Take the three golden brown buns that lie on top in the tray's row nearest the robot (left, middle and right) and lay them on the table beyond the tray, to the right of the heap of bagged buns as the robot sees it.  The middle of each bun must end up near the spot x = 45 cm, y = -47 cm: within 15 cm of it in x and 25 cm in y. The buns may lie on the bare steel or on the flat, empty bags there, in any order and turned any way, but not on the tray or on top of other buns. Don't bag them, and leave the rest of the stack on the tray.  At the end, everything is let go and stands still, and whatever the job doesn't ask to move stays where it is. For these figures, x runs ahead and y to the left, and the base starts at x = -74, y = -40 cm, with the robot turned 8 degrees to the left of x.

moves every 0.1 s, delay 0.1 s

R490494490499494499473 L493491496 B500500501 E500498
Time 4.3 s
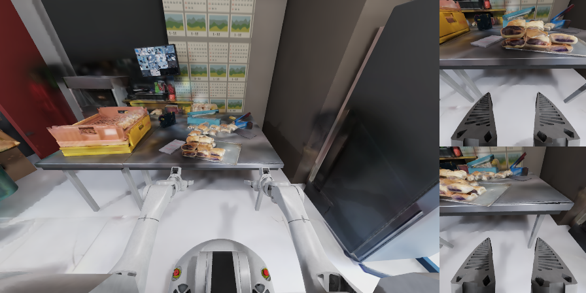C531 R560667404497564577600502502119e555609256 L443668403496564577600501504119e438608256 E500530

R480489479498488498473 L487483492
R481491476498488498488 L485484491
R482492475497488498500 L486485491
R478490473497486498500 L485482490
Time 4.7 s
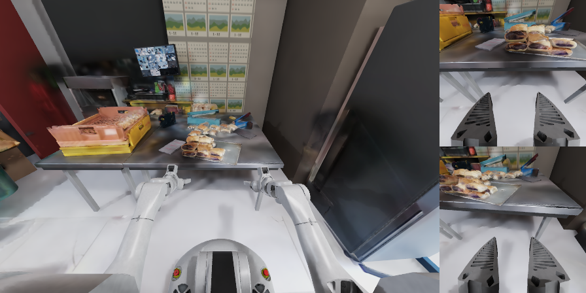C531 R553662398488565575599500516090e560610253 L439662401496564577600502504119e436608254 E500530

R481491476497488498500 L486483491
R482492476497488497500 L486484491
R477490473497486497500 L485482490
R481491476498488498500 L486484491
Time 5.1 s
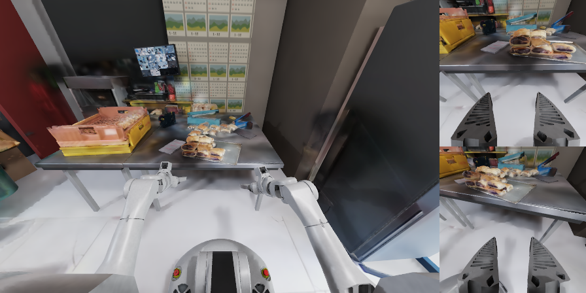C531 R545657389477568569594498533091e569610251 L433655398496564577600502504119e433608253 E500530

R482491476498488498500 L487484491
R477490473497486498500 L485482490
R481490476497488497500 L486483491
R482488479498488497500 L487483491
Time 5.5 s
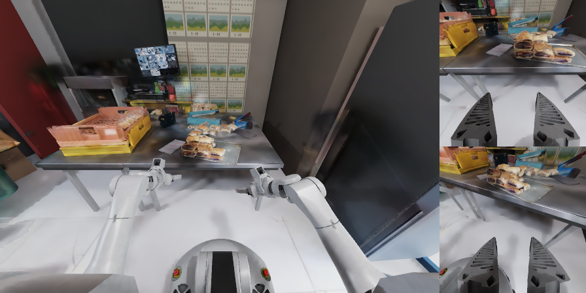C531 R536653378466572561586497551091e579609251 L426647394496564577600502504119e428607251 E500530

R478486476498486498500 L486482490
R481487479498488498500 L486483491
R482487479498488497500 L486483491
R478486477498486498500 L485482491
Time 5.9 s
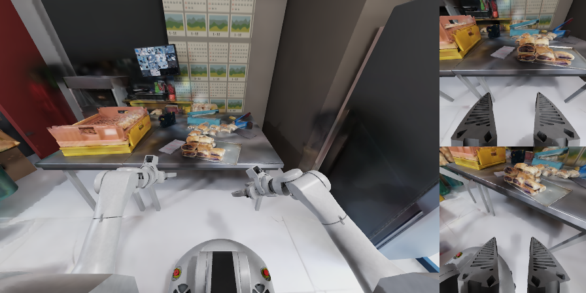C531 R529649369459574553577497564091e586607254 L421641391496564577600502504119e425605250 E500530

R482486480498488498500 L487483492
R483487480498488497500 L487482492
R479485477498486497500 L483481490
R483486481499488498500 L479484490e453472492
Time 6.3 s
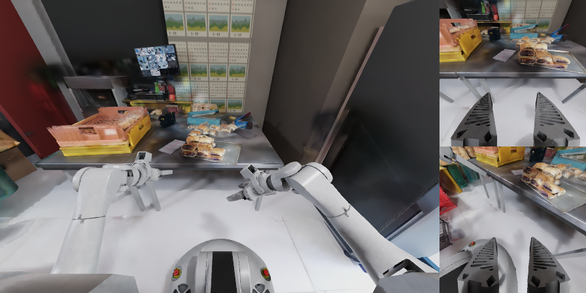C531 R520644360452577542564497577091e593603260 L418634388498563578600499503119e417602248 E500530

R484486482499488497500 L476482489498499502500e458472492
R480486478498487497500 L473478489
R486485485499489497500 L477482492
R488484487500489497500 L482484491
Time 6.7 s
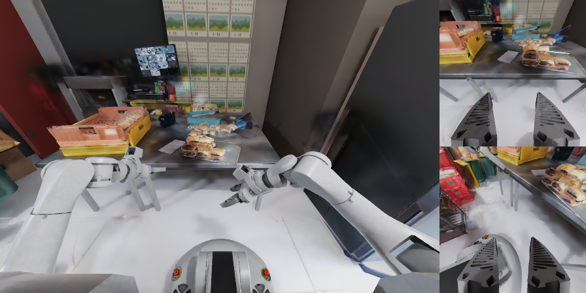C531 R511639349447579529547499588091e601595270 L410625384497563577600500504119e402592245 E500530

R484485482499488497500 L484484490
R483485482499488497500e508479526 L483486491
R493488496501494498500 L489493494
R494490496501495499500 L492495495
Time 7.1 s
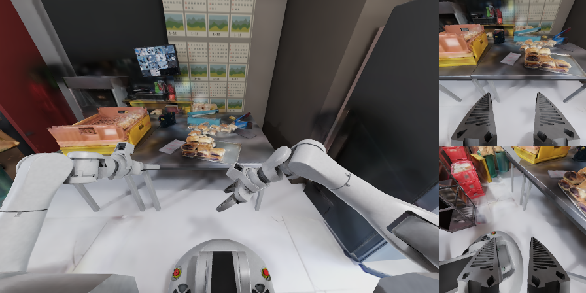C531 R505635343446581521535499594091e604588278 L405620382497563577600501504119e397587243 E500530

R492494490499494499500 L492493495e486483492
R491493489499494499500 L491493495e484481491
R492493493500495499500e505486513 L490494496
R494494494500496499500e506485512 L493495497
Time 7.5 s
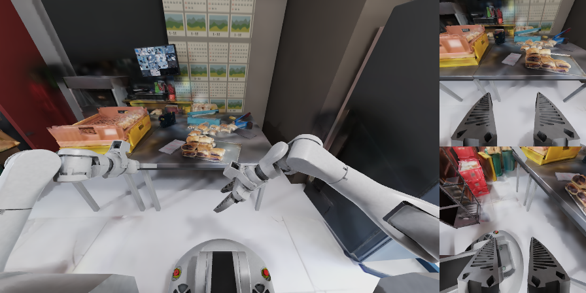C531 R502633339445582516527500596091e605585282 L403617380497564577600501503119e393582241 E500530

R497493501501498500500 L495496497e489484493
R496495499500498500500 L496498497e486480492
R496497496 L493498498
R495496496500497500500e505488508 L495498498
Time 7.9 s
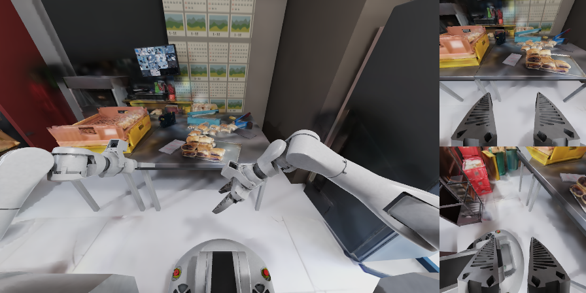C531 R501631338445583514524500597091e606581285 L402616379497564577600501503119e389577239 E500530

R496498495499497500500e507485509 L497497498e490482494
R498495502 L497497498e488477492
R499496502 L494499498
Re502495503 L497500499
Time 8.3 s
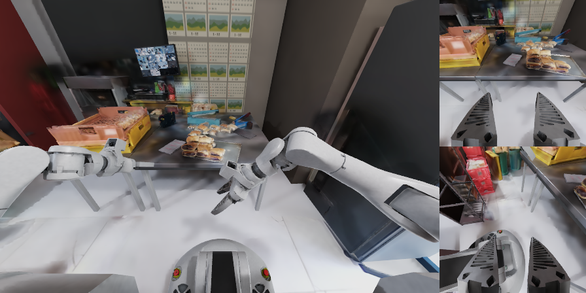C531 R499631336445583512521501598091e607578287 L401614379497564577600501503119e386571237 E500530

Re502495503
R500498502
hold
hold
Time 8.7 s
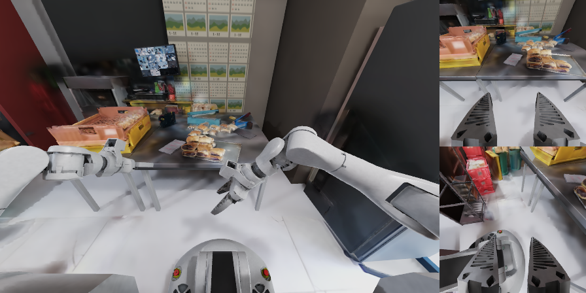C531 R499630336445583512521501598091e608577288 L400615379497564577600501503119e386571237 E500530

B505500500
B510499500
B515499500
B519499500
B521499500
B521499500
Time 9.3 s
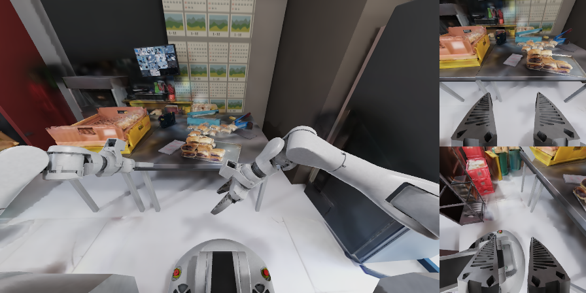C531 R497625340445583512522501598091e606572291 L399609383497564577600501503119e383565241 E500530

B522498500
B522498500
B522498500
B522498500
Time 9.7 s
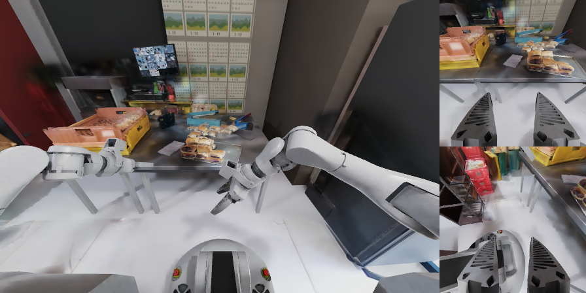C531 R494628341445583511520501598091e603575294 L394613382496564577600501505119e381569240 E500530

B522498500
B522497500
B522497500
B522497501
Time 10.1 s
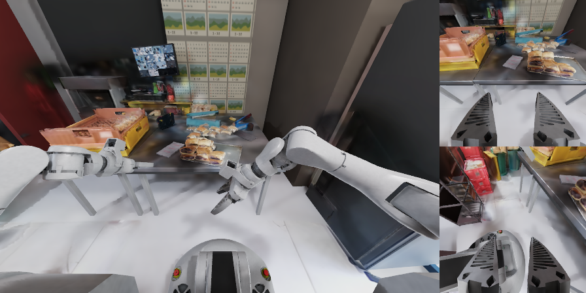C530 R496625343445583512522501598091e605572295 L397610386497564577600501503119e382566244 E500530

B522497500
B521497500
B521497500
B521498500
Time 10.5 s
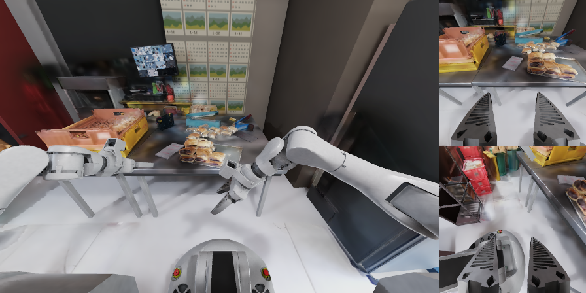C531 R497627344445583512522501598091e605574296 L398612387497564577600501503119e383568245 E500530

B522498500
B522498500
B522497500
B522497500
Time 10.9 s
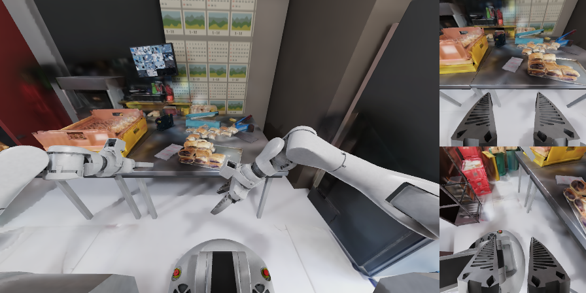C531 R497625342445583512522501598091e605572293 L398610385497564577600501503119e383566243 E500530

B522497500
B522497500
B522497500
B522497500
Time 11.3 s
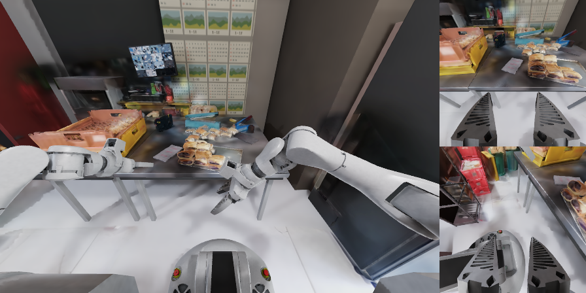C531 R501625338445583512522501598091e609572289 L402610381497564577600501503119e387566239 E500530

B522498500
B522498500
B522498500
B522497500
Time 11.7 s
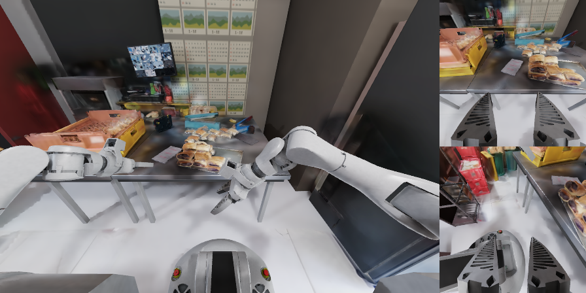C531 R497624341445583512522501598091e606571293 L399609384497564577600501503119e384564242 E500530

B521497500
B521497500
B521497500
B522497500
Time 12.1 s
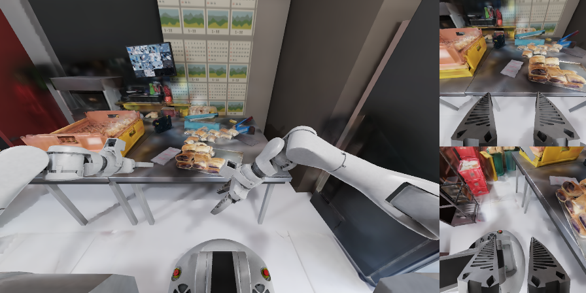C531 R497624340445583511521501598091e606571292 L398609383496564577600501504119e384564241 E500530

B522498500
B522498500
B522498500
B522497500
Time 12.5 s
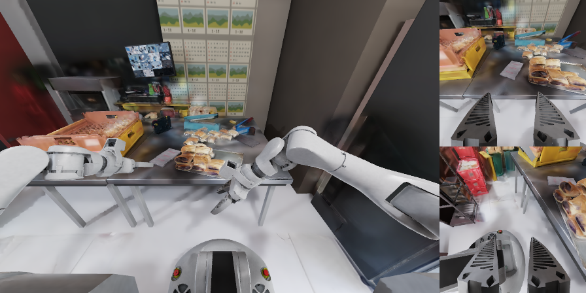C531 R500629342445583512521501598091e608576294 L401613385497564577600501504119e386569243 E500530

B522497500
B522497500
B522497500
B522497500
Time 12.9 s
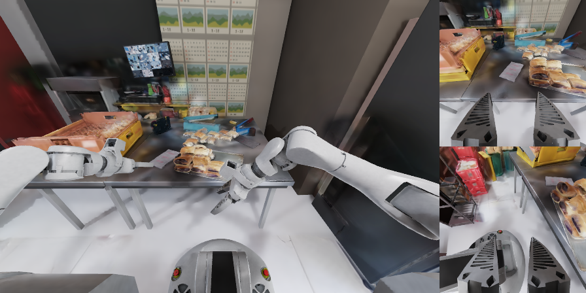C531 R498628341445583512522501598091e606575292 L399612384497564577600501503119e384568242 E500530

B522497500
B522497500
B521498500
B521498500
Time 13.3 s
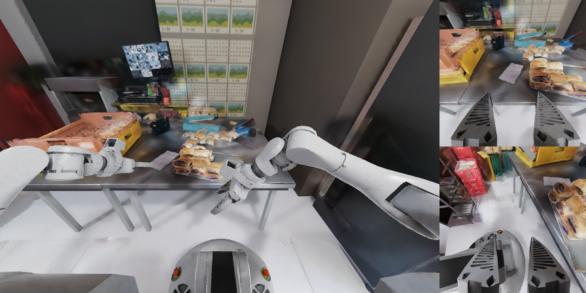C531 R498624343445583511521501598091e607571295 L399608385496564577600501504119e385564243 E500530

B521498500
B522497500
B522497500
B522497500
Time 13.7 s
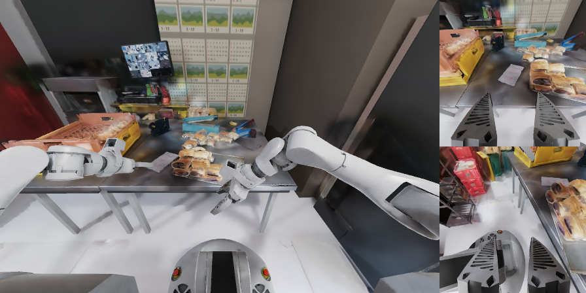C531 R499626342445583512522501598091e608573293 L401610385497564577600501503119e386566243 E500530

B522497500
B522497500
B522498500
B522498500
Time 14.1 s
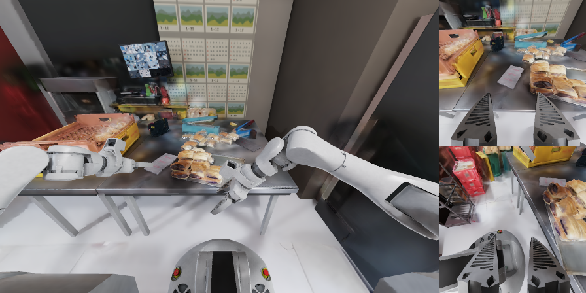C531 R498625343445583512522501598091e606572294 L399610386497564577600501503119e384566244 E500530

B522498500
B522497500
B522497500
B522497500
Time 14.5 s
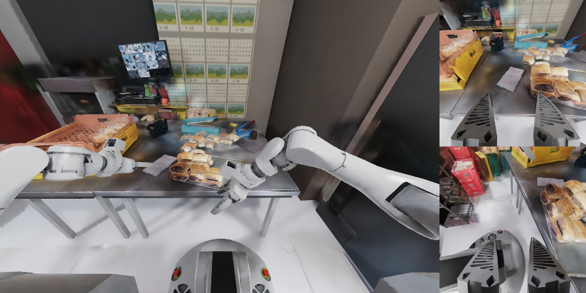C531 R499628344445583512522501598091e607575295 L400612387497564577600501503119e385568245 E500530

B521497500
B521497500
B521497500
B522498500
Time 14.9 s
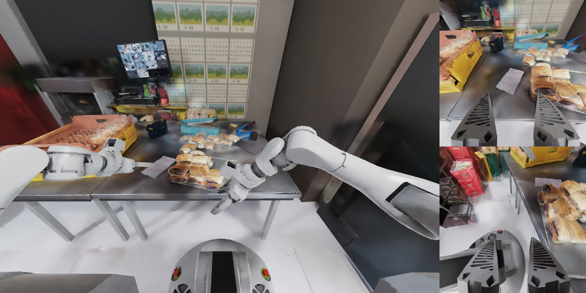C531 R499631338445583512521501598091e607577290 L400615381497564577600501504119e385571239 E500530

B522498500
B522498500
B522497500
B522497500
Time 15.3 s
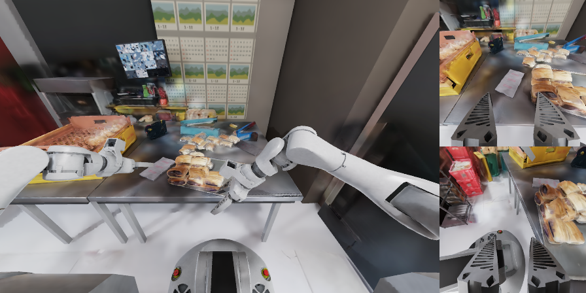C531 R498625343445583512522501598091e607572294 L400610385497564577600501503119e385566244 E500530

B522497500
B522497500
B522497500
B522498500
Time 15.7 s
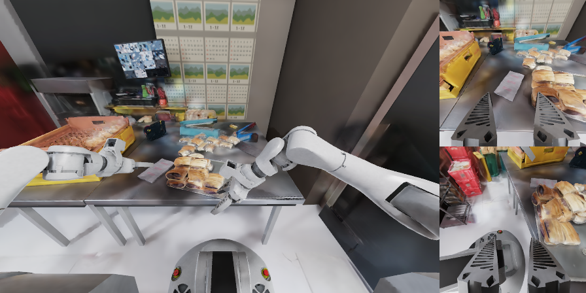C531 R498625340445583512521501598091e607572292 L400610382497564577600501503119e385566241 E500530

B522498500
B522498500
B521497500
B521497500
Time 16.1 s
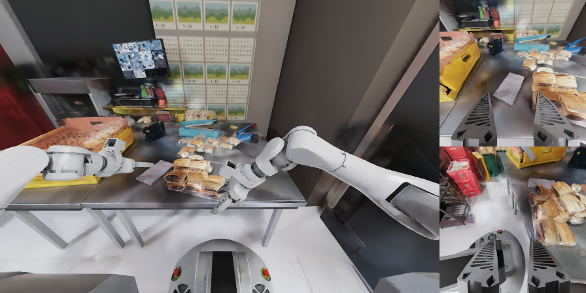C531 R497628341445583512523501597091e605575291 L399612385498564577600501502119e382568243 E500530

B521497500
B522497500
B522497500
B522497500
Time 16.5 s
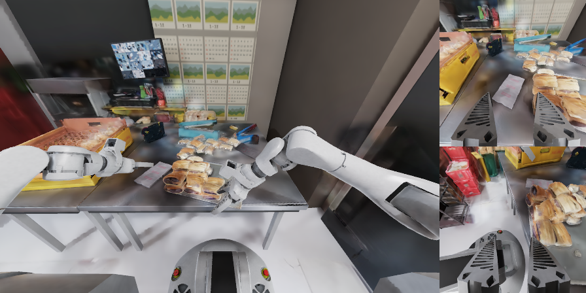C531 R499627344445583512522501598091e607574295 L401611387497564577600501503119e385567245 E500530

B522498500
B522498500
B522498500
B522497500
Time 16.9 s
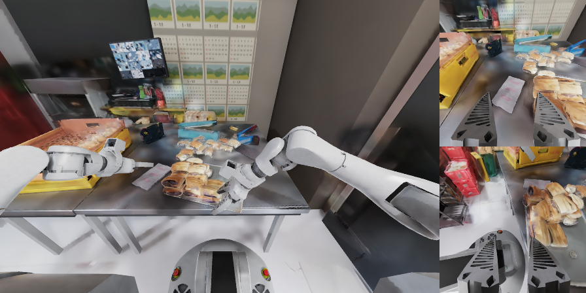C531 R496621343445583512522501597091e604568294 L397605387497564577600501503119e382561245 E500530

B522497500
B522497500
B522497500
B522497500
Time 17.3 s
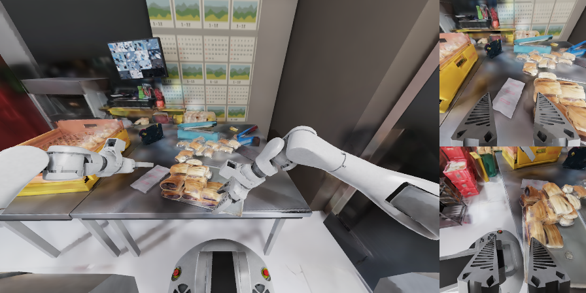C531 R496623342445583512522501598091e605570294 L398607385497564577600501503119e383563244 E500530

B522497500
B522498500
B521498500
B521498500
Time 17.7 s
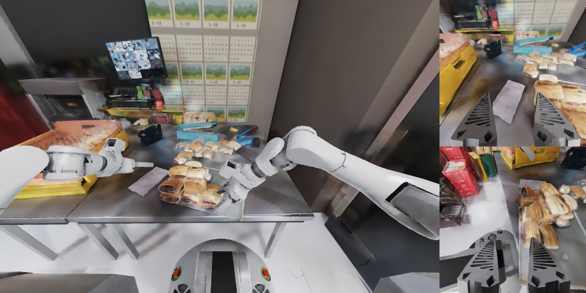C531 R498627339445583511521501598091e607574291 L400611382496564577600501504119e385567240 E500530

B521497500
B522497500
B522497500
B522497500
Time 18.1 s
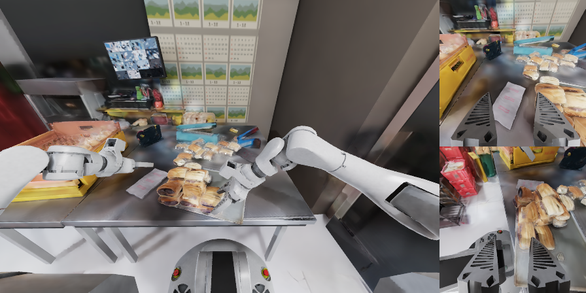C532 R497628341445583512522501598091e605574292 L398612384497564577600501503119e383568242 E500530

B522497500
B522498500
B522498500
B522498500
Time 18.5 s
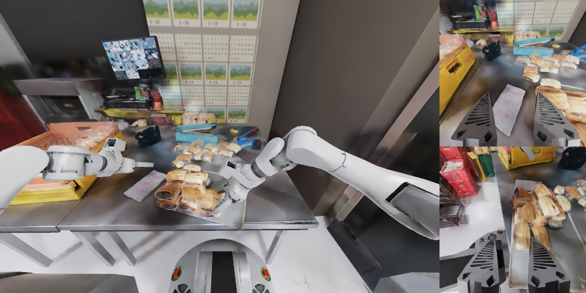C531 R499627343445583512522501598091e607574294 L401611386497564577600501503119e385567244 E500530

B522497500
B517497500
B512498500
B507498500
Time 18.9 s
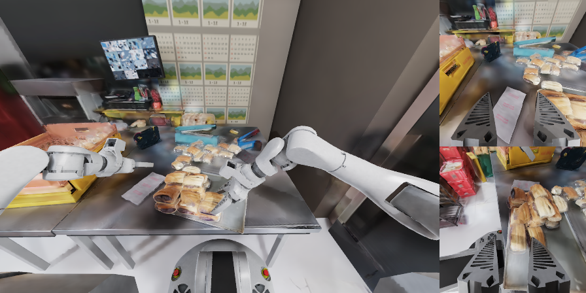C531 R496632339445583512523501597091e604579289 L398616383498564577600501502119e382572241 E500530

hold
hold
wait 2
R493511505500499499500
R486522509
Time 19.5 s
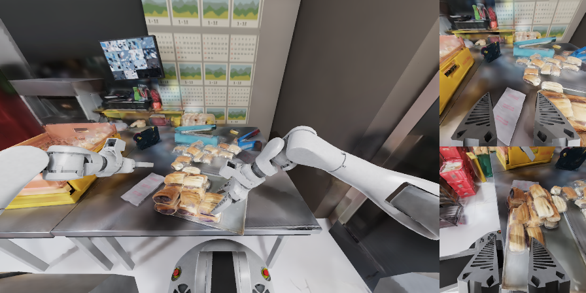C532 R498628341445583511521501598091e606574292 L400611383497564577600501503119e385567241 E500530

R481523512501498500500
R483520511e493500507
R488513508e497496506
R492509508
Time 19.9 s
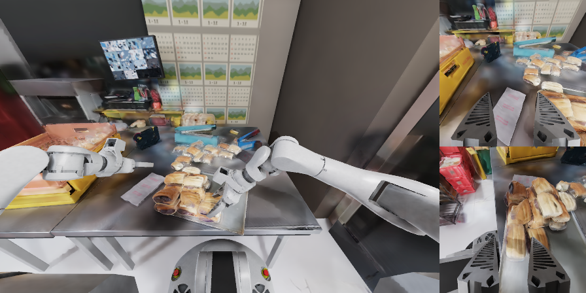C532 R493638344446584510520501598091e603576294 L400611383497564577600501503119e385567241 E500530

R494511504
R495512503
R497508502
R498508500e502497501
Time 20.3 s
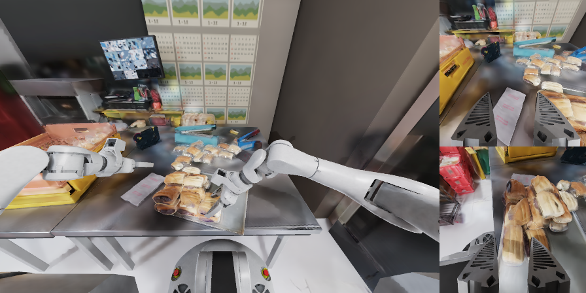C532 R491642346446583511520500598091e602575295 L400611383497564577600501503119e385567241 E500530

R498509499e503496501
R500505502
R500503502
R500505500
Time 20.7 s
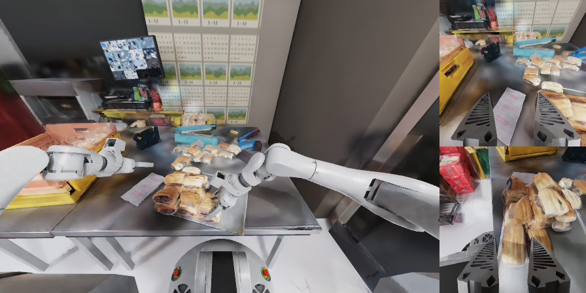C532 R490645346446583511520500598091e603575295 L400611383497564577600501503119e385567241 E500530

R500506500
R500506501
R500505500
R500504499
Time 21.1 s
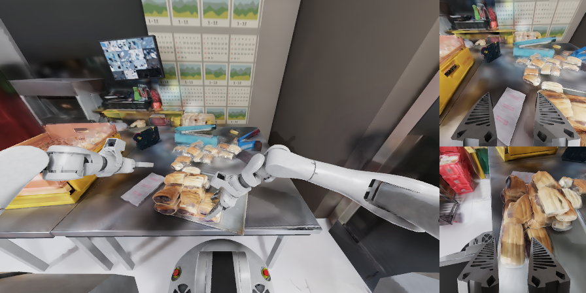C532 R490646346446583511520500598091e603575295 L400611383497564577600501503119e385567241 E500530

R499503498
R499502498
R499502497e502497501
R499502498e502497501
R500498502
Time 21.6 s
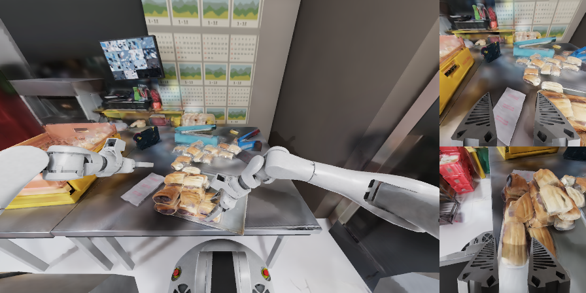C532 R490647345446583511519500598091e603575295 L400611383497564577600501503119e385567241 E500530

hold
hold
hold
hold
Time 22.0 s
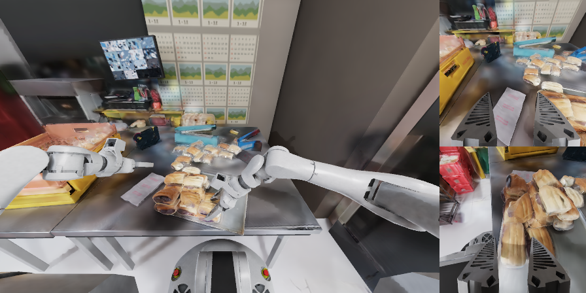C532 R490647346446583511520500598091e603575295 L400611383497564577600501503119e385567241 E500530

hold
hold
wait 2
R500500499500500500495
R500500499500500500495
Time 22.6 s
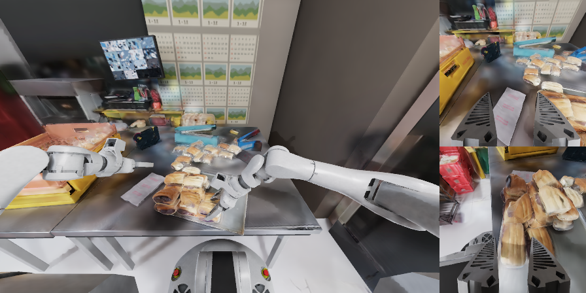C532 R490647346446583511520500598090e603574295 L400611383497564577600501503119e385567241 E500530

R500500499500500500493
R500500500500500500493
R500500500500500500493
R500500500500500500493
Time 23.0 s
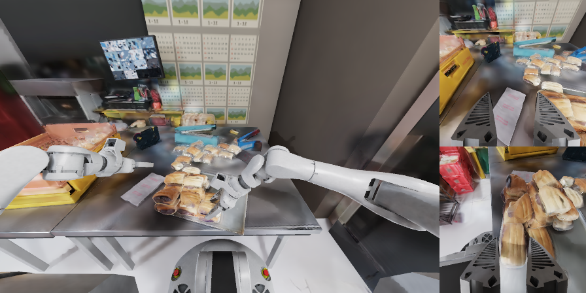C532 R490647346446583511520500598079e603574295 L400611383497564577600501503119e385567241 E500530

R500500500500500500493
R500500500500500500493
R500500500500500500493
R500500500500500500493
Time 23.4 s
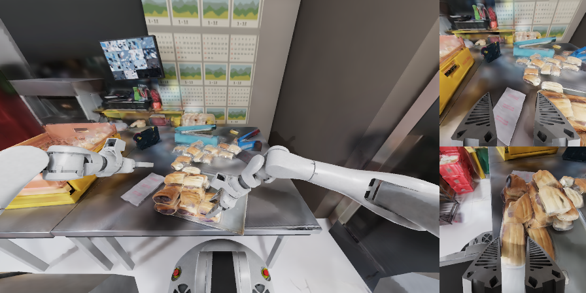C532 R490647346446583511520500598068e603574295 L400611383497564577600501503119e385567241 E500530

R500500500500500500493
R500500500500500500493
R500500500500500500493
R500500500500500500495
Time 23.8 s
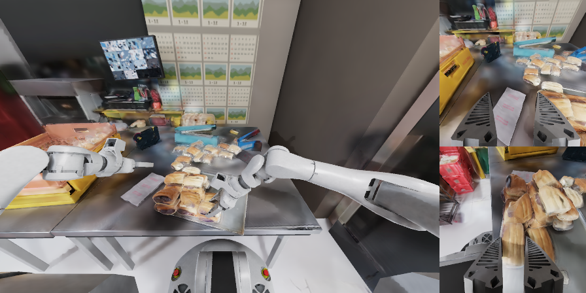C532 R490647346446583511520500598062e603574295 L400611383497564577600501503119e385567241 E500530

R500500500500500500495
R500500499500500500507
hold
hold
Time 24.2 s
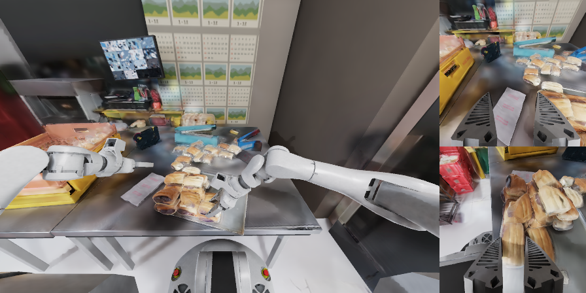C532 R490647346446583511520500598062e603574295 L400611383497564577600501503119e385567241 E500530

hold
R504487500
R508473500
R516469508
R522473513501501499500
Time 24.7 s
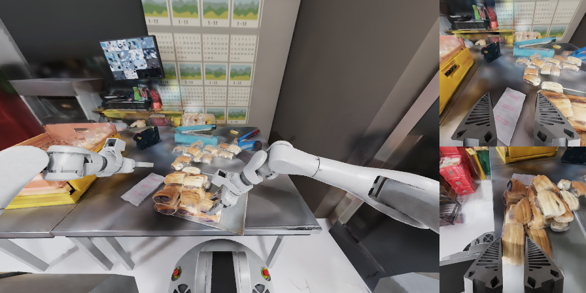C532 R492641345445583510519501598062e605572295 L400611383497564577600501503119e385567241 E500530

R528482521501509499500
R531491525500515500500
R524502515499512499500e510496492
R524505513499510499500e511493494
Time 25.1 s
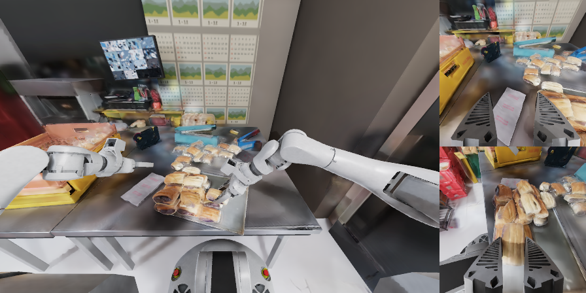C532 R501634353447583518531500595062e609569294 L400611383497564577600501503119e385567241 E500530

R527500523501511500500
R530498530501512500500
R520502517500508500500
R520501517500508500500
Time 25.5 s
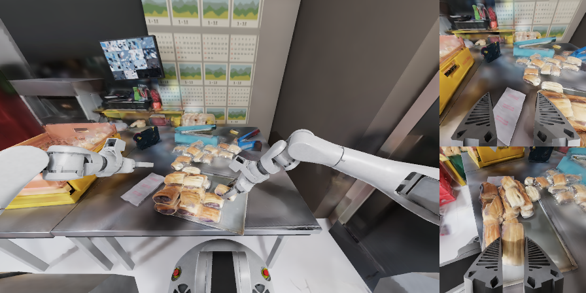C532 R510634361450583525544500590062e613567292 L400611383497564577600501503119e385567241 E500530

R525501520499510500500
R530501526500512500500
R520502516500508500500e506493498
R520502515500508500500e506492498
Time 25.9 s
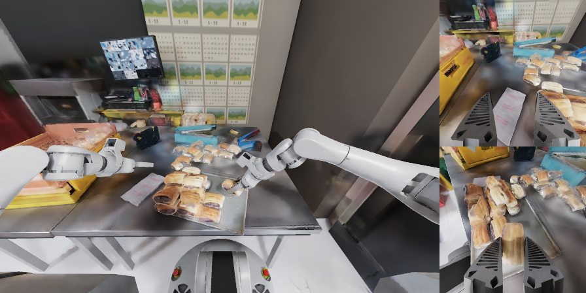C532 R519635368453583531555500583062e615566290 L400611383497564577600501503119e385567241 E500530

R526497524501511500500
R531497530501513499500
R520500518500508500500
R519502516499507500500
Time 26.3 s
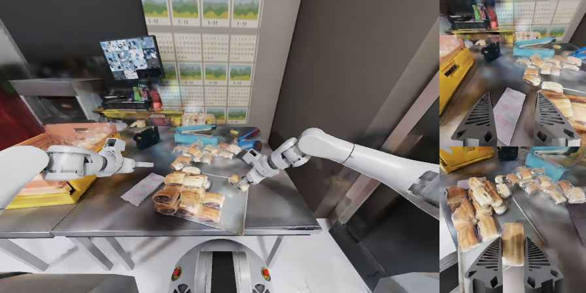C532 R528634377458583537566500575062e617564289 L400611383497564577600501503119e385567241 E500530

R524502520500509500500
R529501526500511500500
R519501516500508500500
R520501517500508500500
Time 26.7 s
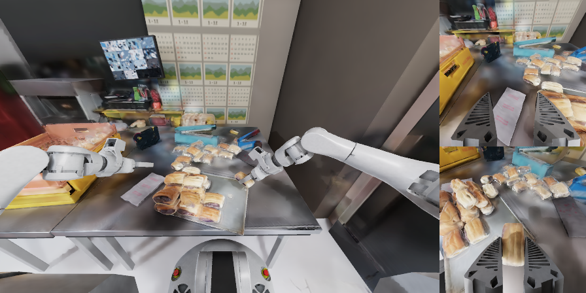C532 R537635384463583541574500567062e617564289 L400611383497564577600501503119e385567241 E500530

R523502520500509500500e501496502
R528502526500511500500e501495503
R519498520501507500500
R520497520501507500500
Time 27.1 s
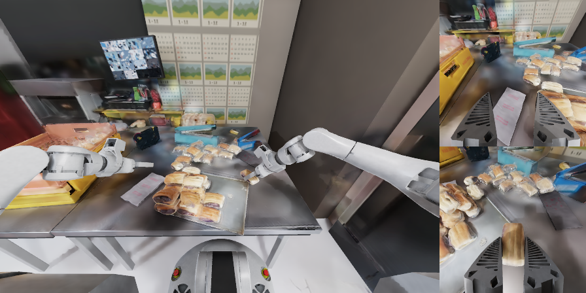C532 R545636392468583545582500558062e617564290 L400611383497564577600501503119e385567241 E500530

R524500522500508500500
R528500527501510500500
R517498519501507500500
R517499518501507501500
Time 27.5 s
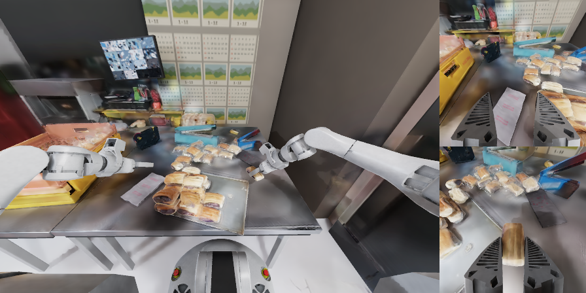C532 R555637399474583548588500548062e616563291 L400611383497564577600501503119e385567241 E500530

R522500523501508501500
R528500528501510500500
R518498520501507500500
R518497520501507500500
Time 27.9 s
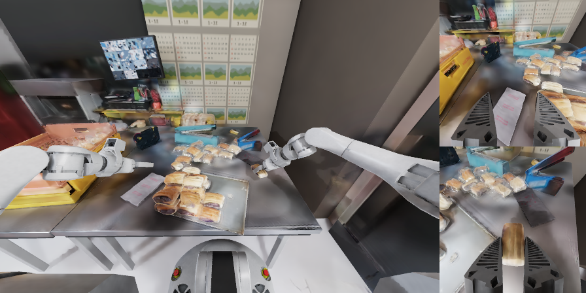C532 R563639407479583551592500538062e614564293 L400611383497564577600501503119e385567241 E500530

R523498524500508500500
R527499528501510500500
R518499519501506500500
R519500518501506500500
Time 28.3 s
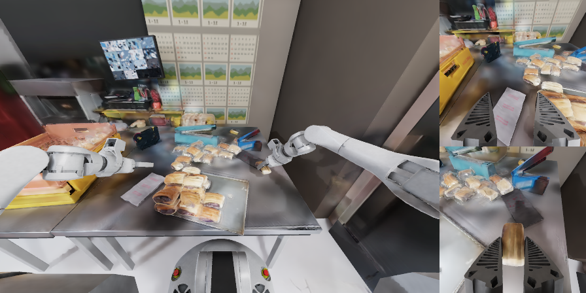C532 R572639415484583553596501528062e611564296 L400611383497564577600501503119e385567241 E500530

R524499523501508500500
R528501527500510499500
R518499519500506499500
R518500519501508500500
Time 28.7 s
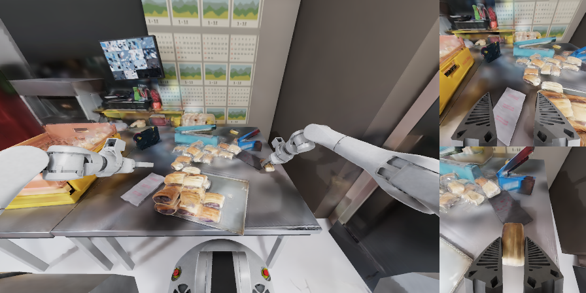C532 R581640423490583554598501518062e607564300 L400611383497564577600501503119e385567241 E500530

R524503522501511500500
R520502520501510500500
R514504518501506500500
R515509517501504499500
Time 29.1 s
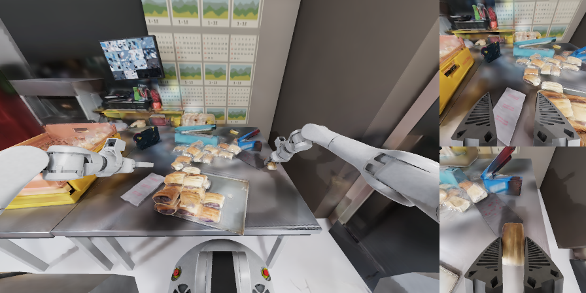C532 R588642429496583555600501506062e601564305 L400611383497564577600501503119e385567241 E500530

R511515513
R506515510
R504513507
R503506505
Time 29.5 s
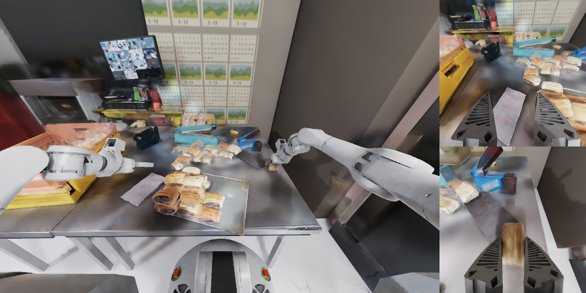C532 R592649433498583555600500503062e597564307 L400611383497564577600501503119e385567241 E500530

R501505503
R501506502
R501508501
R500508500
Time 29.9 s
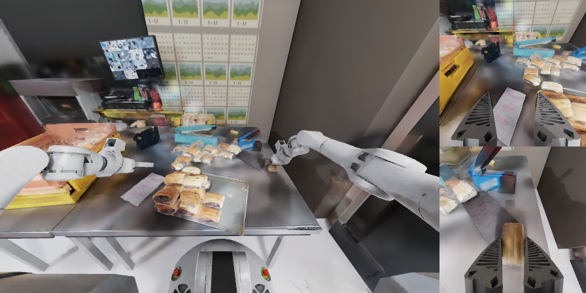C532 R593651435498583556600500503062e595565308 L400611383497564577600501503119e385567241 E500530

R500508500
R501508500
R501508499
R501507499
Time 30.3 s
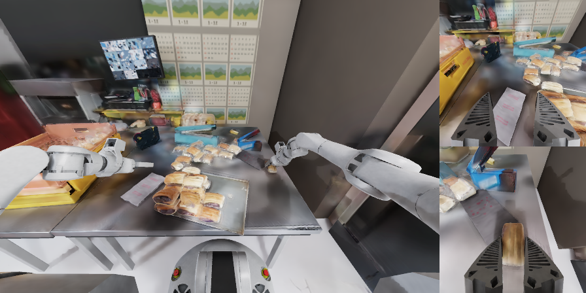C532 R593653435498583556600500503062e594565308 L400611383497564577600501503119e385567241 E500530

R501506499
R501504499
R500502500
hold
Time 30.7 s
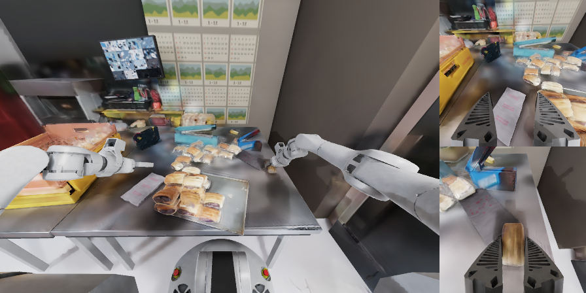C532 R593655435498583556600500503062e593566308 L400611383497564577600501503119e385567241 E500530

R500502499
hold
hold
R502501499
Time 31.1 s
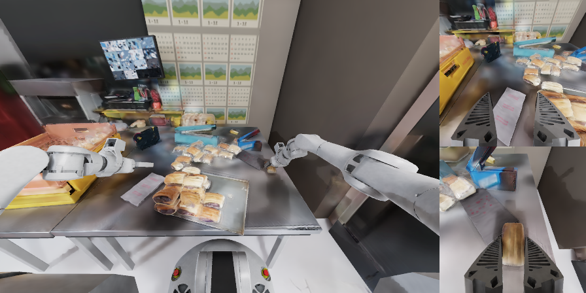C532 R592655435498583556600500503062e593566308 L400611383497564577600501503119e385567241 E500530

R502501499
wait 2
R501500500500500500536
R501500500500500500536
R500500500500500501522
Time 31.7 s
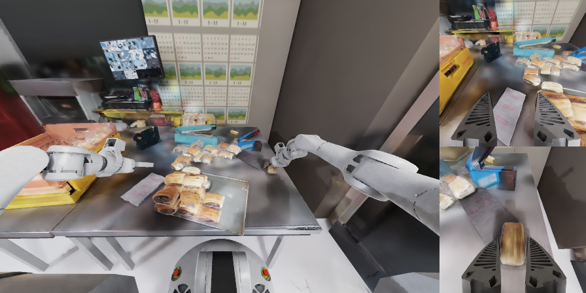C532 R593655435499583556600500503084e593566308 L400611383497564577600501503119e385567241 E500530

hold
hold
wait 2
R500482497
R500464493
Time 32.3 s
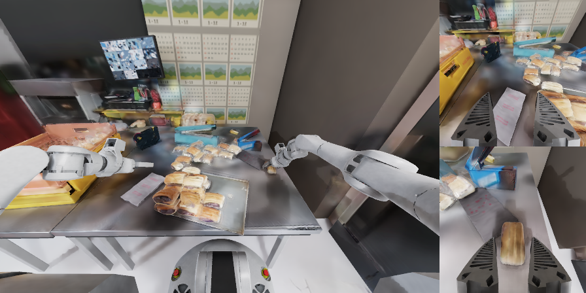C532 R593654434498583556600500503096e594566308 L400611383497564577600501503119e385567241 E500530

R500457490
R501459488
R501458488
R501456489
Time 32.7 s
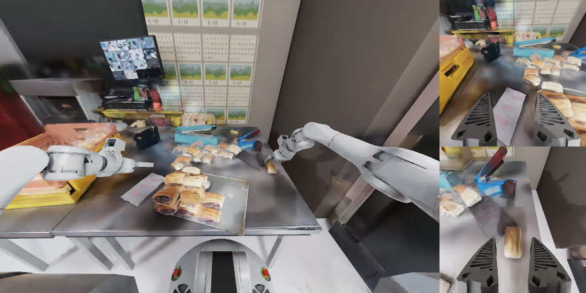C532 R593639431498583556600500503096e601562305 L400611383497564577600501503119e385567241 E500530

R501471494
R500488498
R498497499
R498497499
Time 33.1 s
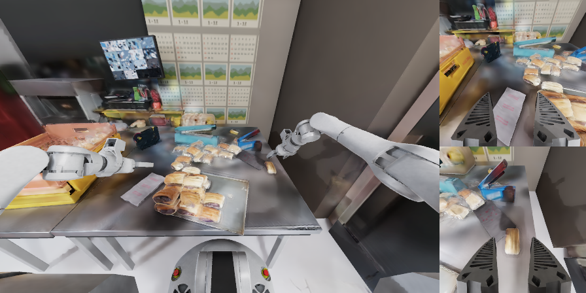C532 R594630429498583556600500503096e605559305 L400611383497564577600501503119e385567241 E500530

R498497499
R499498500
hold
hold
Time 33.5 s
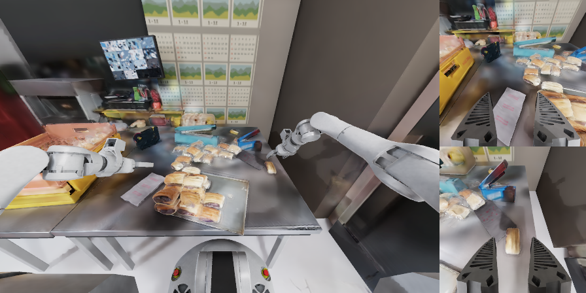C532 R593630429498583556600500503096e605559305 L400611383497564577600501503119e385567241 E500530

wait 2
R489498501500498500500e498500502
R459494501501491500500e496499504
R418490499502480500500e493499505
R380487489503471500500e490499508
R357485473504465500500e488498509
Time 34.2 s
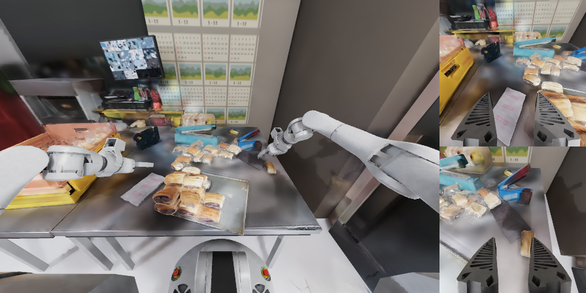C532 R571627428487582556598501521096e603559306 L400611383497564577600501503119e385567241 E500530

R344485450503460500500e486497510
R405490465502475500500e490498507
R408491450502474500500e490497507
R389497418501465498500e488496508
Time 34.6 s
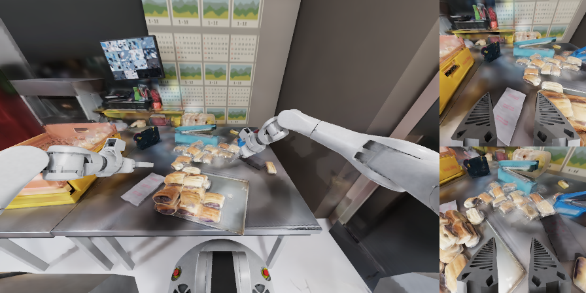C532 R523623412464580547580500560096e599558309 L400611383497564577600501503119e385567241 E500530

R417496436500474499500e490496507
R432496431500475499500e491496507
R430502407500469498500e491496506
R430504392499467498500e489496507
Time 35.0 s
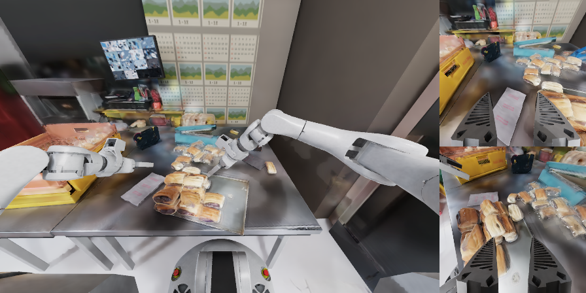C532 R490623381450581529550500587096e595557312 L400611383497564577600501503119e385567241 E500530

R456503416499475498500e491496506
R477502448500485498500e494497504
R492501479501494499500e498498502
R498501495
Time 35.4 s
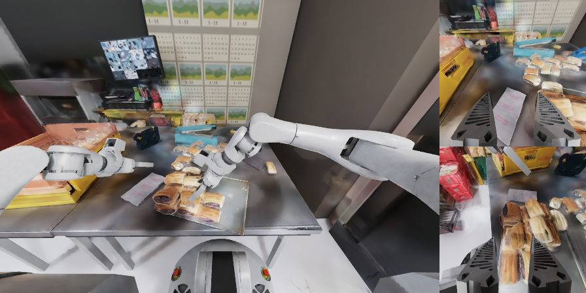C532 R474624352445583512522500597096e592556314 L399611383497564577600501503119e385567241 E500530

hold
hold
hold
hold
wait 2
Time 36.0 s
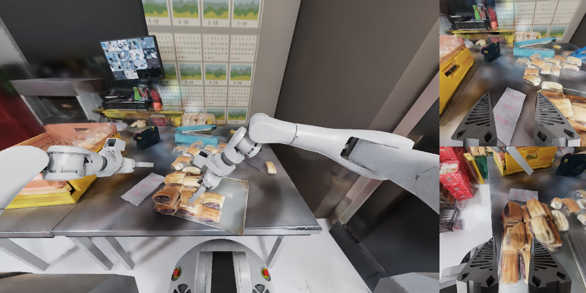C532 R474624352445583512522500598096e592556314 L399611383497564577600501503119e385567241 E500530

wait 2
R493511501
R486523503
R484530504499499500500
R485528501
R489518500
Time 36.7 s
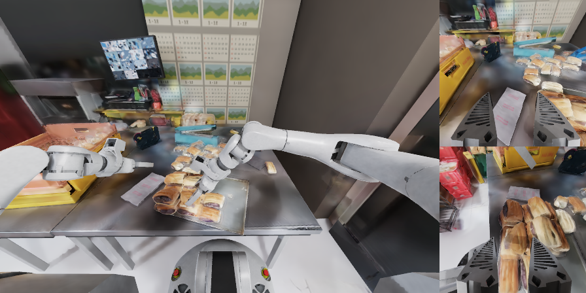C532 R469632353446583512521500598096e588559314 L399611383497564577600501503119e385567241 E500530

R493516499
R496516500
R497516499
R498510498
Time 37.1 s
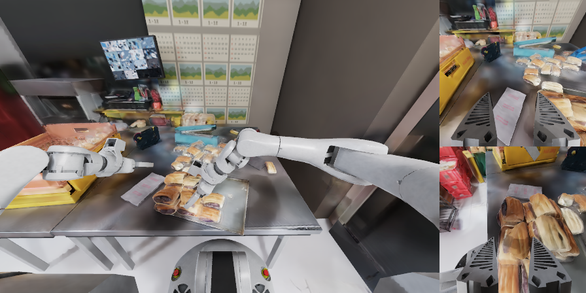C532 R467638354445583511521500598096e586561314 L399611383497564577600501503119e385567241 E500530

R499509498
R499509499
R500509498
R500508498
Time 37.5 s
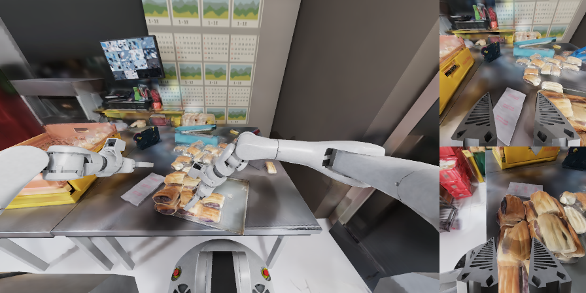C532 R466641354445583511521500598096e586563313 L399611383497564577600501503119e385567241 E500530

R500508499
R500509499
R500509498
R500507497
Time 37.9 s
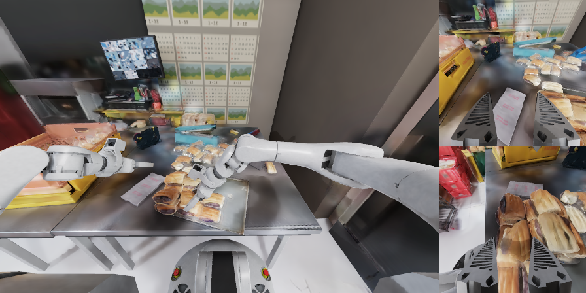C532 R466643354445583512521500598096e585564313 L399611383497564577600501503119e385567241 E500530

R500505497
R501504497
R501504497
R501504497
R501503497
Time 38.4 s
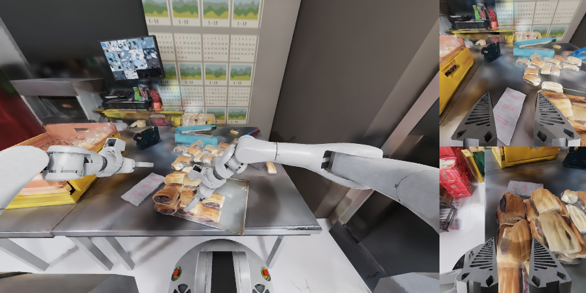C532 R466643354445583512521500598096e585564313 L399611383497564577600501503119e385567241 E500530

R501503497
R501502498
hold
hold
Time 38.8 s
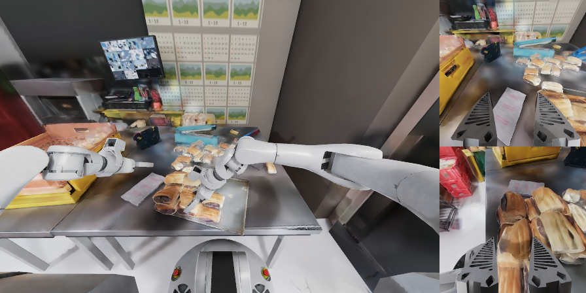C532 R466644353445583511521501598096e585564312 L399611383497564577600501503119e385567241 E500530

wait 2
R500500501500500500495
R500500501500500500495
R500500500500500500493
R500499500500500500493
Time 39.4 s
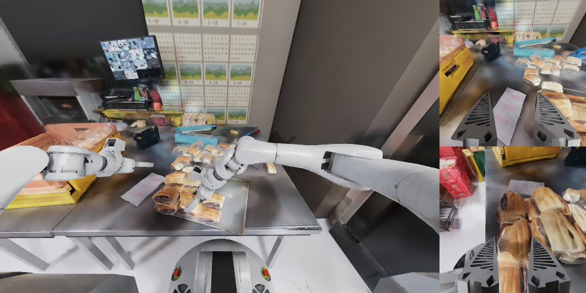C532 R466644353445583511521501598091e585564312 L399611383497564577600501503119e385567241 E500530

R499499500500500500493
R499499500500500500493
R500499500500500500495
R500500500500500500495
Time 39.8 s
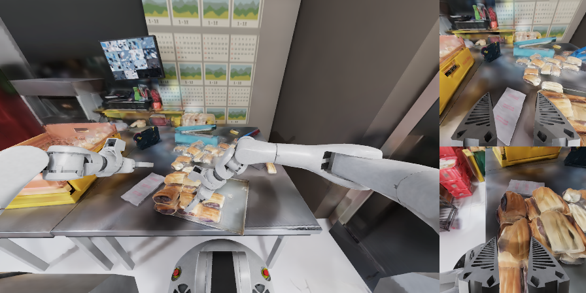C532 R466644353445583511521501598087e585564312 L399611383497564577600501503119e385567241 E500530

R500500501500500500507
hold
hold
hold
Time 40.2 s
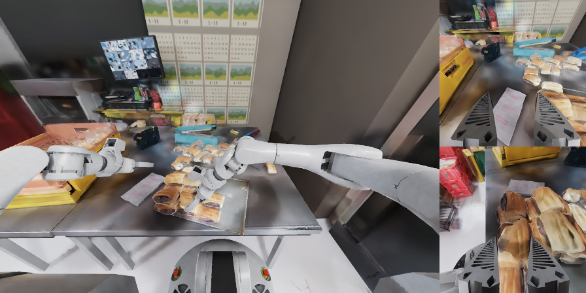C532 R466644353445583511521501598087e586564313 L399611383497564577600501503119e385567241 E500530

R501485499
R503471498
R505460499
R508458500
R513461506501502500500
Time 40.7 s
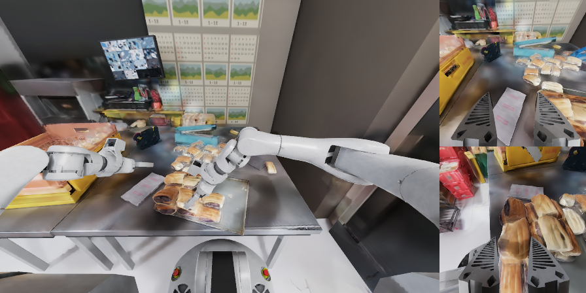C532 R467634352445583510520502598087e587560314 L399611383497564577600501503119e385567241 E500530

R519466512501504500500
R526480519501510500500
R529490524501514500500e520492494
R524499517500512500500e517493495
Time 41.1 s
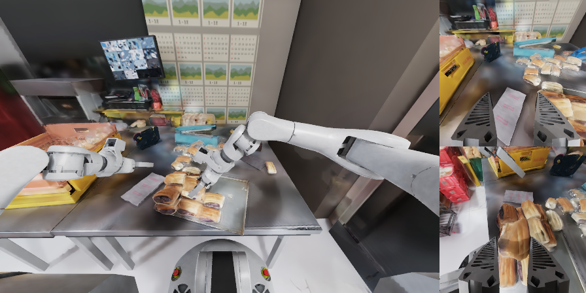C532 R475623357446583516529501596087e591555314 L399611383497564577600501503119e385567241 E500530

R523496521500511500500
R526496524500512501500
R529497528501514501500
R518499516500509501500
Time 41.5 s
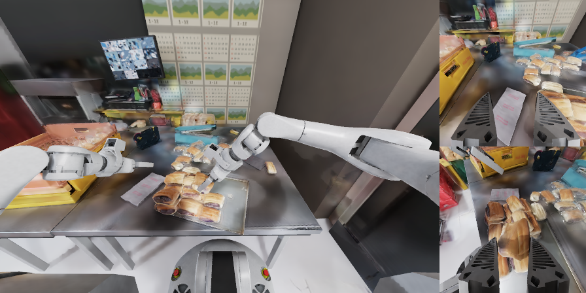C532 R485622365450583525545500589087e597554312 L399611383497564577600501503119e385567241 E500530

R517500514499508500500e509496496
R522499519500511501500e511495495
R529497528501513500500
R519498517500508500500
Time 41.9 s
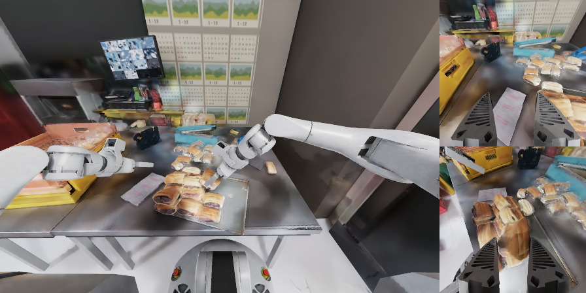C532 R493623372454583531557501582087e601553310 L399611383497564577600501503119e385567241 E500530

R519499517500508501500
R523499522500511501500
R529501527500514501500
R519501517500509501500
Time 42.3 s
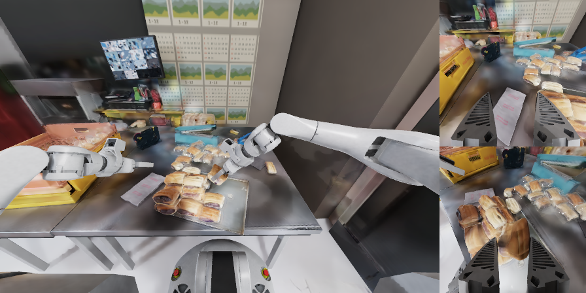C532 R503623381459583538569501573087e604553308 L400611383497564577600501503119e385567241 E500530

R520502516500509501500
R524502521500511501500
R529504525500512500500
R519503517500508500500
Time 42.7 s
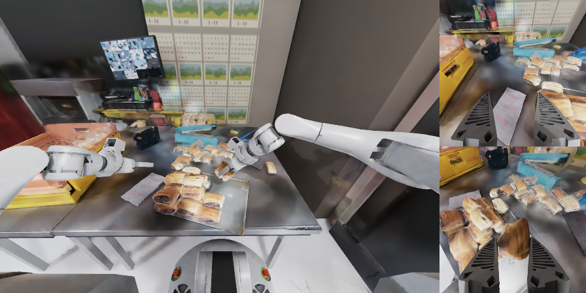C532 R513625389464583543578501563087e606554306 L400611383497564577600501503119e385567241 E500530

R519503517500508501500
R524505520500510501500
R529506524500512501500
R519504516500509501500
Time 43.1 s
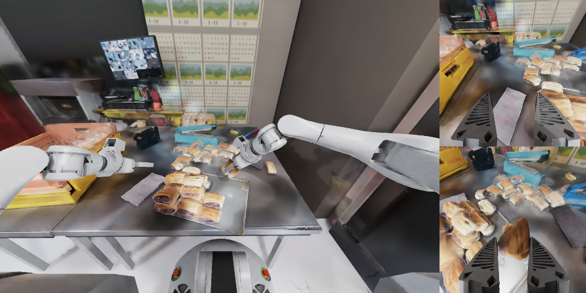C532 R520626396469583547584500555087e607554305 L400611383497564577600501503119e385567241 E500530

R519505517500508501500
R523507521500510501500
R528508524500511501500
R518505516500507501500
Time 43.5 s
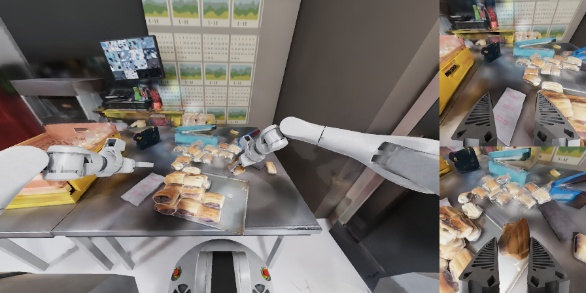C532 R529629404475583550590501544087e607555305 L400611383497564577600501503119e385567241 E500530

R518505516500507500500
R522507520500509500500
R527509524500511501500
R517507515500508501500
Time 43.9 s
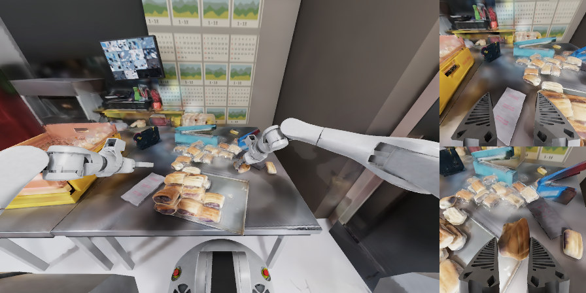C532 R540632412482583553595500532087e606556305 L400611383497564577600501503119e385567241 E500530

R517506515500508501500
R521507520500509501500
R527509524500511501500
R517506516500507501500
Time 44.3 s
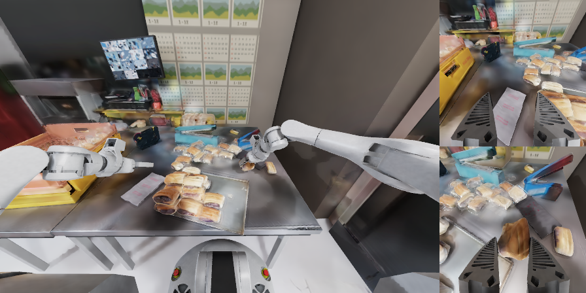C532 R547635419487583555598501522087e604557306 L400611383497564577600501503119e385567241 E500530

R517508515500509500500
R522510520500513500500
R517510516500511501500
R511512512500506501500
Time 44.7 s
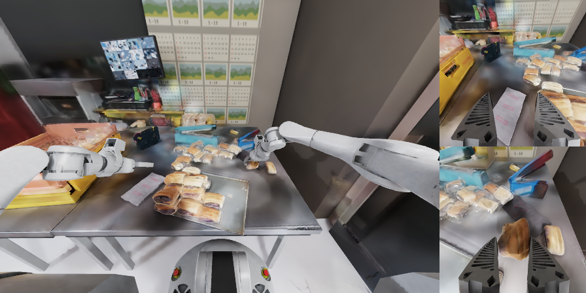C532 R556638426495583556600500508087e600559308 L400611383497564577600501503119e385567241 E500530

R511516511500504501500
R510521509
R507522506
R504519503
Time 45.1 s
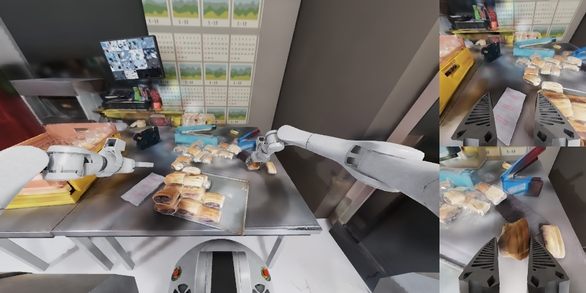C532 R560644430497583556600501503087e597561309 L400611383497564577600501503119e385567241 E500530

R502511502
R500510501
R500510501
R500511499
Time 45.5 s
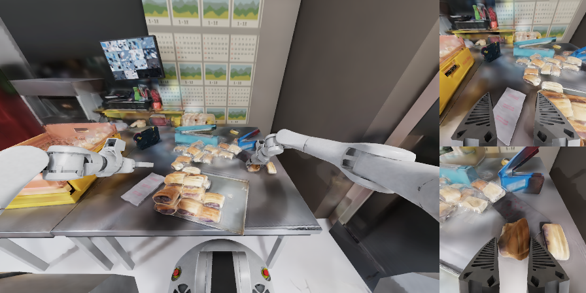C532 R560649431497583556600501503087e595562309 L399611383497564577600501503119e385567241 E500530

R500509500
R500508500
R500507500
R500507500
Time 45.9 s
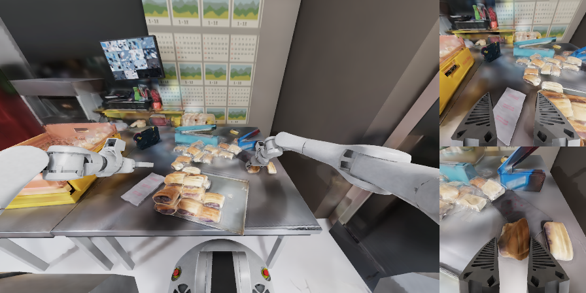C532 R560651431497583556600501503087e594563309 L399611383497564577600501503119e385567241 E500530

R500507500
R500506500
R500504499
hold
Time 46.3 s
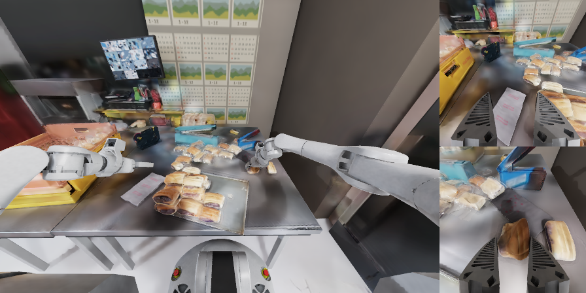C532 R560653431497583556600501503087e593564309 L399611383497564577600501503119e385567241 E500530

hold
hold
hold
hold
hold
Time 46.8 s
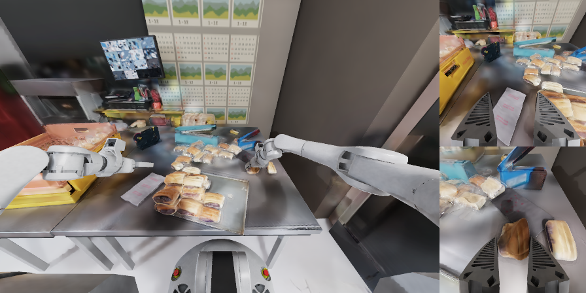C532 R560654431497583556600502503087e593564309 L399611383497564577600501503119e385567241 E500530

hold
R501500500500500500516
R501500500500500500516
R501499500500500500511
R500499500
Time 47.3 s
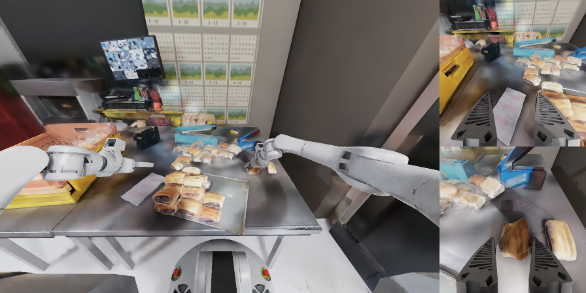C532 R561654431497583556600501503101e594564309 L399611383497564577600501503119e385567241 E500530

hold
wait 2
R499483496
R500467493
R501457492
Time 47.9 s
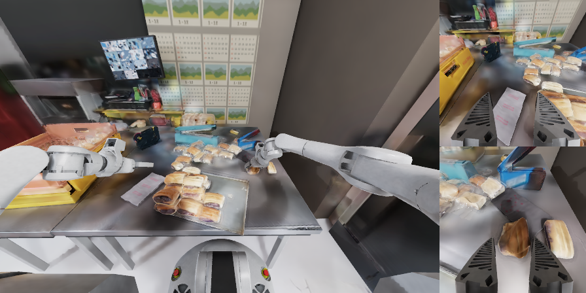C532 R560651429497583556600501503102e595563308 L399611383497564577600501503119e385567241 E500530

R502455492
R501455492
R502455493
R501471496
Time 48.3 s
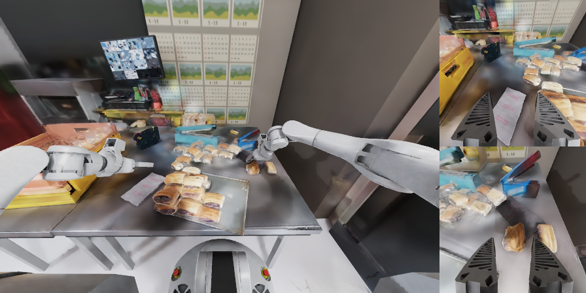C532 R561635426497583556600501503102e602558307 L400611383497564577600501503119e385567241 E500530

R501487500
R499497500
R499497500
R499497500
R499497500
R500497500
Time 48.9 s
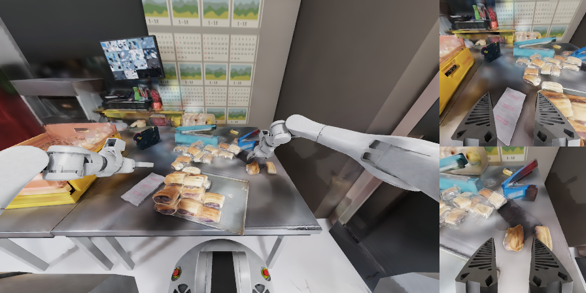C532 R561630425497583556600501503102e603556307 L400611383497564577600501503119e385567241 E500530

hold
hold
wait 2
R487499500500497501500e497499502
R451495500501488502500e489499508
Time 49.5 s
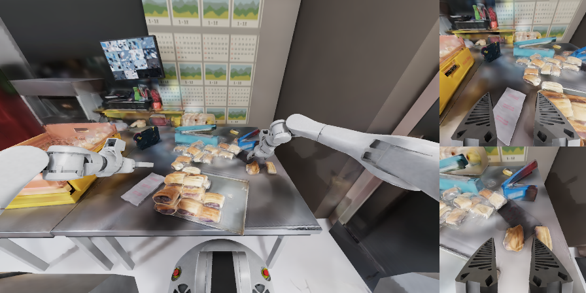C532 R560629425497583556600502504102e603556308 L400611383497564577600501503119e385567241 E500530

R402491495503477503500e478497515
R361487481504467503500e468495521
R336482460504459503500e459492524
R395487470502473501500e472494516
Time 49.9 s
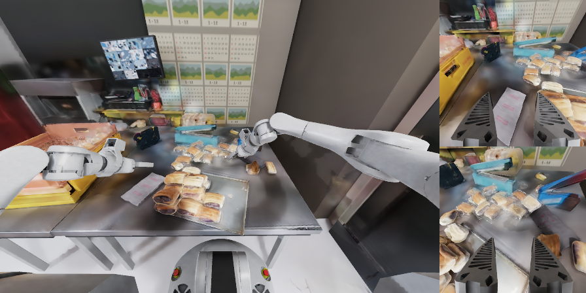C532 R520626420474580554593505537102e595555313 L400611383497564577600501503119e385567241 E500530

R396488454502471500500e468493515
R375490426502462499500e459489516
R405492439501472500500e469492512
R421493435502472498500e469490510
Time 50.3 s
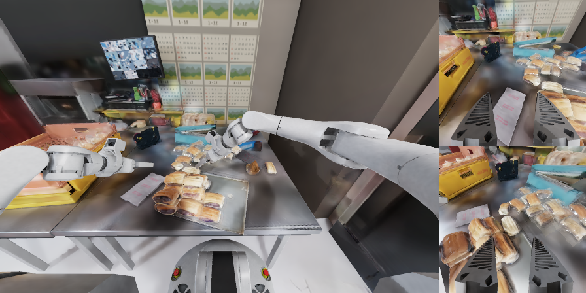C532 R471621395450579537565505576102e579551320 L399611383497564577600501503119e385567241 E500530

R419499415502466495500e463488510
R419501399501464494500e458486509
R447502420501472495500e467488506
R472503450501483496500e479492503
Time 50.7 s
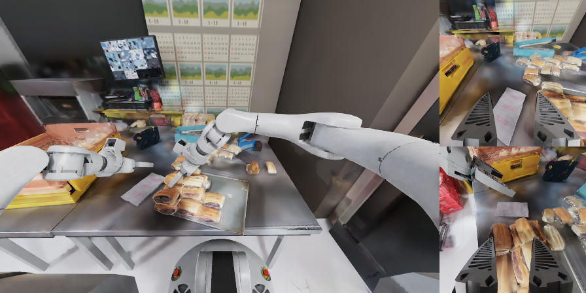C532 R448621366445581517532502595102e569547322 L399611383497564577600501503119e385567241 E500530

R489502480501493498500e490497501
R498502496
R501502500
R501502500
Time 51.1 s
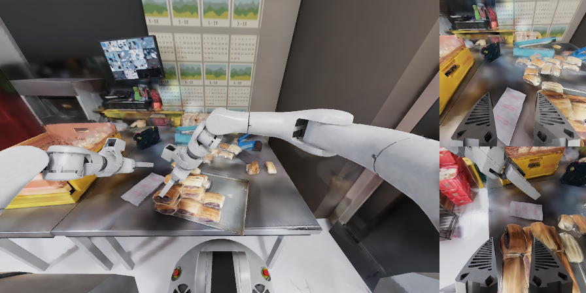C532 R443621357445582512522501598102e565546323 L399611383497564577600501503119e385567241 E500530

R501502500
R501502500
R501502500
hold
hold
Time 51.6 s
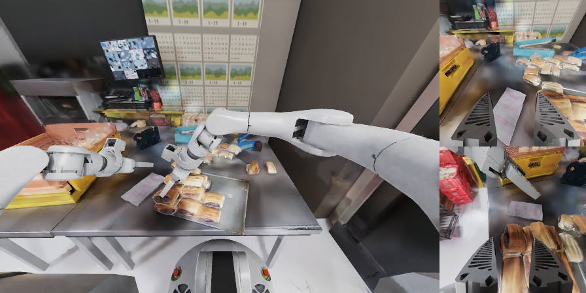C532 R443621357445583512522500598102e564546323 L399611383497564577600501503119e385567241 E500530

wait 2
R492513502
R486523503
R485521500
R488518499
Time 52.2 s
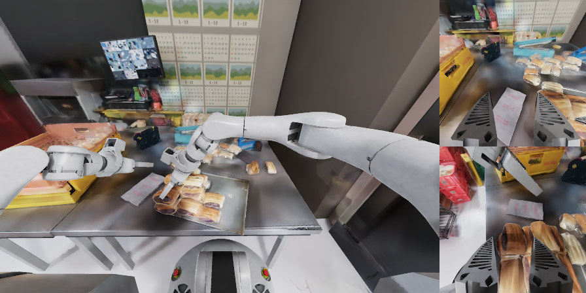C532 R440628359446583512521499598102e561548322 L399611383497564577600501503119e385567241 E500530

R490518500
R491517499
R493511499
R495509499
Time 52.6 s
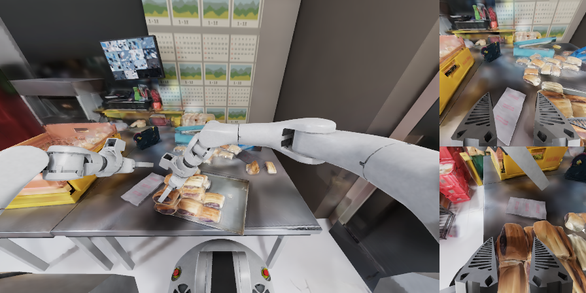C532 R438633359446583512521500598102e558551321 L399611383497564577600501503119e385567241 E500530

R497509499
R497509498
R497507498
R497506499
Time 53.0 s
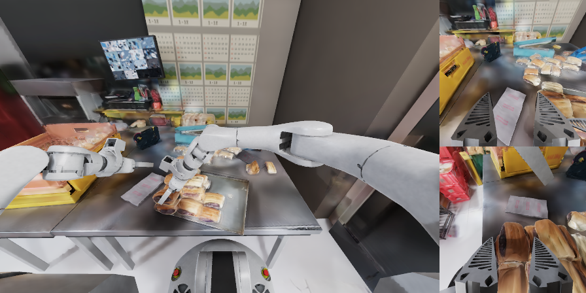C532 R437637359446583512521500598102e558553321 L399611383497564577600501503119e385567241 E500530

R498506499
R498506499
R497506499
R497504499
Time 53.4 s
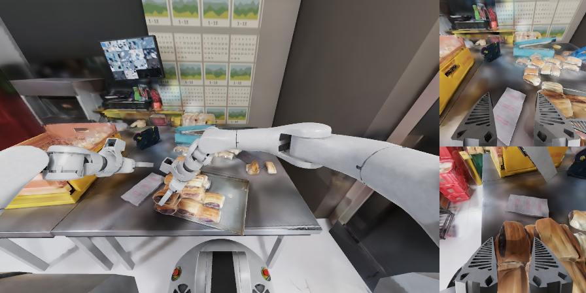C532 R437639359446583512521500598102e557554320 L399611383497564577600501503119e385567241 E500530

R498501498
R498500499
R498500499
hold
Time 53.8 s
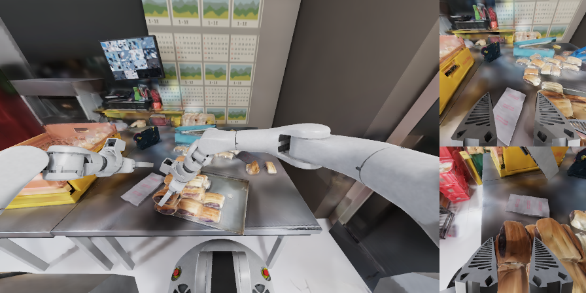C532 R437639359445583512521500598102e557554320 L399611383497564577600501503119e385567241 E500530

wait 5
R500500500499500500495
R500500500499500500495
R499500499500499500493
R499499499500499500493
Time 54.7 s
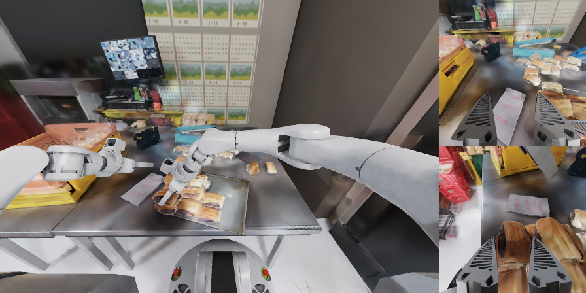C532 R437640359445583511522501598095e557554320 L399611383497564577600501503119e385567241 E500530

R500500500500500499493
R501500500500500499493
R502500501500500500493
R501499501500500500493
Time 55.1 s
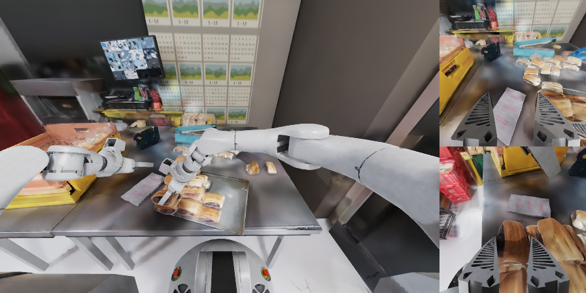C532 R436640359445583511521501598087e556554320 L399611383497564577600501503119e385567241 E500530

R501500501500500500493
R500500500500500500495
R500500500500500500507
hold
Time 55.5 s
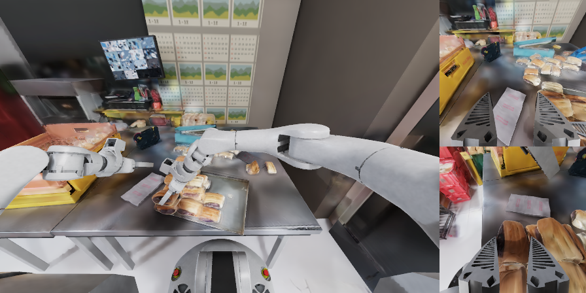C532 R437640359445583511521501598087e557554320 L399611383497564577600501503119e385567241 E500530

hold
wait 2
R501486499
R503472497
R506461498
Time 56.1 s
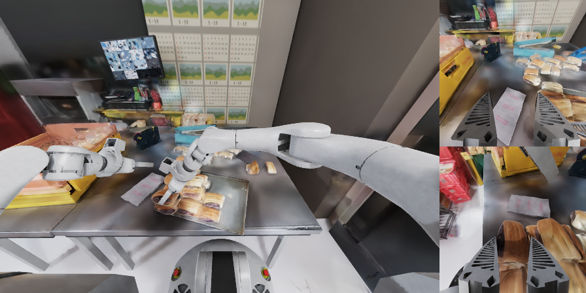C532 R437637358445583511521501598087e557553321 L399611383497564577600501503119e385567241 E500530

R508459499
R514464506501502500500
R520469511501504500500
R527482518500510499500
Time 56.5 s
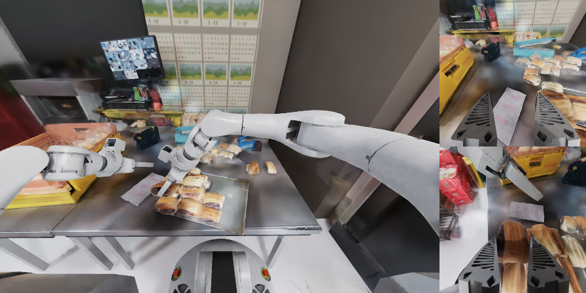C532 R440622358445583512522501597087e561546323 L399611383497564577600501503119e385567241 E500530

R530491523500514499500
R524499517500512500500
R524503515499511500500
R527503518499512500500
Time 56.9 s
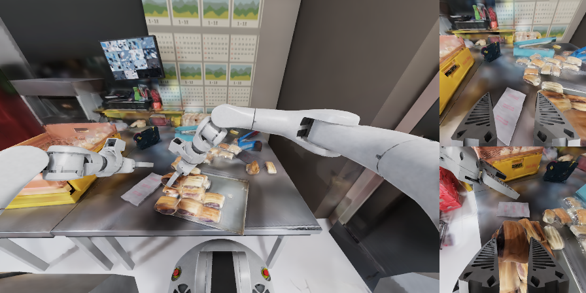C532 R450618367448583522538500593087e568546323 L399611383497564577600501503119e385567241 E500530

R530502521499513500500
R530503521499513500500
R530502522499513500500
R529501522499513501500
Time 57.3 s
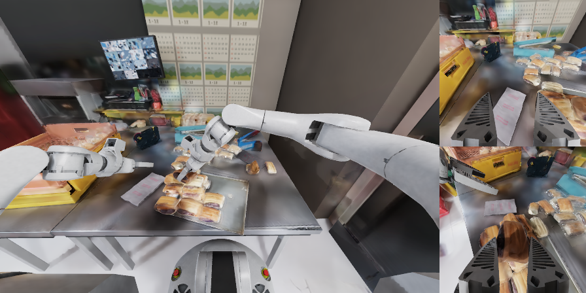C532 R461618375453583530553500585087e573548322 L399611383497564577600501503119e385567241 E500530

R529502522500513501500
R529504522500513500500
R529504522499513500500
R518502514499508501500
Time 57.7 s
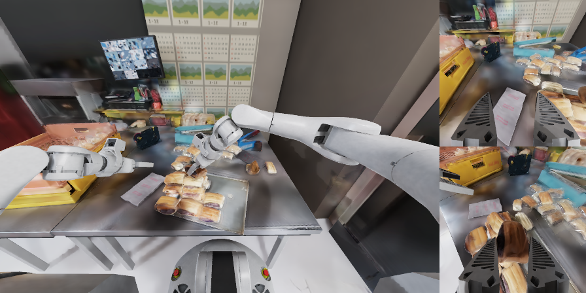C532 R472619385459583538567500574087e579550320 L399611383497564577600501503119e385567241 E500530

R519503515500508501500
R524505519500511501500
R529506522499513501500
R520505514499508500500
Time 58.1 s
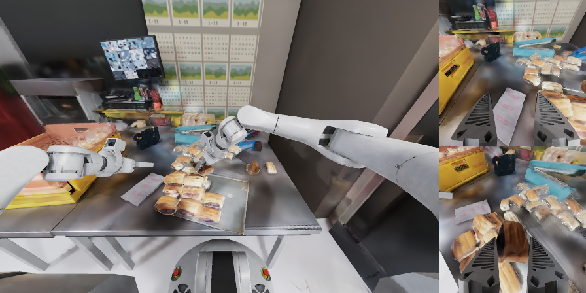C532 R481620392464583543577500564087e582551319 L399611383497564577600501503119e385567241 E500530

R520505515499508500500
R524507519499510501500
R530508523500512501500
R520506514500508500500e507497498
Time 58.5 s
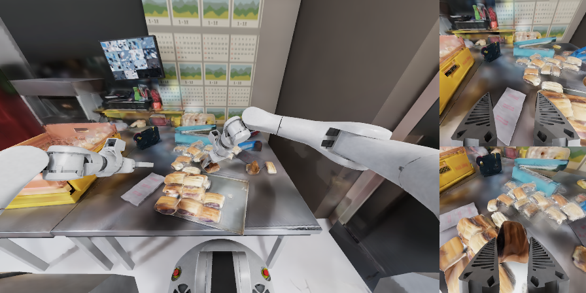C532 R490621400470583547584500554087e584552318 L399611383497564577600501503119e385567241 E500530

R520507513499508500500e506496499
R524505521500510501500
R530507525500511500500
R521508514500507500500
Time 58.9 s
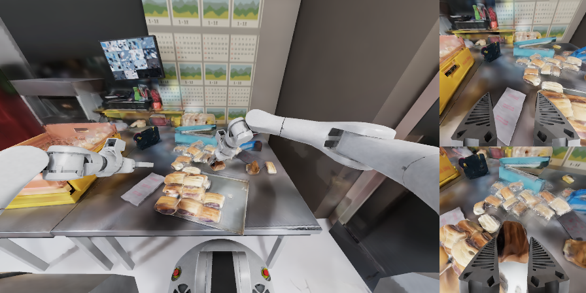C532 R498624407475583550590500544087e585552318 L399611383497564577600501503119e385567241 E500530

R520510513500508500500
R525512518499510500500
R530513521499511500500e501498500
R519509512499507500500e502496500
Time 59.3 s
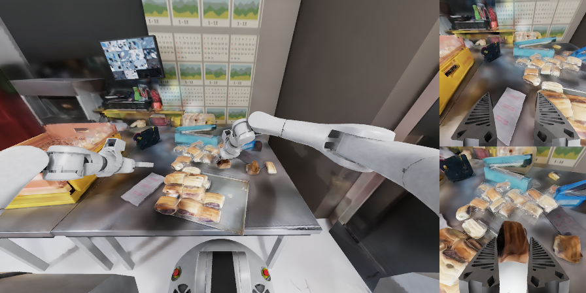C532 R510629415483583553595500531087e586553317 L399611383497564577600501503119e385567241 E500530

R518503516501507501500
R523505521501509501500
R528511522500511500500
R519510513499507500500
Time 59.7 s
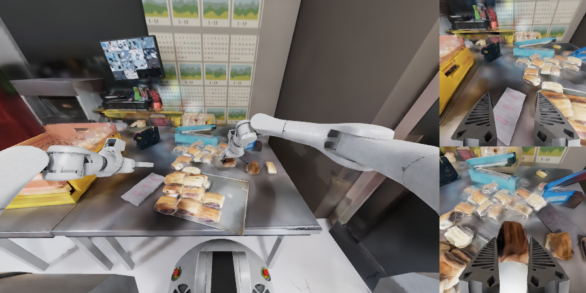C532 R517629422487582555598501521087e585553318 L399611383497564577600501503119e385567241 E500530

R518512512499509500500
R523515516499513500500
R517513512499511500500e491500502
R511514508500505500500e495499501
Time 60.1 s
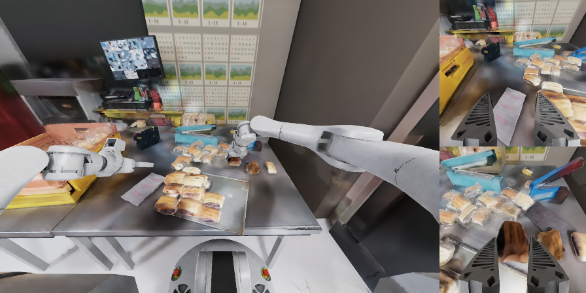C532 R526634429496583556600500507087e582554318 L399611383497564577600501503119e385567241 E500530

R510512511501502501500
R510517510
R508521505
R504521501
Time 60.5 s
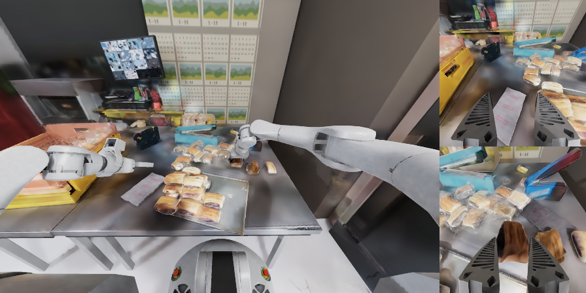C532 R530640433497583556600501504087e580555318 L399611383497564577600501503119e385567241 E500530

R502514500
R501512499
R500512499
R501513498
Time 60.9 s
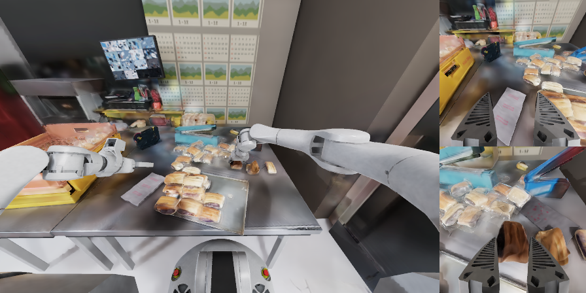C532 R530644433497583556600501504087e579556318 L399611383497564577600501503119e385567241 E500530

R500511498
R500510498
R500509499
R500509499
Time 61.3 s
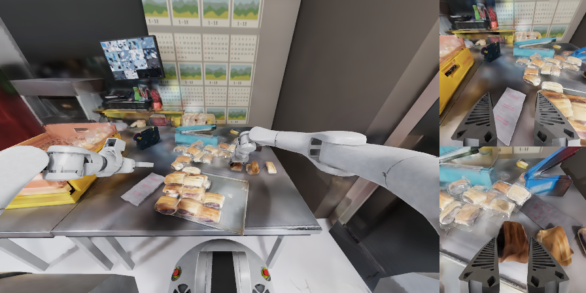C532 R530647433497583556600501504087e578558318 L399611383497564577600501503119e385567241 E500530

R500509498
R500507498
R501505498
R501504499
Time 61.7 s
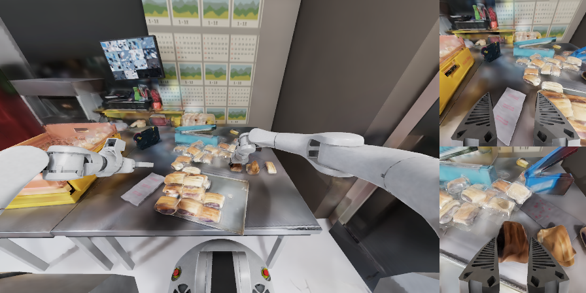C532 R530648433497583556600501504087e577559317 L399611383497564577600501503119e385567241 E500530

R500504498
R500504498
R500503498
R501502499
hold
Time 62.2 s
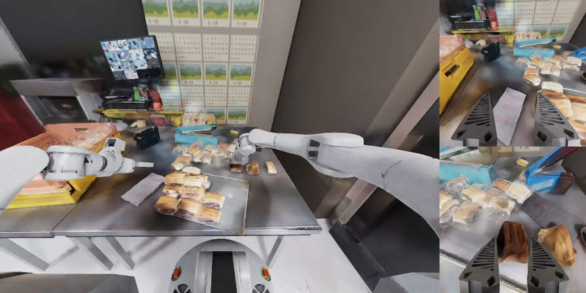C532 R530649433497583556600501504087e577559317 L399611383497564577600501503119e385567241 E500530

hold
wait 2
R500500500500500500518
R500500500500500500518
R500500500500500500512
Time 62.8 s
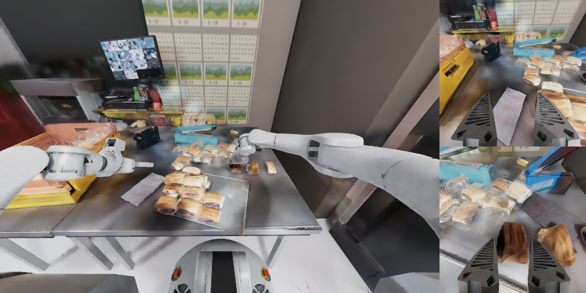C532 R530649433497583556600501504097e577559317 L399611383497564577600501503119e385567241 E500530

hold
hold
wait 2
R500480494
R500460488
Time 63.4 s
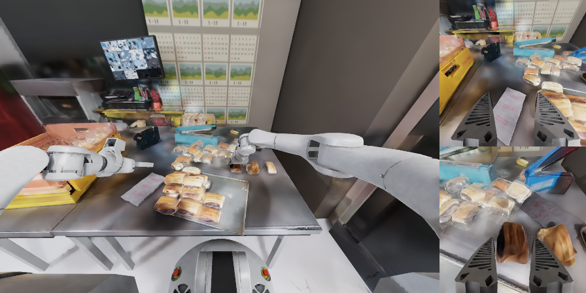C532 R530649432497583556600501504103e578558317 L399611383497564577600501503119e385567241 E500530

R500445488
R502445489
R502464494
R501484499
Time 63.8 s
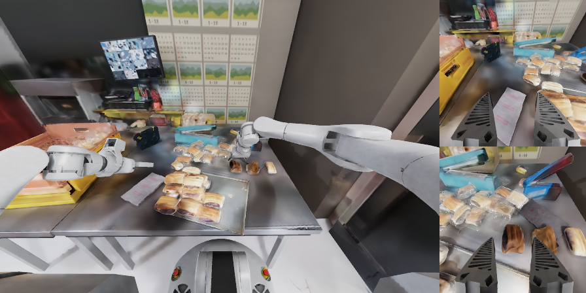C532 R531631427497583556600501504103e586553317 L399611383497564577600501503119e385567241 E500530

R500495499
R499496500
R499496500
R499496500
R499497500
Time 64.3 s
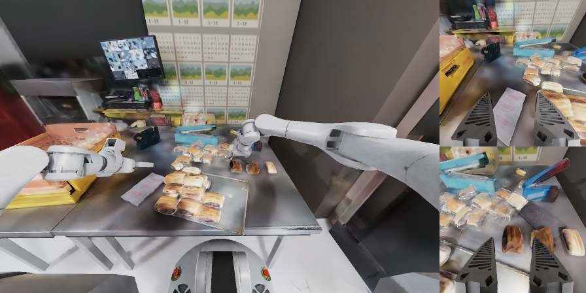C532 R531630427497583556600501504103e587552317 L399611383497564577600501503119e385567241 E500530

hold
hold
hold
hold
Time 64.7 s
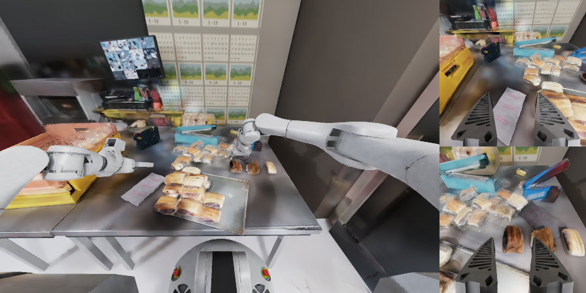C532 R531630427497583556600501504103e587551317 L399611383497564577600501503119e385567241 E500530

hold
hold
hold
hold
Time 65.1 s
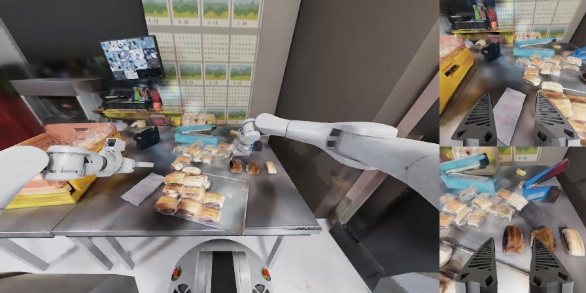C532 R531630427497583556600501504103e587551317 L399611383497564577600501503119e385567241 E500530

hold
hold
hold
hold
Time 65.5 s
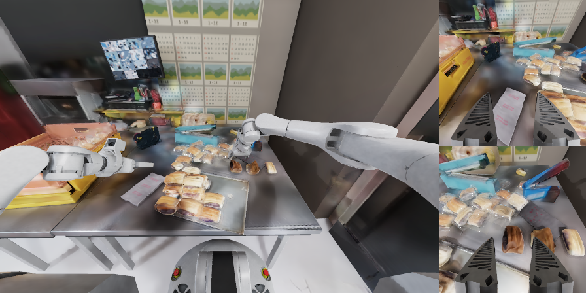C532 R531630427497583556600501504103e587551317 L399611383497564577600501503119e385567241 E500530

done
